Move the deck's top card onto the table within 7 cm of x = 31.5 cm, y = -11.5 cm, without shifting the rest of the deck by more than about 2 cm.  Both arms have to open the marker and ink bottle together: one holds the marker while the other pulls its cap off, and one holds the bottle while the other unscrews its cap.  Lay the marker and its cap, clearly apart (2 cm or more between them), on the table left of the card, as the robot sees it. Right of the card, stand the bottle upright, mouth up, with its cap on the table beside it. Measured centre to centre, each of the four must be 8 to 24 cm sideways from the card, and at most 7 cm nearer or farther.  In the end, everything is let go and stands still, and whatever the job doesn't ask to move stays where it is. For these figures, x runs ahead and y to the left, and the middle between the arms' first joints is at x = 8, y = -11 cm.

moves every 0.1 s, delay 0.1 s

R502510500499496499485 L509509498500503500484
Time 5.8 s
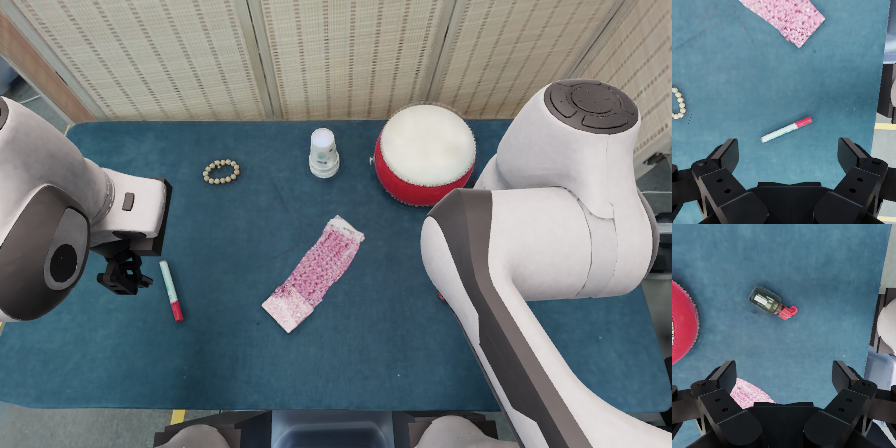C568 R547649297501600496505496400085e552561183 L424645295498600502499502400085e427562176

R504521501499491498485 L518519496500506500484
R506536503498483495488 L531535493500511499487
R507542504498478494500 L537542492500515499500
R507542504498476493500 L540547491500518499500
R508540504499474493500 L540547492500520499500
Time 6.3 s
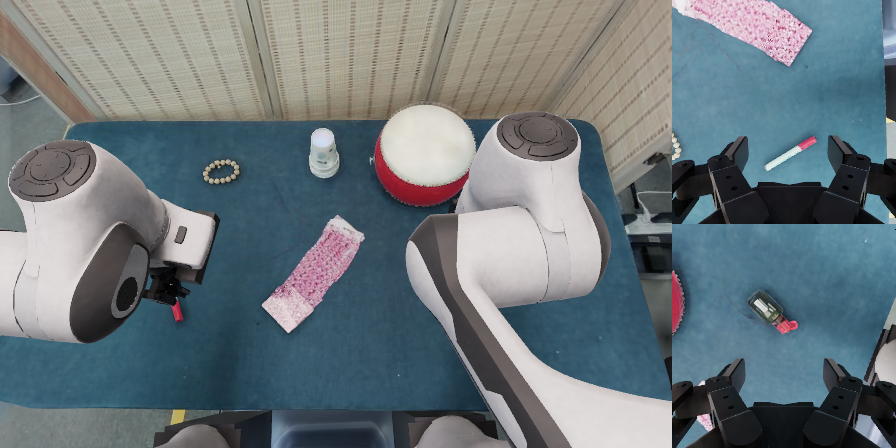C568 R550666297512599494537490408070e553558190 L440662292498600502476501403069e425560180

R508538503499474493500 L538547492499520499500
R508539503500475493500 L537547493499521499500
R509540504501475493500 L537549493500520499500
R509542504502474492500 L536550493500519499500
R510541504502477493500 L530549494500516499500
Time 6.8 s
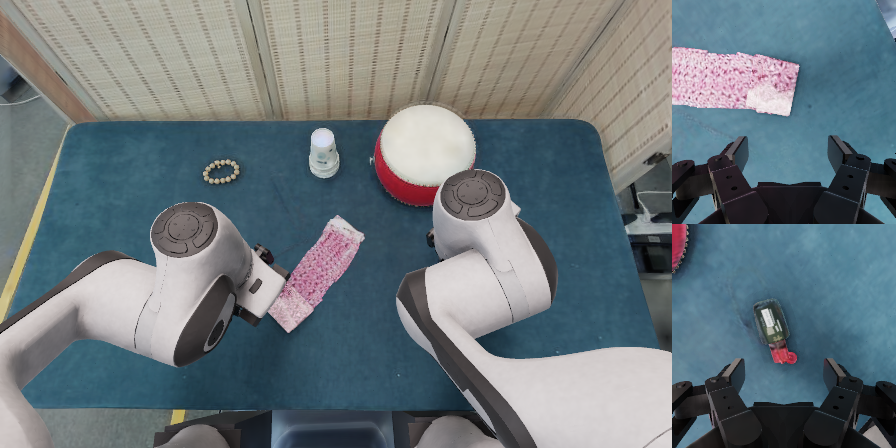C568 R554684299525597502572483432070e552555202 L457685287500600501443500418069e424556196

R509539504503481495500 L526546496499513499500
R508531505502489497500 L516537499500507500500
R506525504501495498500 L510529500500503500500
R503511504 L503513502
R501503503 L500503501
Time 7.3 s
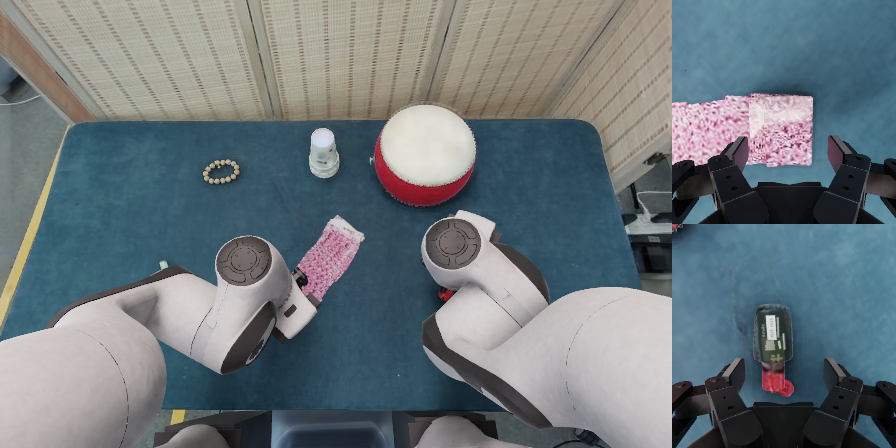C568 R557701300530595511585479451070e550554220 L467705285500600500431500428069e433554219

L499498501
L500499500
hold
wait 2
R503509503501501500500 L499509499
R505519506502501500500 L499519499
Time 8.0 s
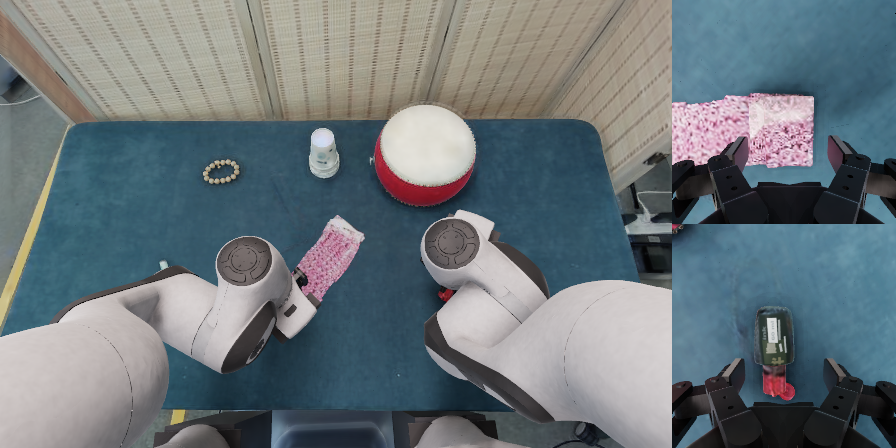C568 R558701300530595512584479450070e551554225 L466705285500600500430500428069e434555223

R504528508505500505500 L500524499
R503529509508499509500 L501521501
R503521506508498509500 L501514502
R502517505507498508500 L500511502
R500512505505498506500 L500509501
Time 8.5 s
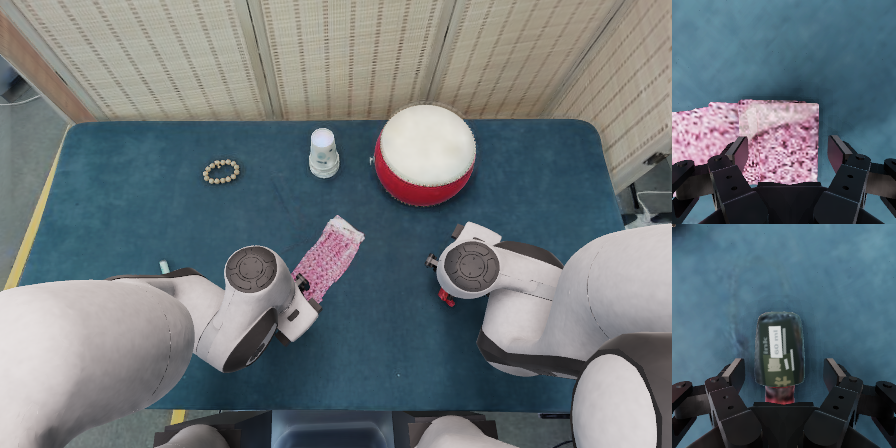C568 R559713303518596522586495450070e557558241 L467715285500600500430500428069e437557234

R501510504503499504500 L500507501
R500505502 L500504500
R499502501
hold
hold
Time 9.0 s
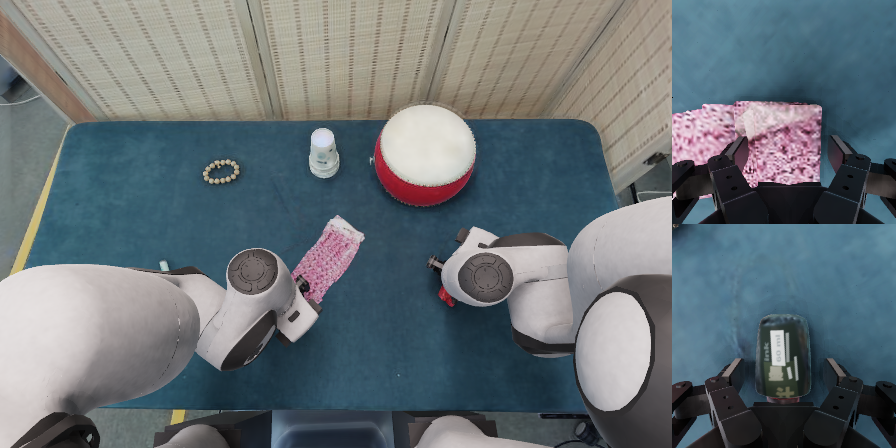C568 R560715304515596525587499451070e560560247 L466717285500600500430500428069e438558237

hold
hold
R500500499500499500460 L500499500500499500471
R500500499500499500460 L500499500500499500471
R500500500500500500460 L500500500500500500474
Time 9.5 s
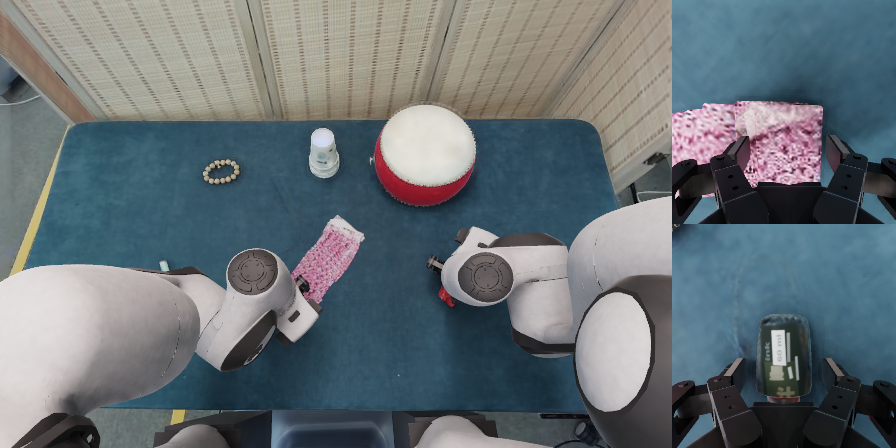C568 R559715304515596525587499451063e560560247 L467717285500600501431501428061e438558237

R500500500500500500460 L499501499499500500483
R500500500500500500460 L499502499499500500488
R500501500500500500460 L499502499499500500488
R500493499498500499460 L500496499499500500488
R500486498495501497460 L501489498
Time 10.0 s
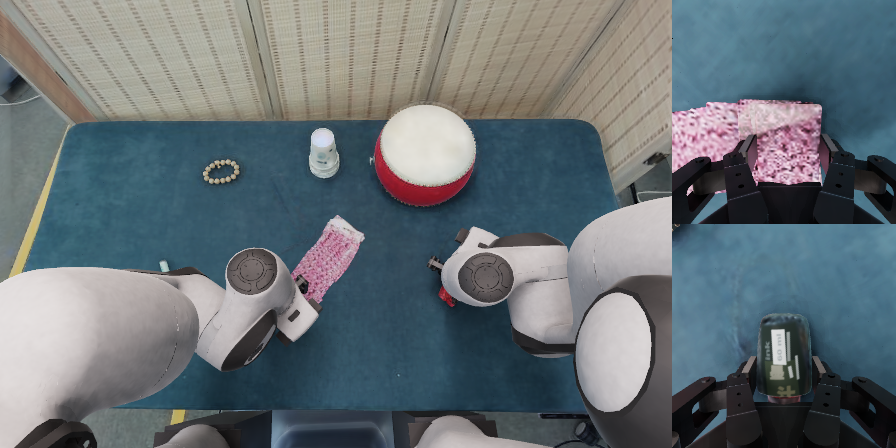C568 R559715304515596525587499451045e560560246 L467716285500600500431501428052e437558236

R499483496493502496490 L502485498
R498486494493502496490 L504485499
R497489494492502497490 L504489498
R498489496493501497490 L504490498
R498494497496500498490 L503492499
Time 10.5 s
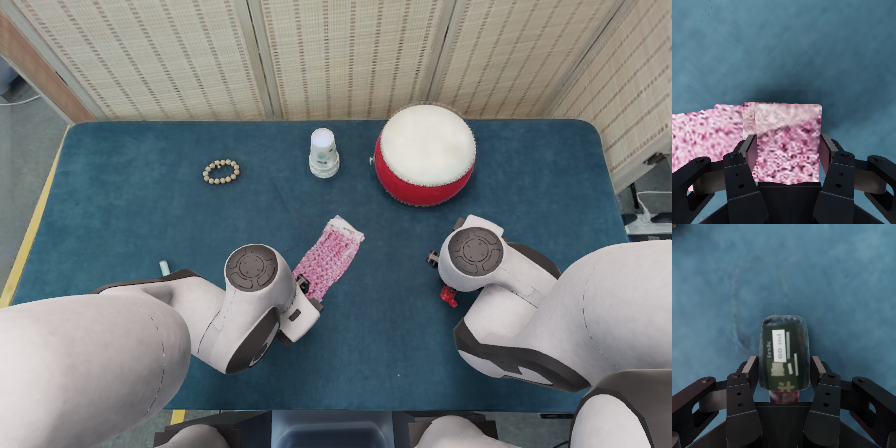C568 R559708303521597514585489449041e554556235 L468711284500600500431500428052e436556229

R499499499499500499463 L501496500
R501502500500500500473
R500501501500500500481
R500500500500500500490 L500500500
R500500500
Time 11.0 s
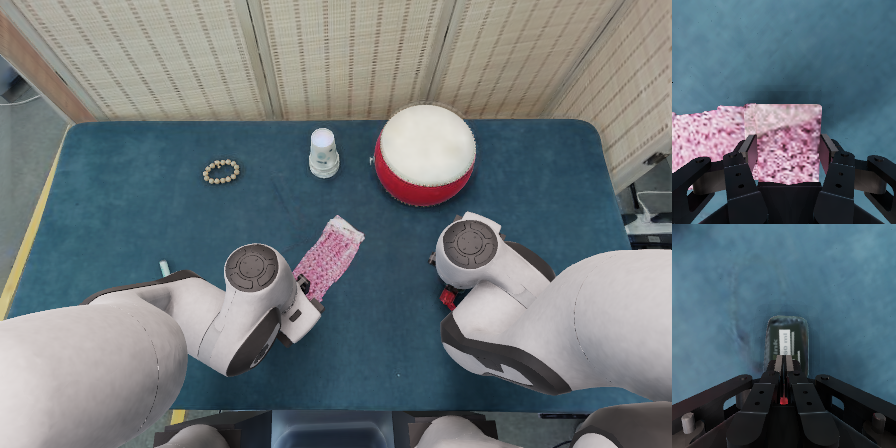C568 R559707302523597512585486450002e553555232 L468709284500600500431500428052e436555226

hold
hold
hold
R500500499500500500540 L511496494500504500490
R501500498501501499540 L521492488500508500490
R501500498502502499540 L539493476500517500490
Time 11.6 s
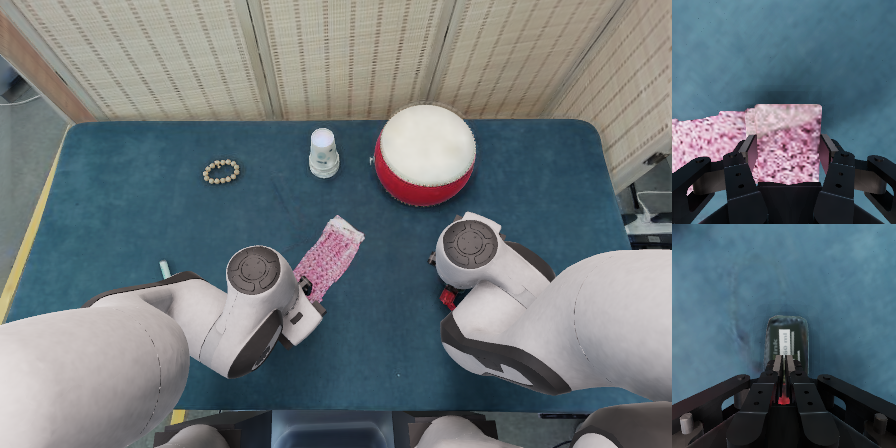C568 R559707302523597512585486449014e553555232 L472708281500600500426500432052e437555226

R501500498502502499540 L549497471500524500490
R501499498501501499540 L546507473500522500490
R501499497502501499539 L537513480500518500490
R501499497502502499529 L520518490500512500490
R501499497502502499520 L513518494500508500490
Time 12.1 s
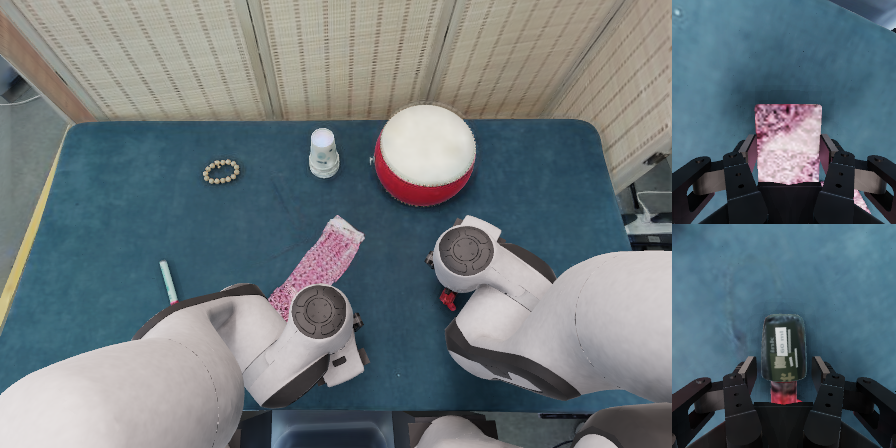C568 R559707301525596514583486446059e553555232 L492712269501600500407500464052e442557227

R500499498502501499511 L505514499500505501490
R501499498 L502511501500503501490
R502499497501501499500 L500507502501502500516
R501499498501502499500 L500506501501502500516
R500499498 L500503500500501500516
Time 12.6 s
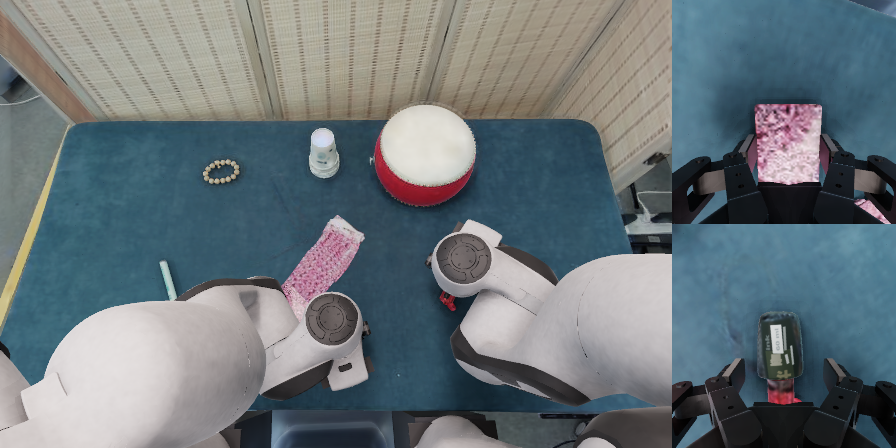C568 R560707300526595515582486444070e553555231 L494717268500600500405500469056e446559235

L500501500500500500508
hold
hold
hold
hold
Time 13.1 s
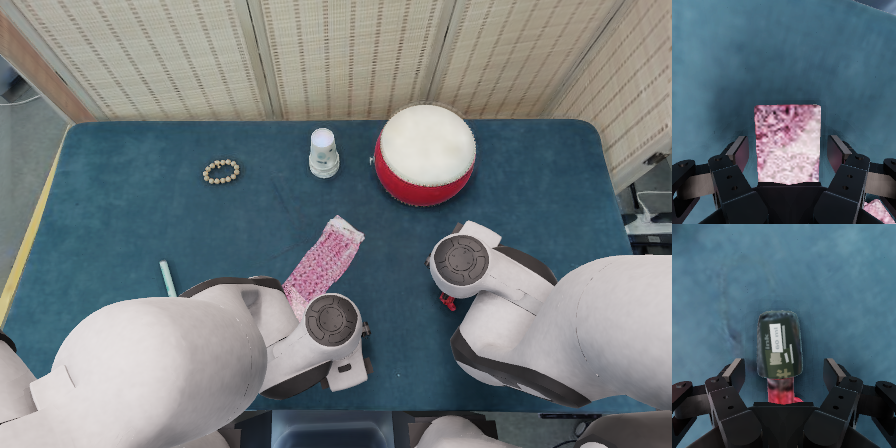C568 R559707300527595515581486444070e552555231 L494718268500600500405500470068e446560236

hold
hold
hold
R501501501501500501500
R501503501502499501500
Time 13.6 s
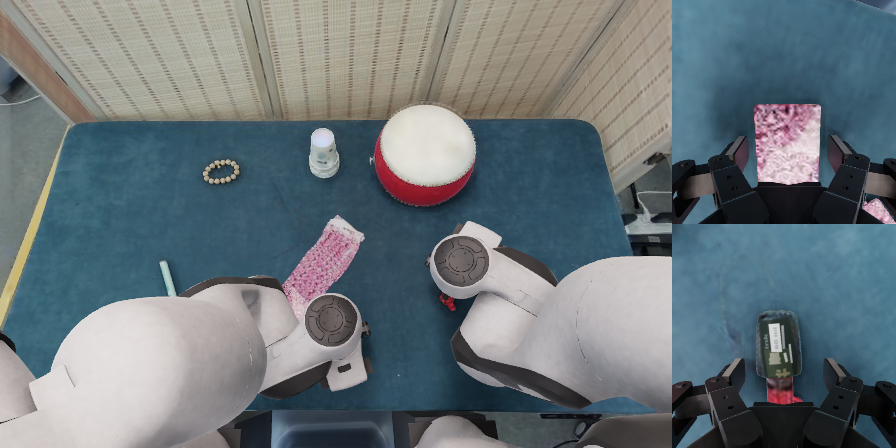C568 R560707300527595515581486444070e553555232 L493718268500600500405500470068e446560236

R502511503503498503500
R502518504504498505500
R503518506504498507500
R503513506504498506500
R501508505503498504500
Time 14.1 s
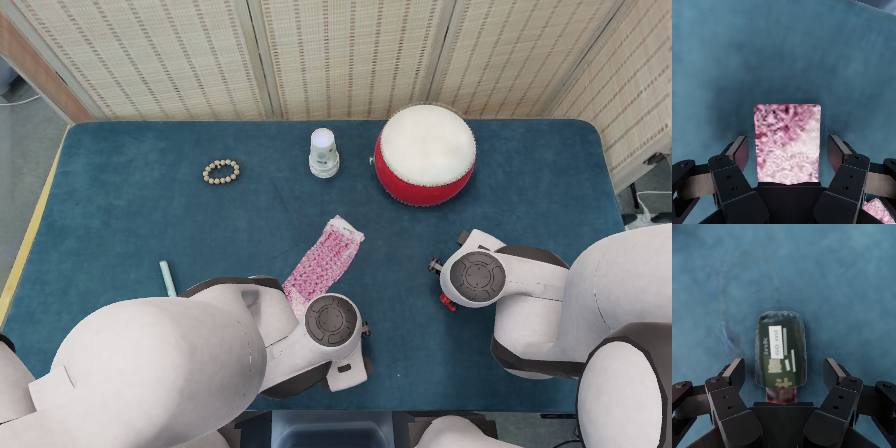C568 R561713301519596522584495446070e558558241 L493718268500600500405500470068e446560236

R500508502502499503500
R500505501
R500502501
hold
hold
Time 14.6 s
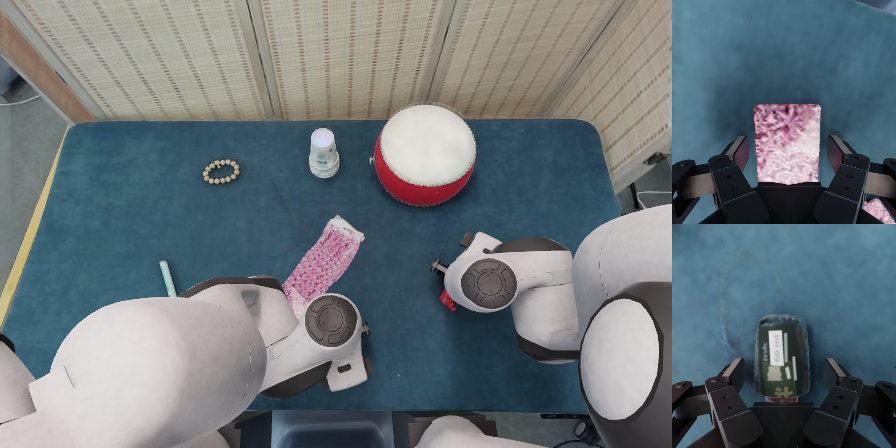C568 R561715302516596525584500446070e560559246 L493718268500600500405500470068e446560236

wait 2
R500501500500500500460
R500501500500499500460
R500501501500499500460
R500500501500500500460
R500500501500500500460
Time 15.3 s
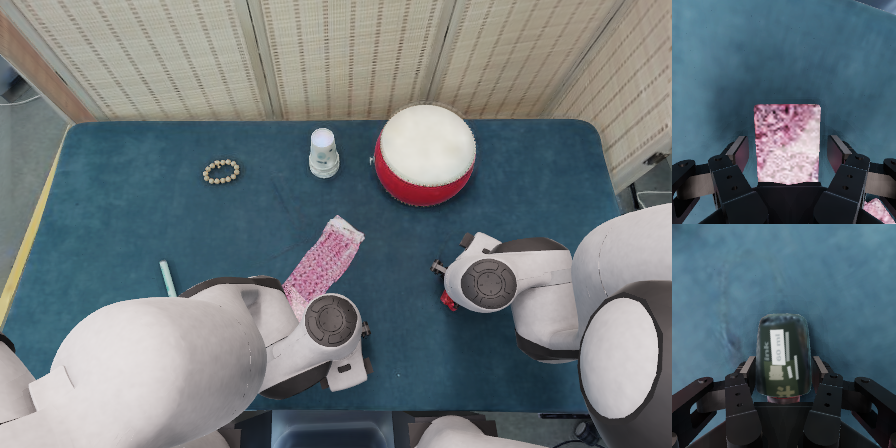C568 R561715302516596525585500447047e560559246 L493718268500600500405500470068e446560236

R500500500500500499460
R499493499497500498460
R499485498495501497460
R499482495493502497490
R499484494493502496490
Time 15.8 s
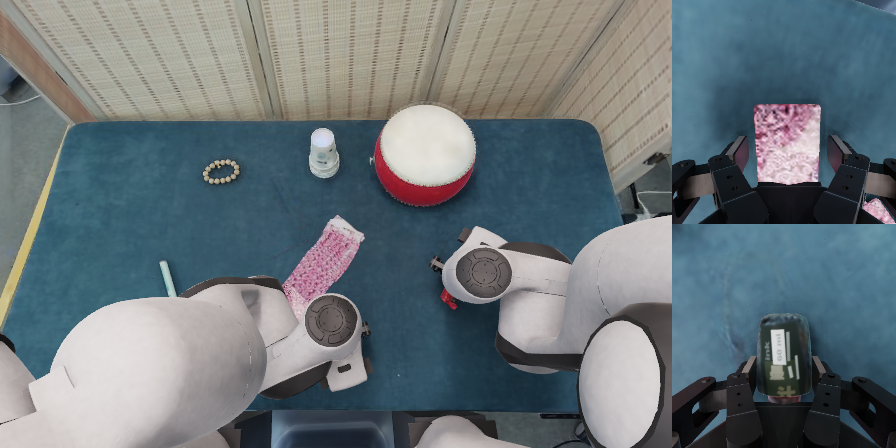C568 R560712302518596520584496446045e558558241 L493718268500600500405500470068e446560236

R498489494492502497490
R497489497493501497490
R499493498496500498490
R500497499
hold
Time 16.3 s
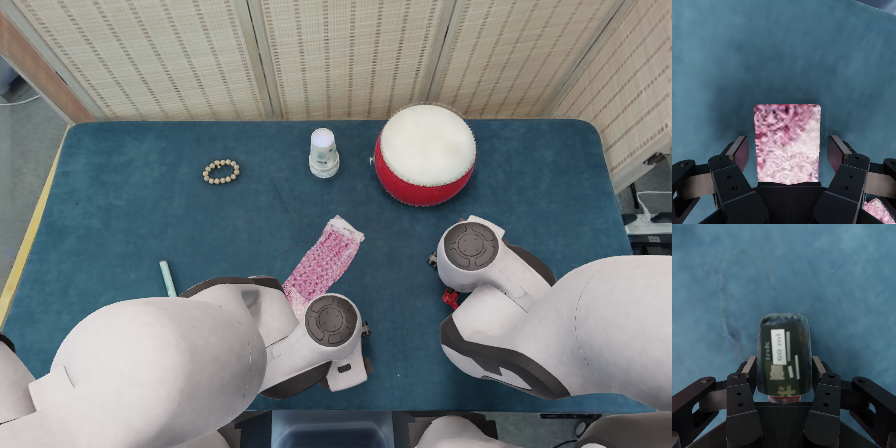C568 R560707300523597510583485446045e552555230 L493718268500600500405500470068e446560236

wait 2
R500493498494502501490
R498487495488504502490
R492481488477506505490
R487481483472506507490
R487487482470506511490
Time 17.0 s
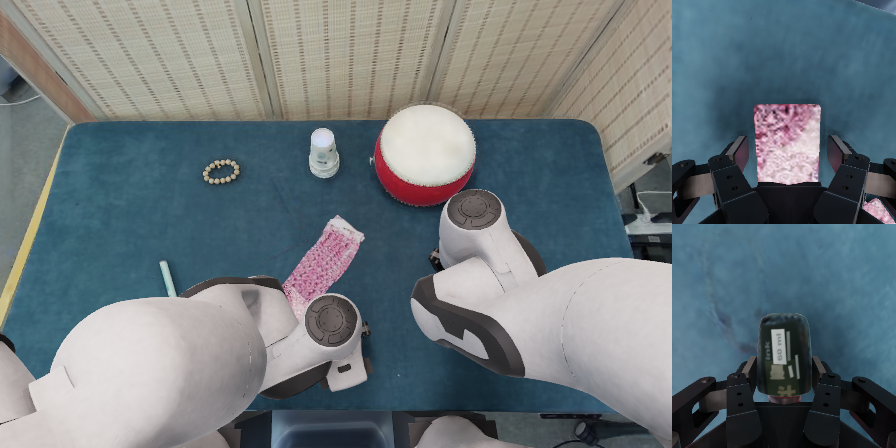C568 R558702294518596481579474445045e551555230 L493718268500600500405500470068e446560236

R489491484471506513490
R489495482473506517490
R487494483476506519490
R487494483480509523490
R487495483482511525490
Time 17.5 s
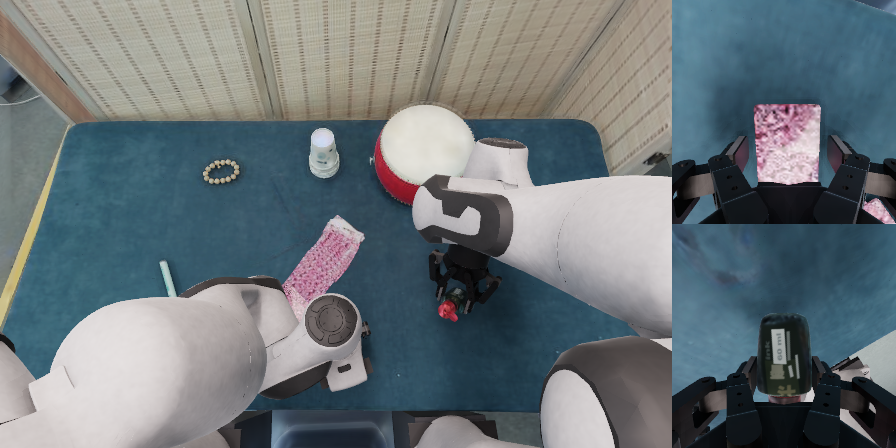C568 R552699285489580441581473448045e553558243 L493718268500600500405500470068e446560236

R488498484485514527490
R487499484487515526490
R487501484489517525490
R487501485490517523490
R490503489492515518490
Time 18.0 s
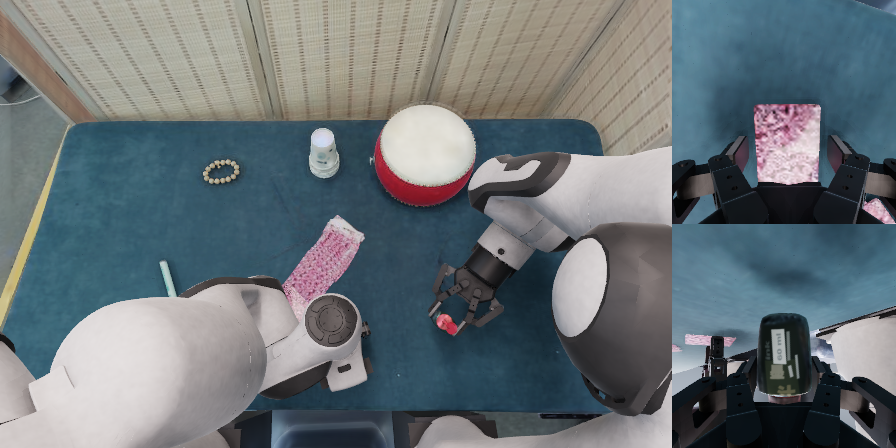C568 R546698275441546434572494431045e562566258 L493718268500600500405500470068e446560236

R492504491494511514490
R493506495497506508490
R495508497499503504490
R498505500
R498500501
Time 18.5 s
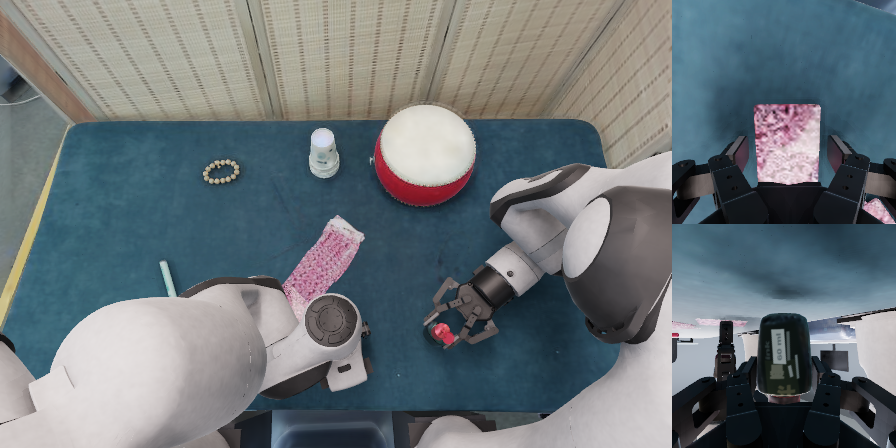C568 R543702271425530441562500421045e569573266 L493718268500600500405500470068e446560236

R499498501
R499498501
hold
hold
hold
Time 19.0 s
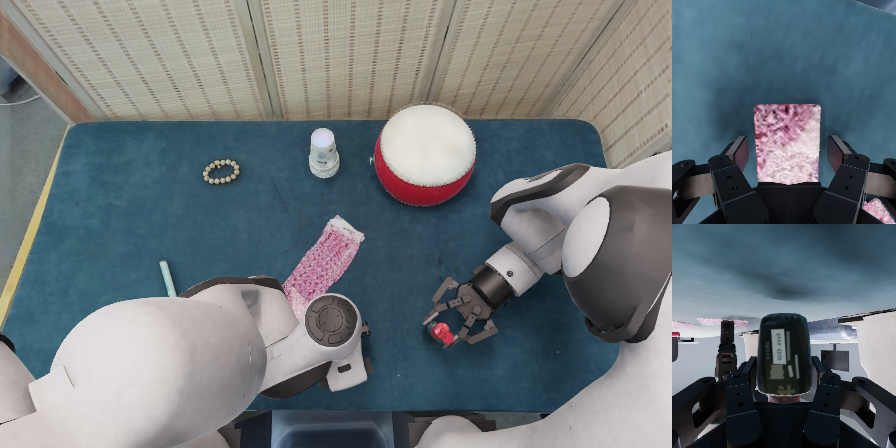C568 R543702271425530441562500421045e569573266 L493718268500600500405500470068e445559232

L501488500
L502475501
L508457501500497500500
L515449499500495500500
L528449499499493500478
L536453501499490500478
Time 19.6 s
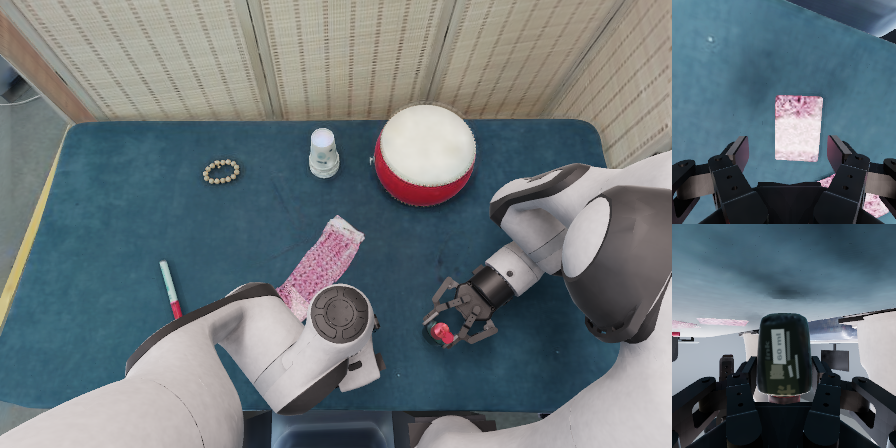C568 R543701271425530441561500421045e569573266 L500697269500600501407501463065e439555216

L544462504499489500481
L548468504499489500490
L552476503499490501500
L555482505499490501500
L554491505499491500500
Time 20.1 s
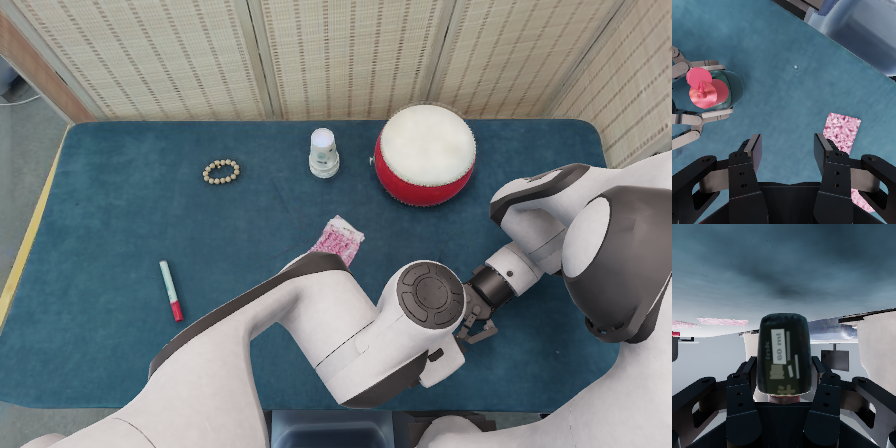C568 R543701271425530441561500421045e569573266 L523681270500600501415501447046e440555214

L551496504499492500500
L538502503500495501500
L530504502500497501500
L515503501
L505501500
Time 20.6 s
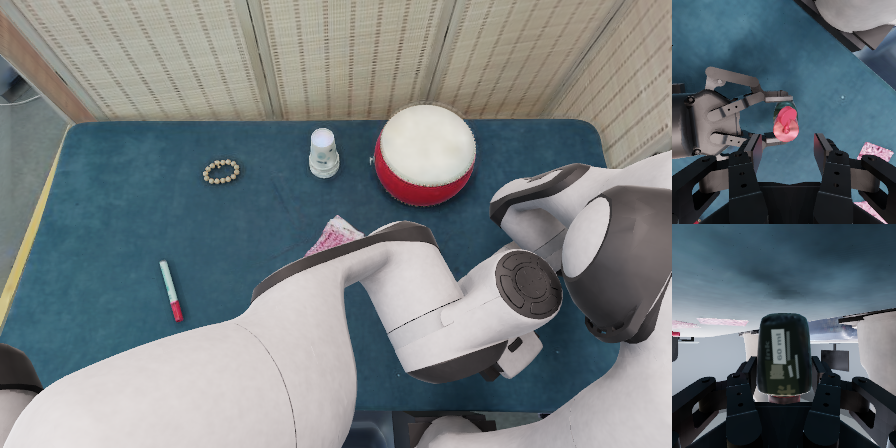C568 R543701271425530441561500421045e569573266 L543680272500600500422500438046e449559229

hold
hold
hold
hold
L500512499
L500523498
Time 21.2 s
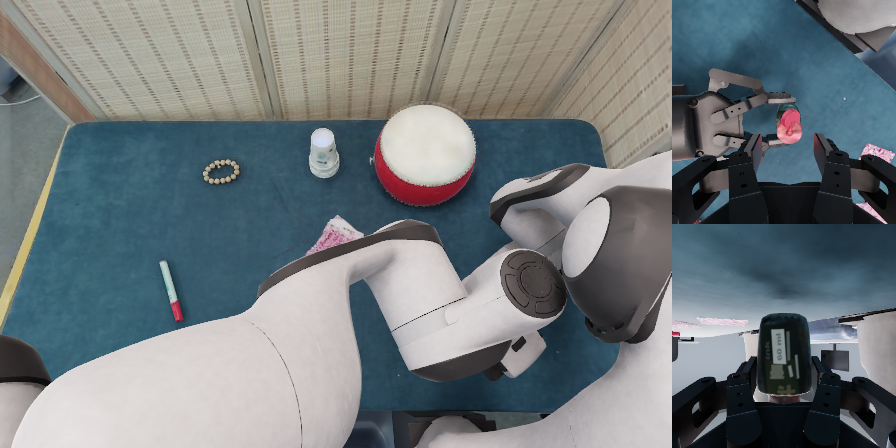C568 R543701271425530441561500421045e569573266 L543680272500600500422500438046e449559230

L500527499
L501521501
L501511502
L501509500
L501506500500500499460
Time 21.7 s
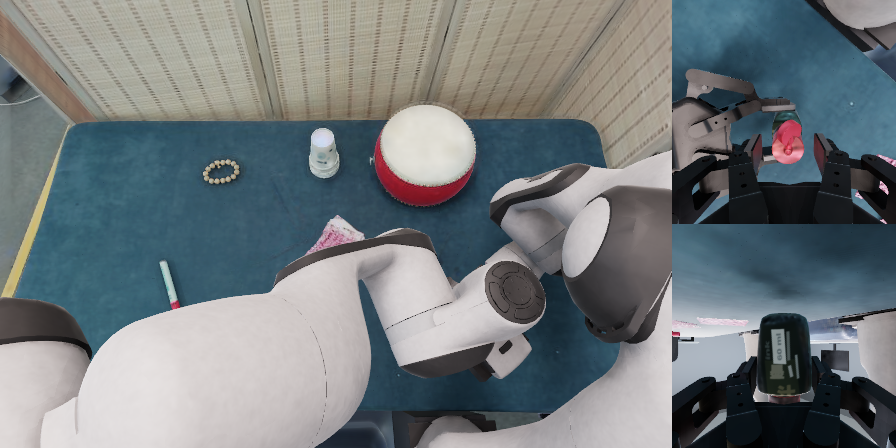C568 R543701271425530441561500421045e569573266 L543690272500600500422500438046e452561235

L501503501500500499460
L501500501500500500460
L500500500500500500466
L500500500500500500473
L501500500500500500473
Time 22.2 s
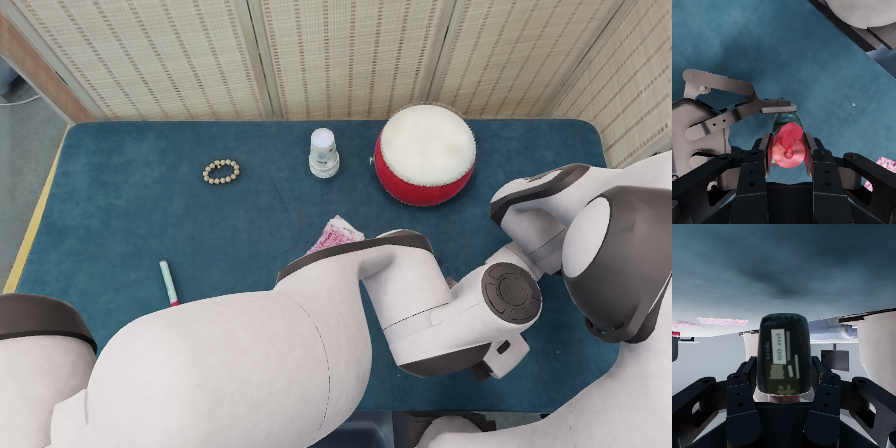C568 R543701271425530441561501421045e569573266 L543691272500600500422500438027e453562236

L501500500500500500473
L501500500500486500490
L501499500500472500490
L500499500500458500490
L500499500500449500490
L500499500501446500490
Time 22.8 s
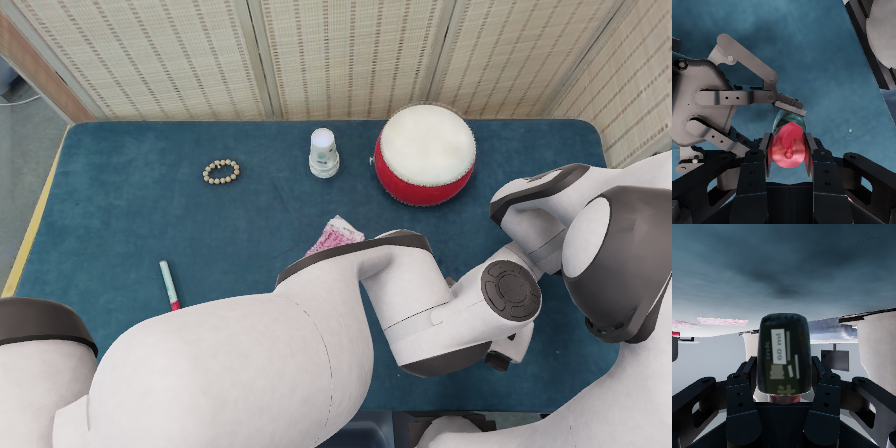C568 R543701272425530441561501421045e569573266 L543691272500600499462499408027e453562235

L500499499501446500490
L500499499501448500490
L500499499500468500490
L500498499500467500490
L500496500500458500490
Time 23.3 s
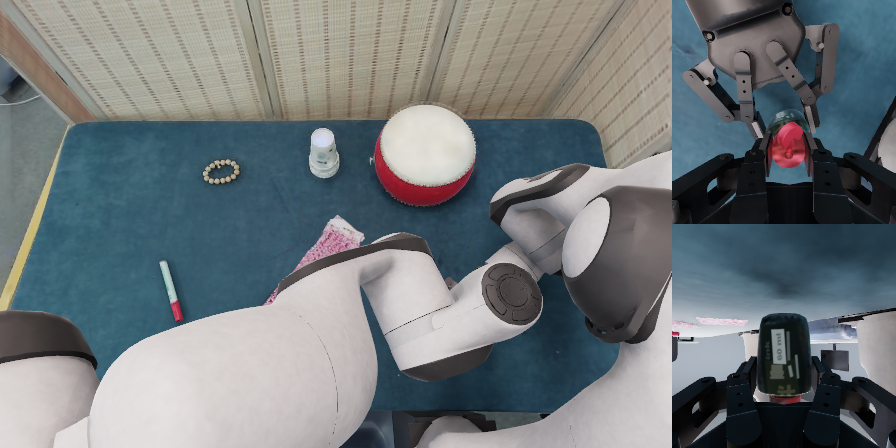C568 R543702271425530441562500421045e569573266 L543691272500600500544500410027e454561233

L500495499500459501490
L500495499500473501490
L500495499500485500490
L500496499500493500490
hold
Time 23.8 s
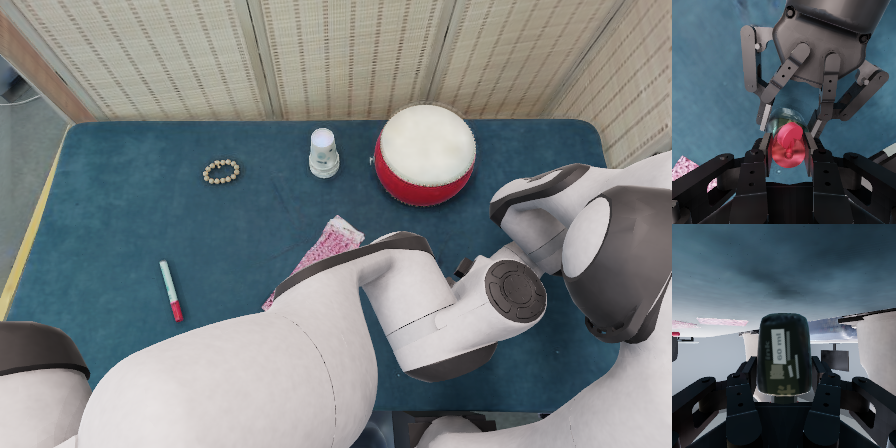C568 R543701271425530441562500421045e569573266 L543689272500600500583500445027e453561231

hold
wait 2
R500504500 L500493499
R500507500 L500485499
R500510501500500500527 L500479499
R500509501500500500527 L500479500
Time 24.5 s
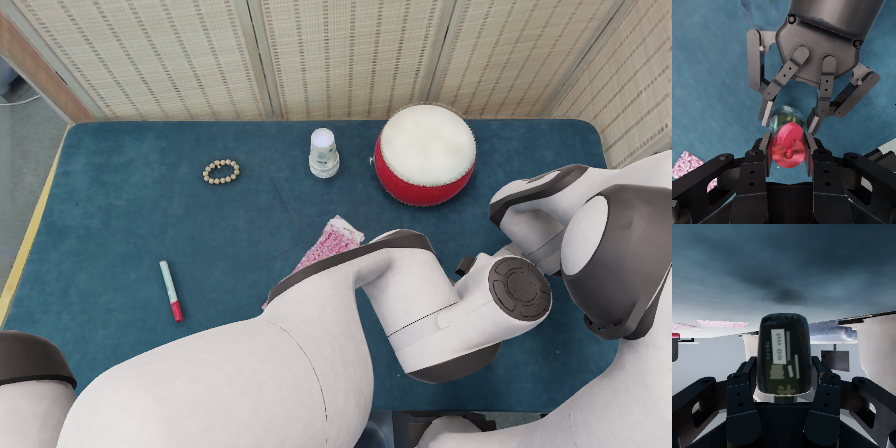C568 R543703271424530442561500421045e569574267 L543683272500600500584500445027e451559229

R500506500500500500527 L488486500500507500490
R500505499500500500521 L475491500500514500490
R500504499500500500511 L466503499500522500490
R501503500 L467513499500529499490
L475523499500531499490
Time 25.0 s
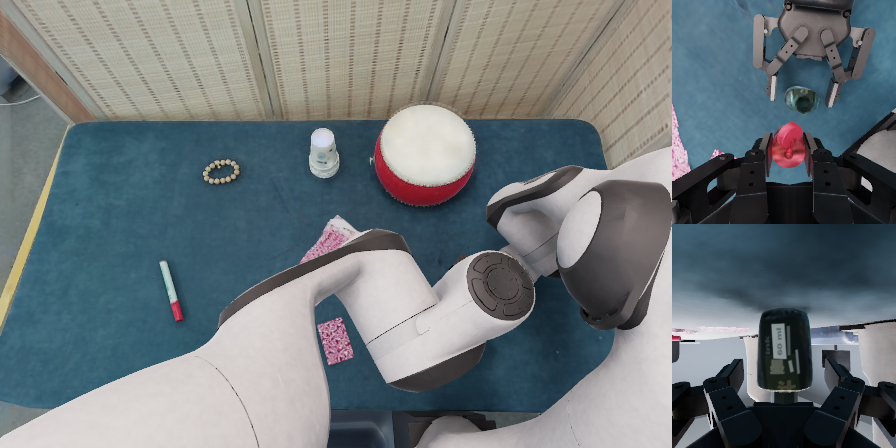C568 R543705271424529442561500421072e570576269 L532681271499600500561500421027e445557223

L478525501500531499490
L483528502500531500490
L485532502500531500490
R506498503 L489540503501523499490
R512496508 L491543502501515499490
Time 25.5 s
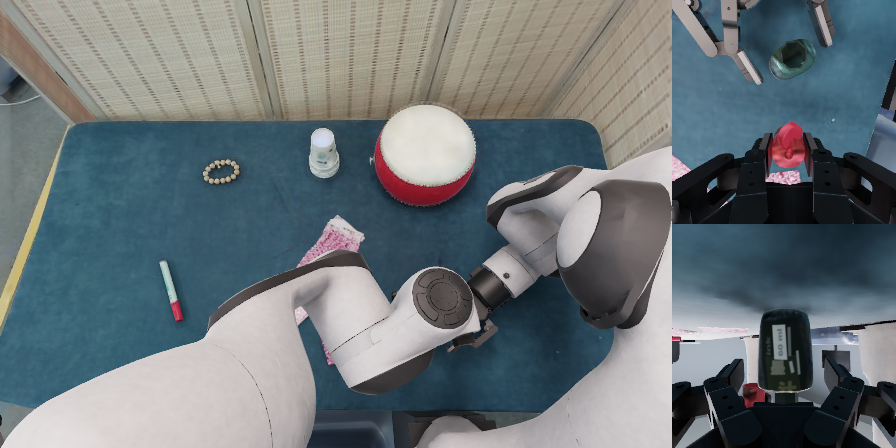C568 R543705272424529442561500421072e570575269 L524695270500600500514500401027e447558226

R520490516502501498500 L495537502501508500490
R524486521503501496500 L499528502
R521478523507505489500 L501517503
R516473523511508482500 L501514501
R508473516513509480500 L500510501
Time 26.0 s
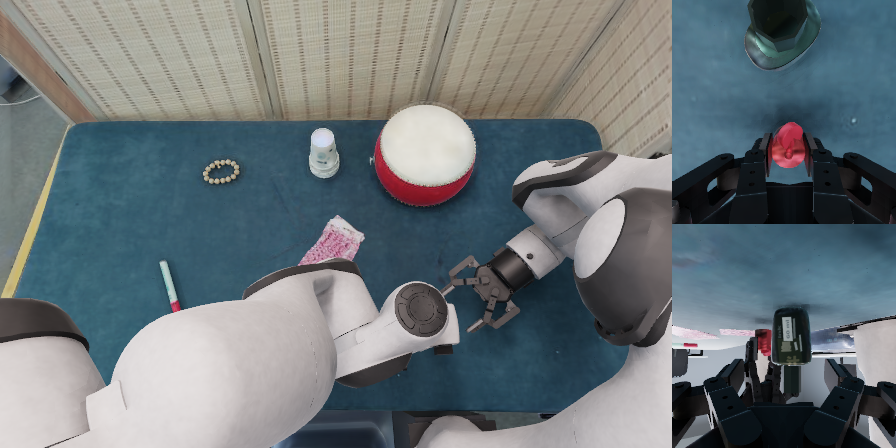C568 R553699282425542449557500418072e569571262 L522711270500600500504500400027e454562236

R501476511510508483500 L500508502
R498484510506506488500 L500504502500500500518
R499485510505504491500 L501502502500500500518
R499491505503502495500 L501500502500500500518
R500497500 L500500501500500500512
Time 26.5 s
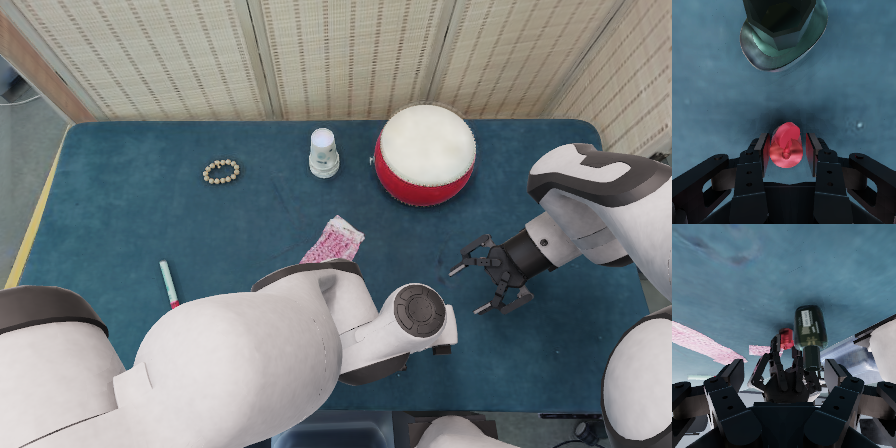C568 R554687289434567466547501412072e561557239 L522713271500600500504500400042e456564238

R500503498
R501502500
hold
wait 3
L500487500
L500475500
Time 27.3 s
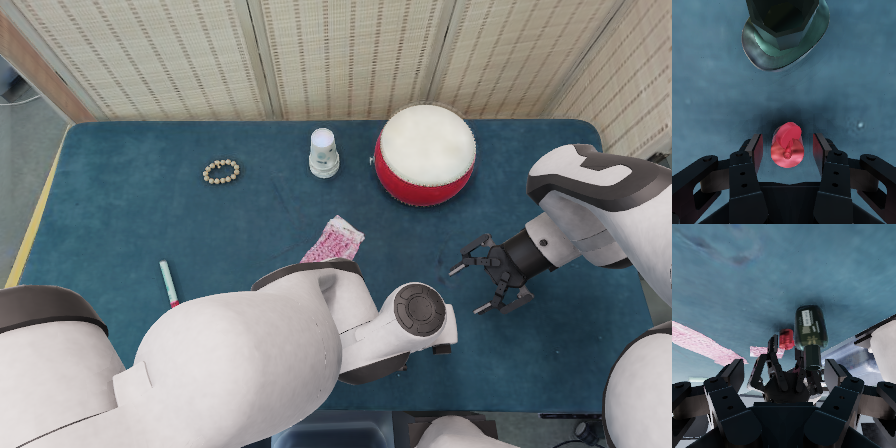C568 R554688289434567465547500412072e560557238 L522712271500600500504500400045e453562235

L483462504
L467460507500501500500
L448472513500506497500
L442483515500512495500
L438493515499515494500
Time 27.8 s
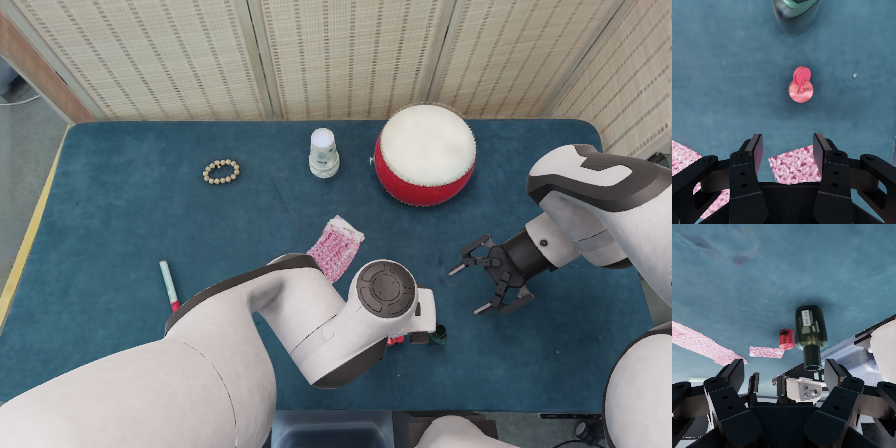C568 R554688289434567465547500412072e560557237 L508697276502600501497501400045e441556222

L439493517499517494500
L441493517498518493500
L440495516497519493500
L440497516497520493500
L441498517497521493500
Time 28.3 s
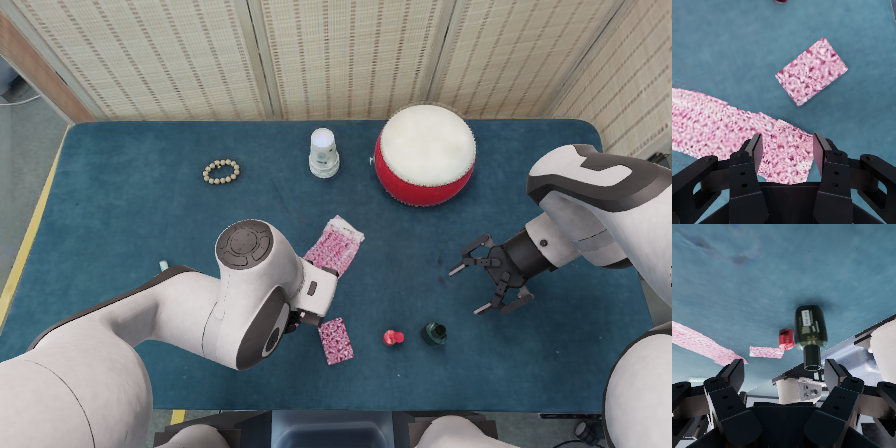C568 R554688289434567465547500412072e560557237 L475694285512599495464500407045e428554213

L441498517496521493500
L440499517495521493500
L440500518495521494500
L441502518495521494500
L441503518494520495500
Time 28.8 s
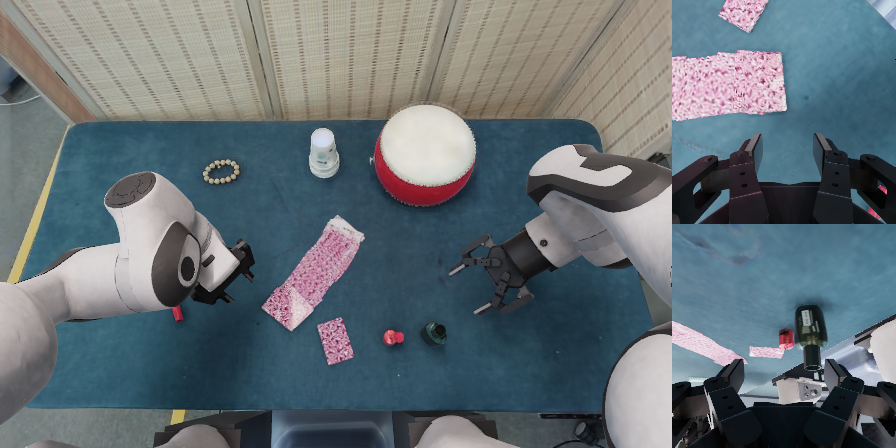C568 R554688289434567465547500412072e560557237 L443694294520596482430501428045e422554219

L440503519494519496500
L440505519495518497500
L441506519495516497500
L447507516496512498500
L452507516496509498500
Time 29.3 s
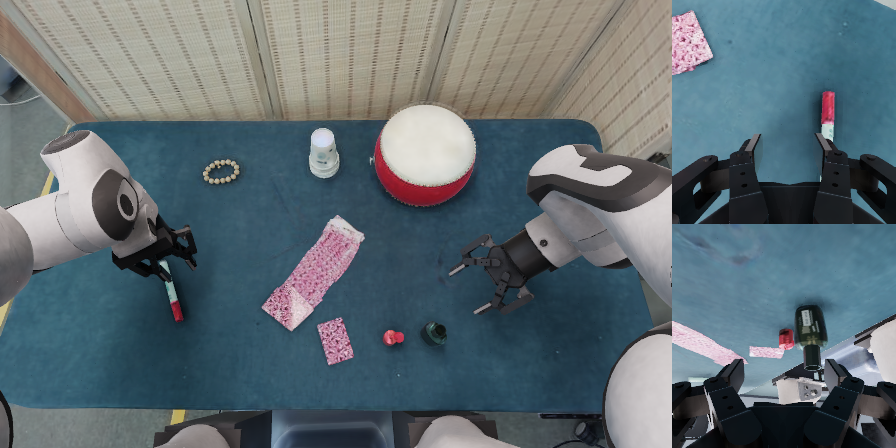C568 R554688289434567465547500412072e560557237 L410697303517593468411500454045e423558237

L468508511498505499500
L477510508
L492506504
L499502501
L502498501
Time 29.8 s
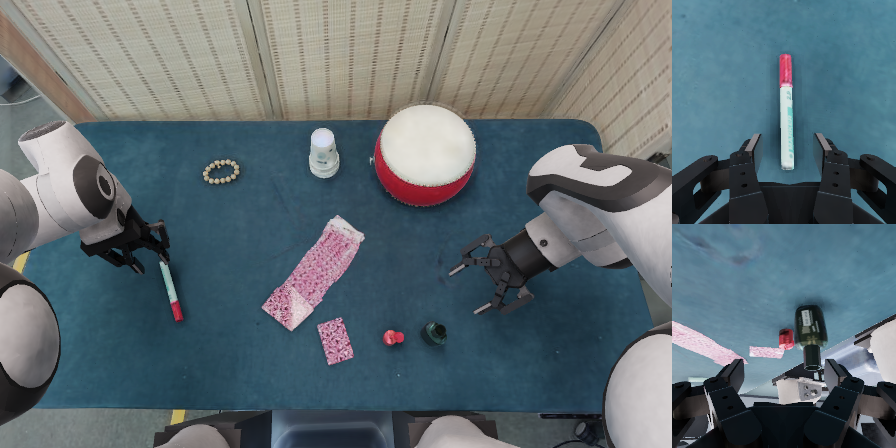C568 R554688289434567465547500412072e560557237 L397702307516592464408500460045e423563249

L502498501
L502499500
L502499500
L502499500
hold
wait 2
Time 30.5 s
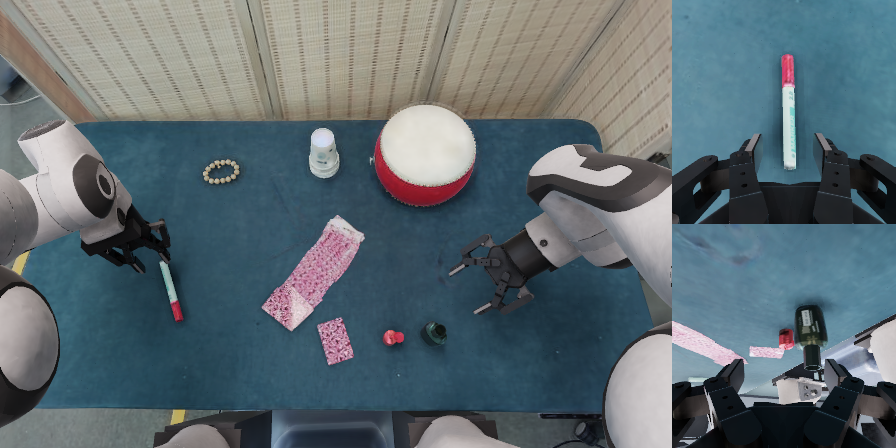C568 R554688289434567465547500412072e560557237 L397701307516592464408500460045e423563249

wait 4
L501511495500499500491
L502521491500499500491
L503529489500500500494
L504528491
L503520494
L502515495
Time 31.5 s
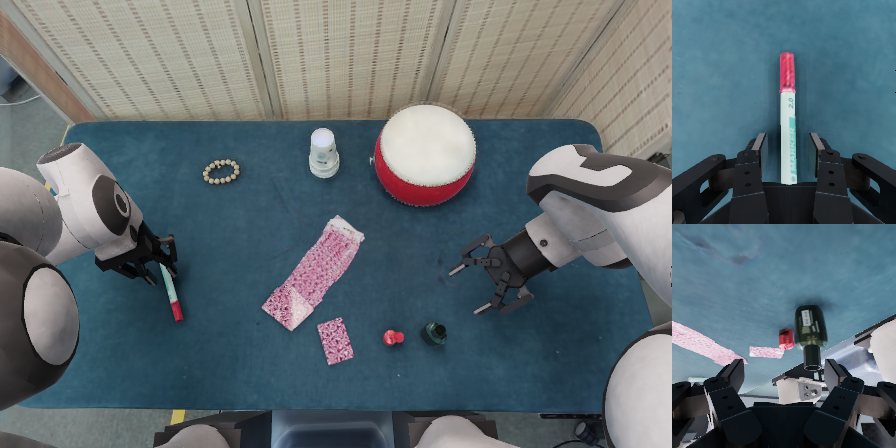C568 R554688289434567465547500412072e560557237 L399713302516592464409500459036e424565254

L501510497
L501509498
L500506500
L500503501
hold
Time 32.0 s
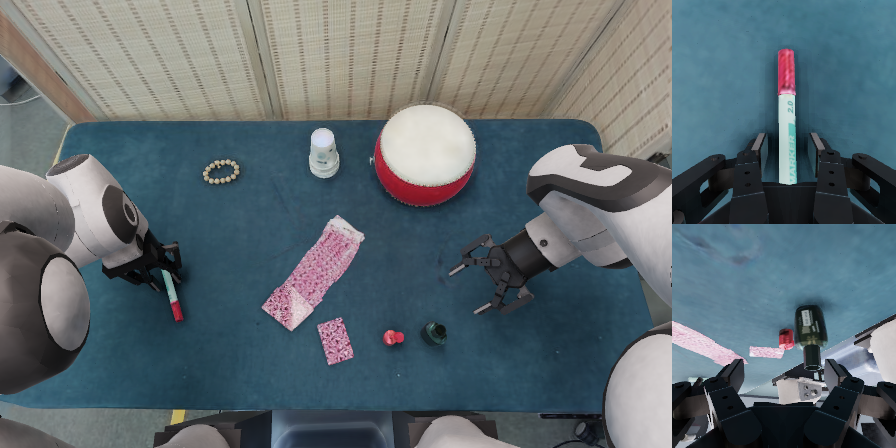C568 R554688289434567465547500412072e560557237 L399716301516592464409500459036e424566256

hold
hold
R491495509500501499465 L500500500500499500464
R481490518500502497465 L500500500500499500464
R461486527501504494467 L500500500500500500467
R450486528502506492477 L500500500500500500476
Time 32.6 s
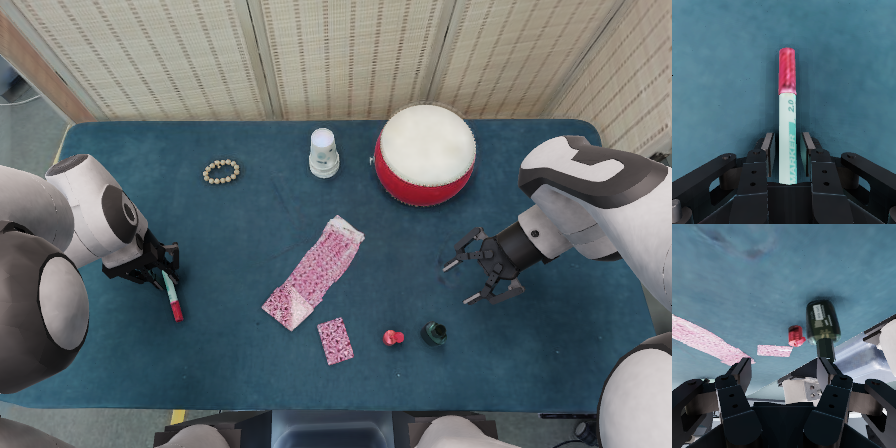C568 R547684295437570468544498410049e557556234 L399716301517592464409501459015e424566256

R441491521502508491487 L501500500500500500485
R440495515502508490500 L500500500500500500486
R439500506501509490500 L501491499500500500486
R438502502501510489500 L502483498
R439505496501510488500 L514478487499491502490
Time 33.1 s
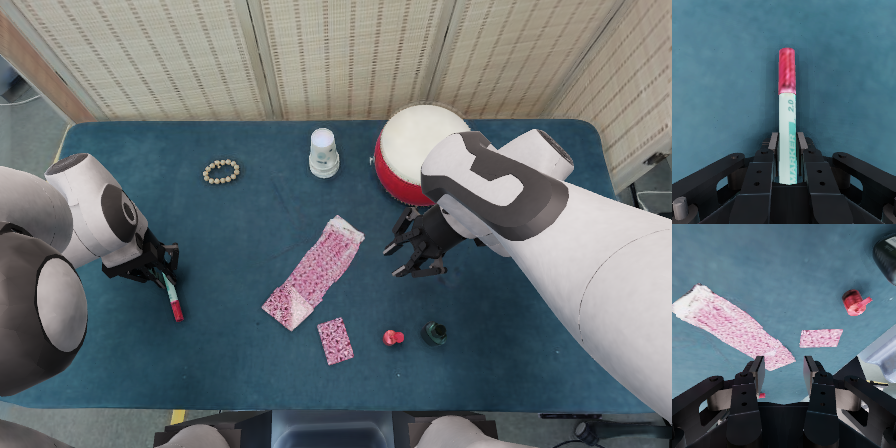C568 R515681302447582478529494405036e549554224 L400713301517592464409501459014e424565252

R438507493500510488500 L525480476498483504490
R439510487499510488500 L533488469498478504490
R442512484498510488500 L531491472498474505490
R444514480498510488500 L528495474497473504490
R445515478497510489500 L529496476497474503490
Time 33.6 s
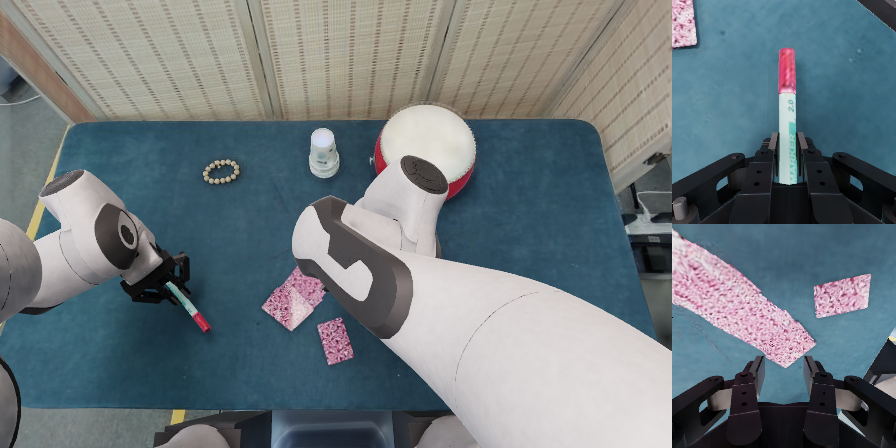C568 R483686294463592485509487401036e542554221 L415706288525592469435492424014e422557236

R448516473497510490500 L530498476496474503490
R450517469497509490500 L531498475496473503490
R457517465497507491500 L530499475496476502490
R463516465497506493500 L530500476497478501490
R475513472498505496500 L525502480498483501490
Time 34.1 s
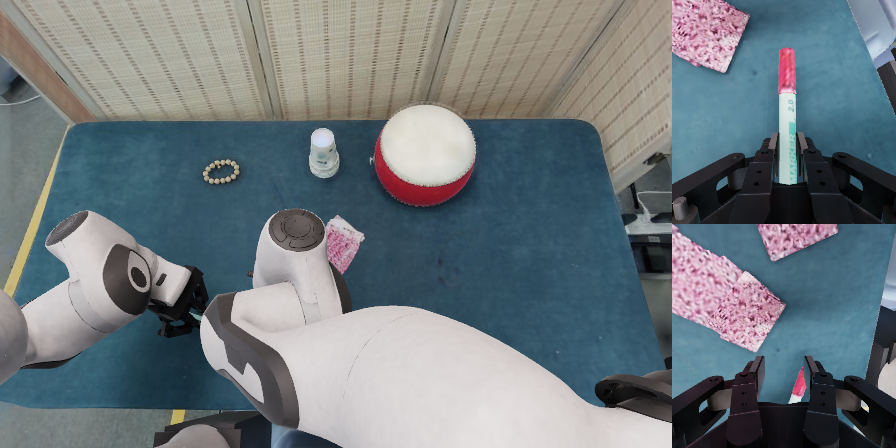C568 R461694278476596484493482402036e536556226 L429706277534591475473483405014e420555223

R483511478499504497500 L521504484499488500490
R493505489 L511503492499494500490
R498502497 L503501499
R500500502 L499499502
hold
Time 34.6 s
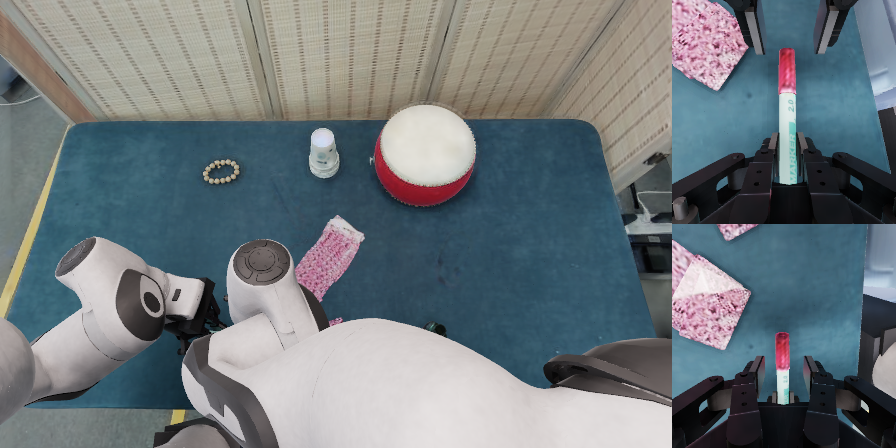C568 R455697270479596484487481403036e533556229 L436707272537590478488481402014e420554218

hold
hold
hold
R500510499
R500520498
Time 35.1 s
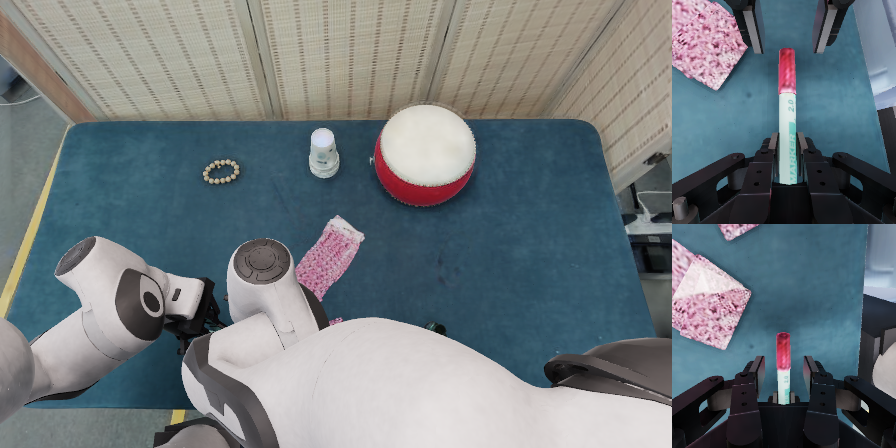C568 R455698270479596484487481403036e532557231 L435707271537590478488481403014e420554218

R498523498
R496519498
R496511498
R497509499
R499505500500500500464
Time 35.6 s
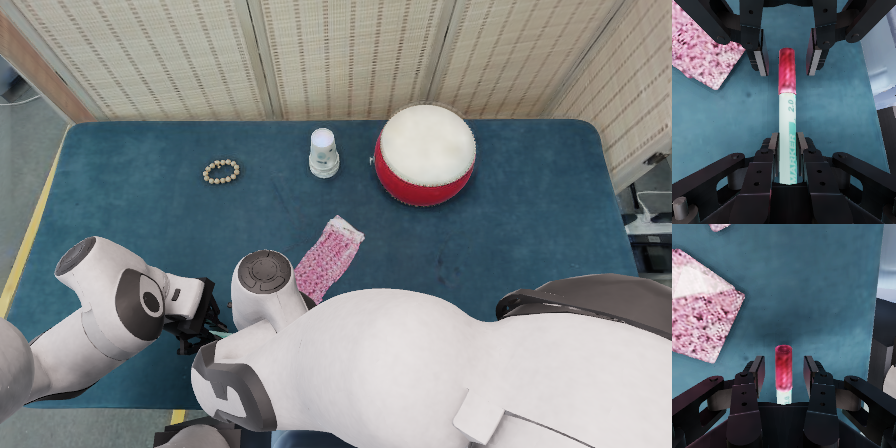C568 R454706269479596483488480403036e529560239 L435707271537590478488481403014e420554218

R499501501500500500464
R499499501500500500467
R500499500500500500476
R501500500500500500484
R501500500500500500484
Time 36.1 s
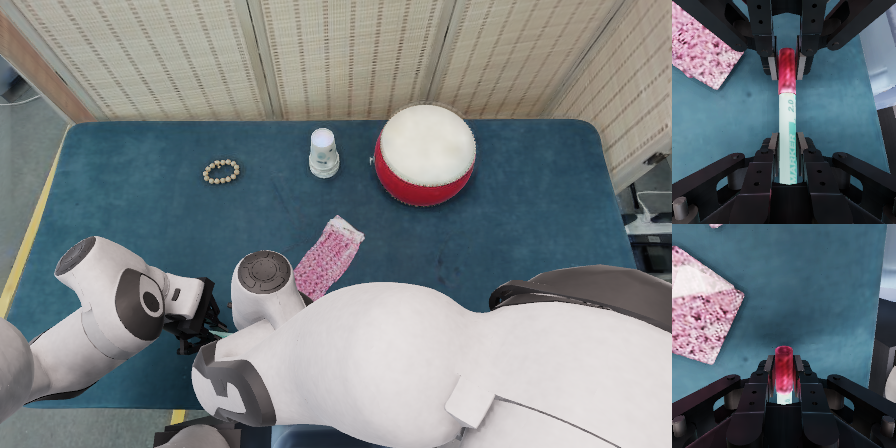C568 R454707269479596483488480403016e529560240 L435707271537590478488481403014e420554218

R505500500500500500484
R509500499
R517500498
R524501498
R531502498 L496502502
R525500497
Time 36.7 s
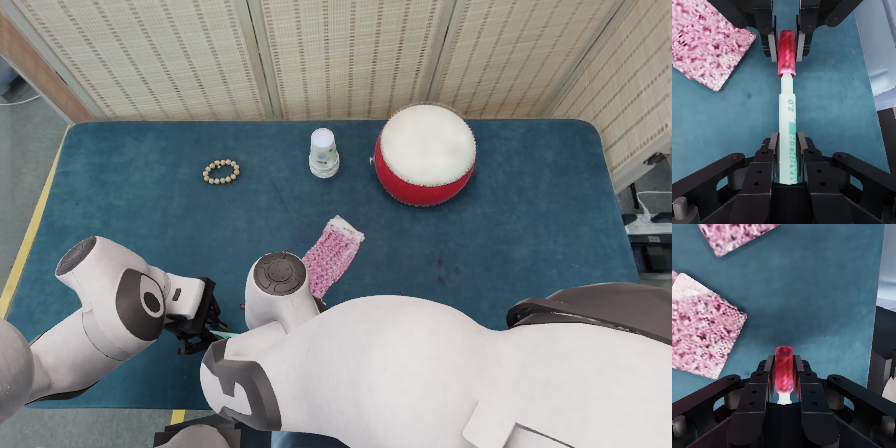C568 R462707268479596483488480403016e531559236 L435707272537591478488481402014e420554218

R511499498
R503499498 L500500502
R498500499
hold
hold
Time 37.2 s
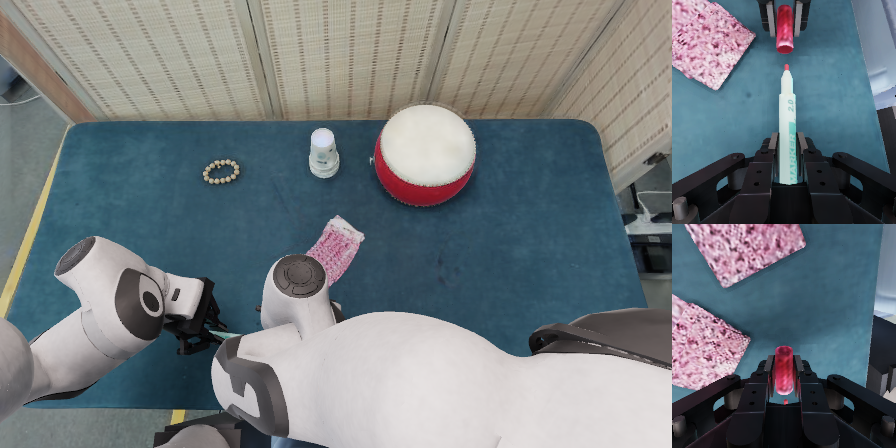C568 R465707268479596483488480403016e532558233 L435707271537590478488481403014e420554219

R505505494 L500508500
R511510490 L500515500
R510514491 L500517500
R505514496 L500512502
R499512500 L500507502
R500510500 L500507501
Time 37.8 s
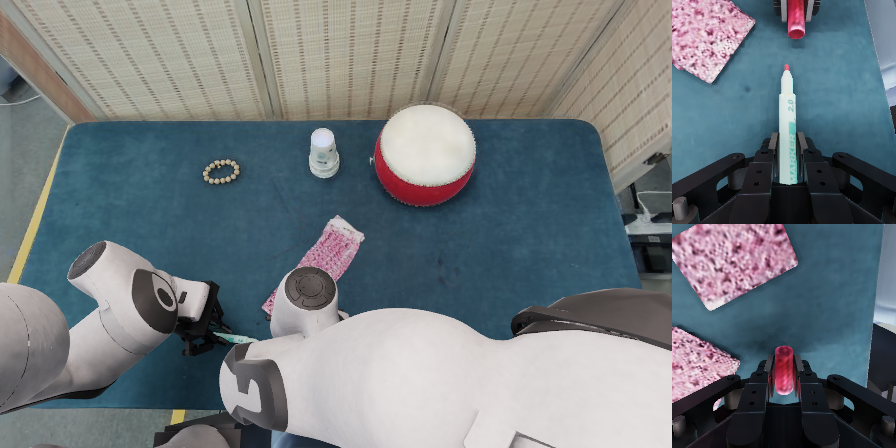C568 R469713265479596483488480403016e531559237 L435713271537590478488481403014e423555228

R500506501 L500506501
R500505501 L501504501
R500502501500499500518 L500501501501500500520
R499501501500499500518 L500500501501500500520
R499500501500500500518 L500500500500500500520
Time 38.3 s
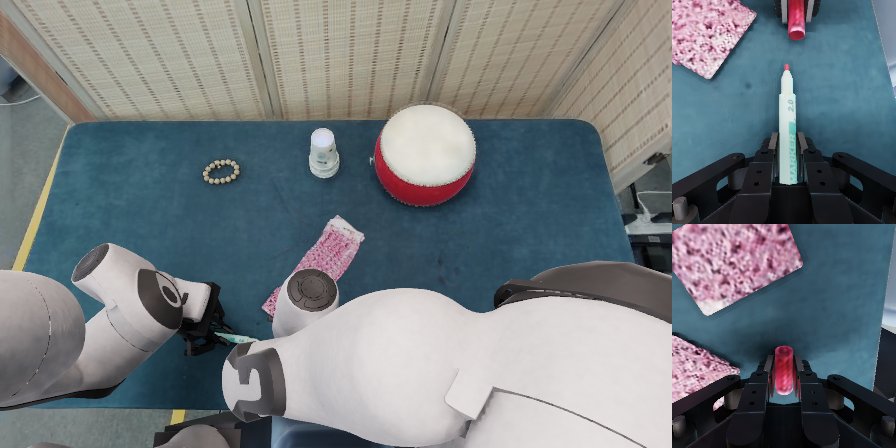C568 R469715265479596483488480403020e530560241 L435715271536591478488481403018e425556232

R500500500500500500510 L501500500500500499512
hold
hold
hold
hold
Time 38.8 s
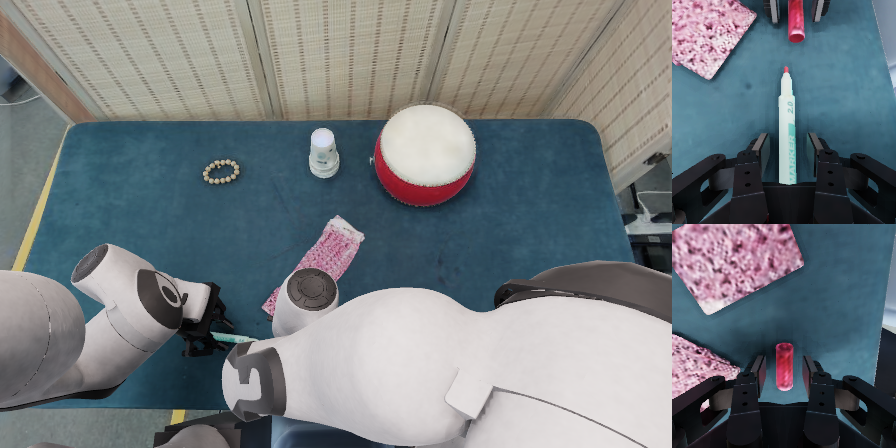C568 R469715265479596483488480403034e530560239 L435715271537590478488481402034e424556229

R500487500 L500486500
R500475500 L500471500
R501459507 L488455507
R503455513 L477451510
R504465518 L474464512
R504477519 L480476512
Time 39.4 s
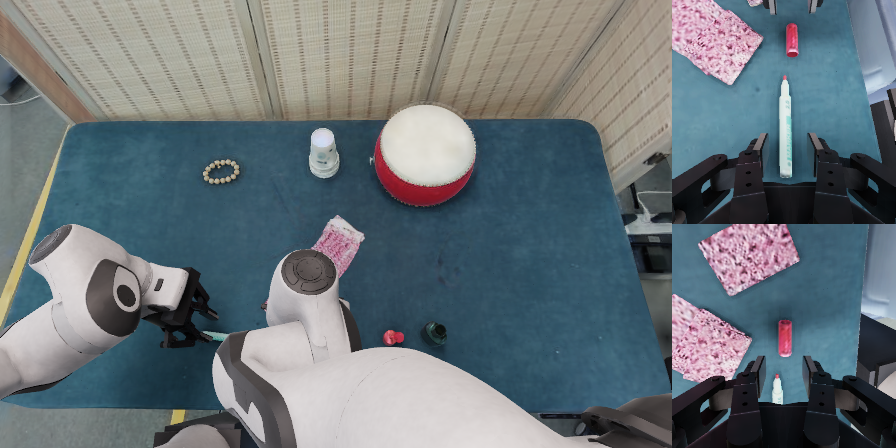C568 R469697270478596483488481403034e536555222 L429696276538590479488482402034e417554210

R503493510 L490493506
R502498503 L495498501
R501501498 L499500498
hold
hold
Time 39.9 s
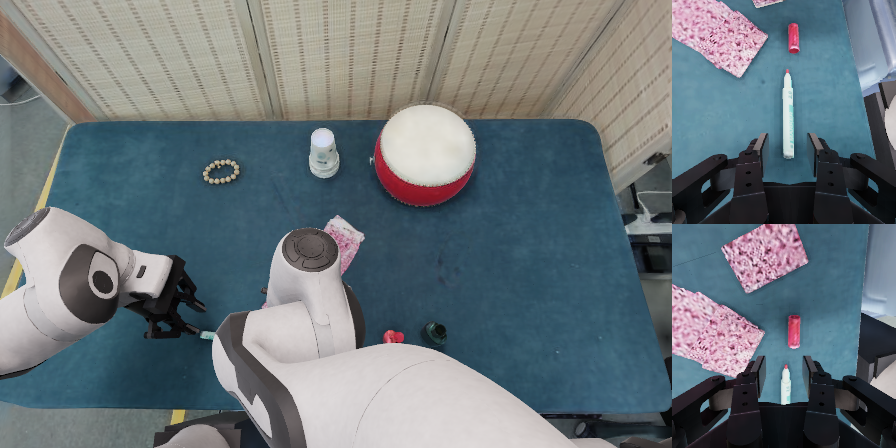C568 R470695272479596482489480403034e537555218 L427694277537590478488481403034e417554207

hold
hold
hold
hold
hold
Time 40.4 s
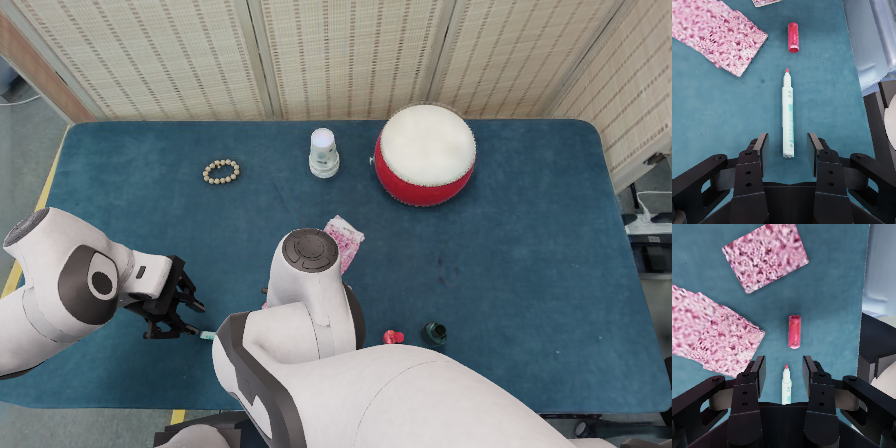C568 R470695272479596483488480403034e537555218 L426694277537590478488481403034e417554206

hold
hold
hold
hold
hold
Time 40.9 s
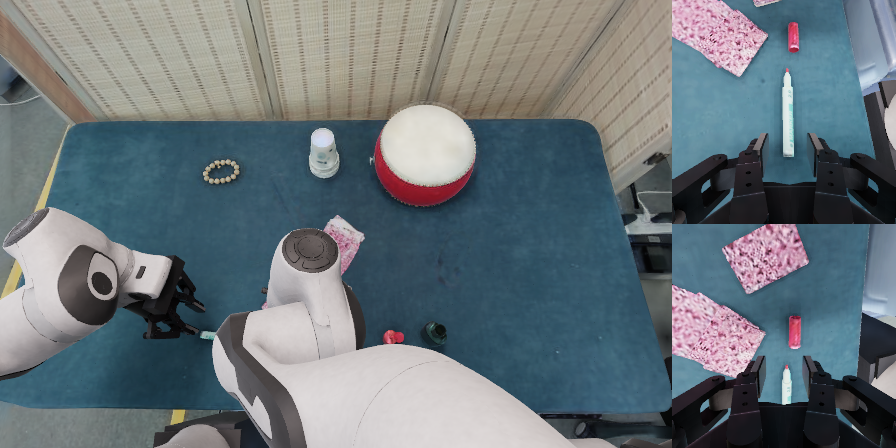C568 R470695272479596483488480403034e537555218 L426694277537590478488481403034e417554206

hold
hold
hold
hold
hold
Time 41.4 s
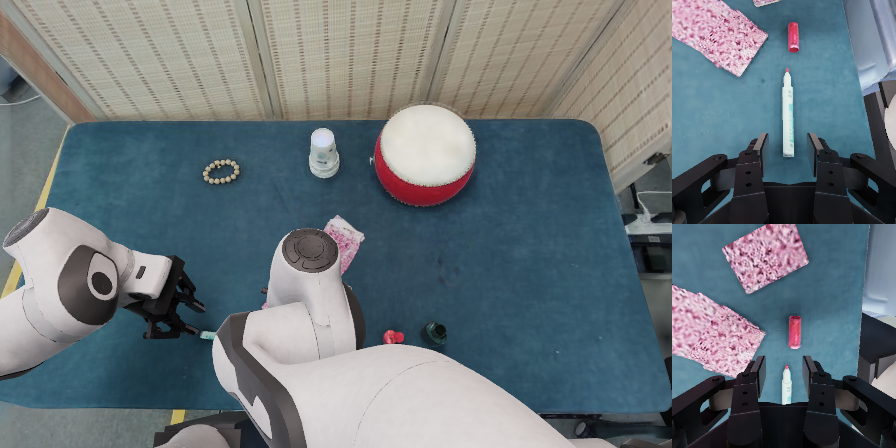C568 R470695272479596483488480403034e537555218 L426694277537590478488481403034e417554206

done
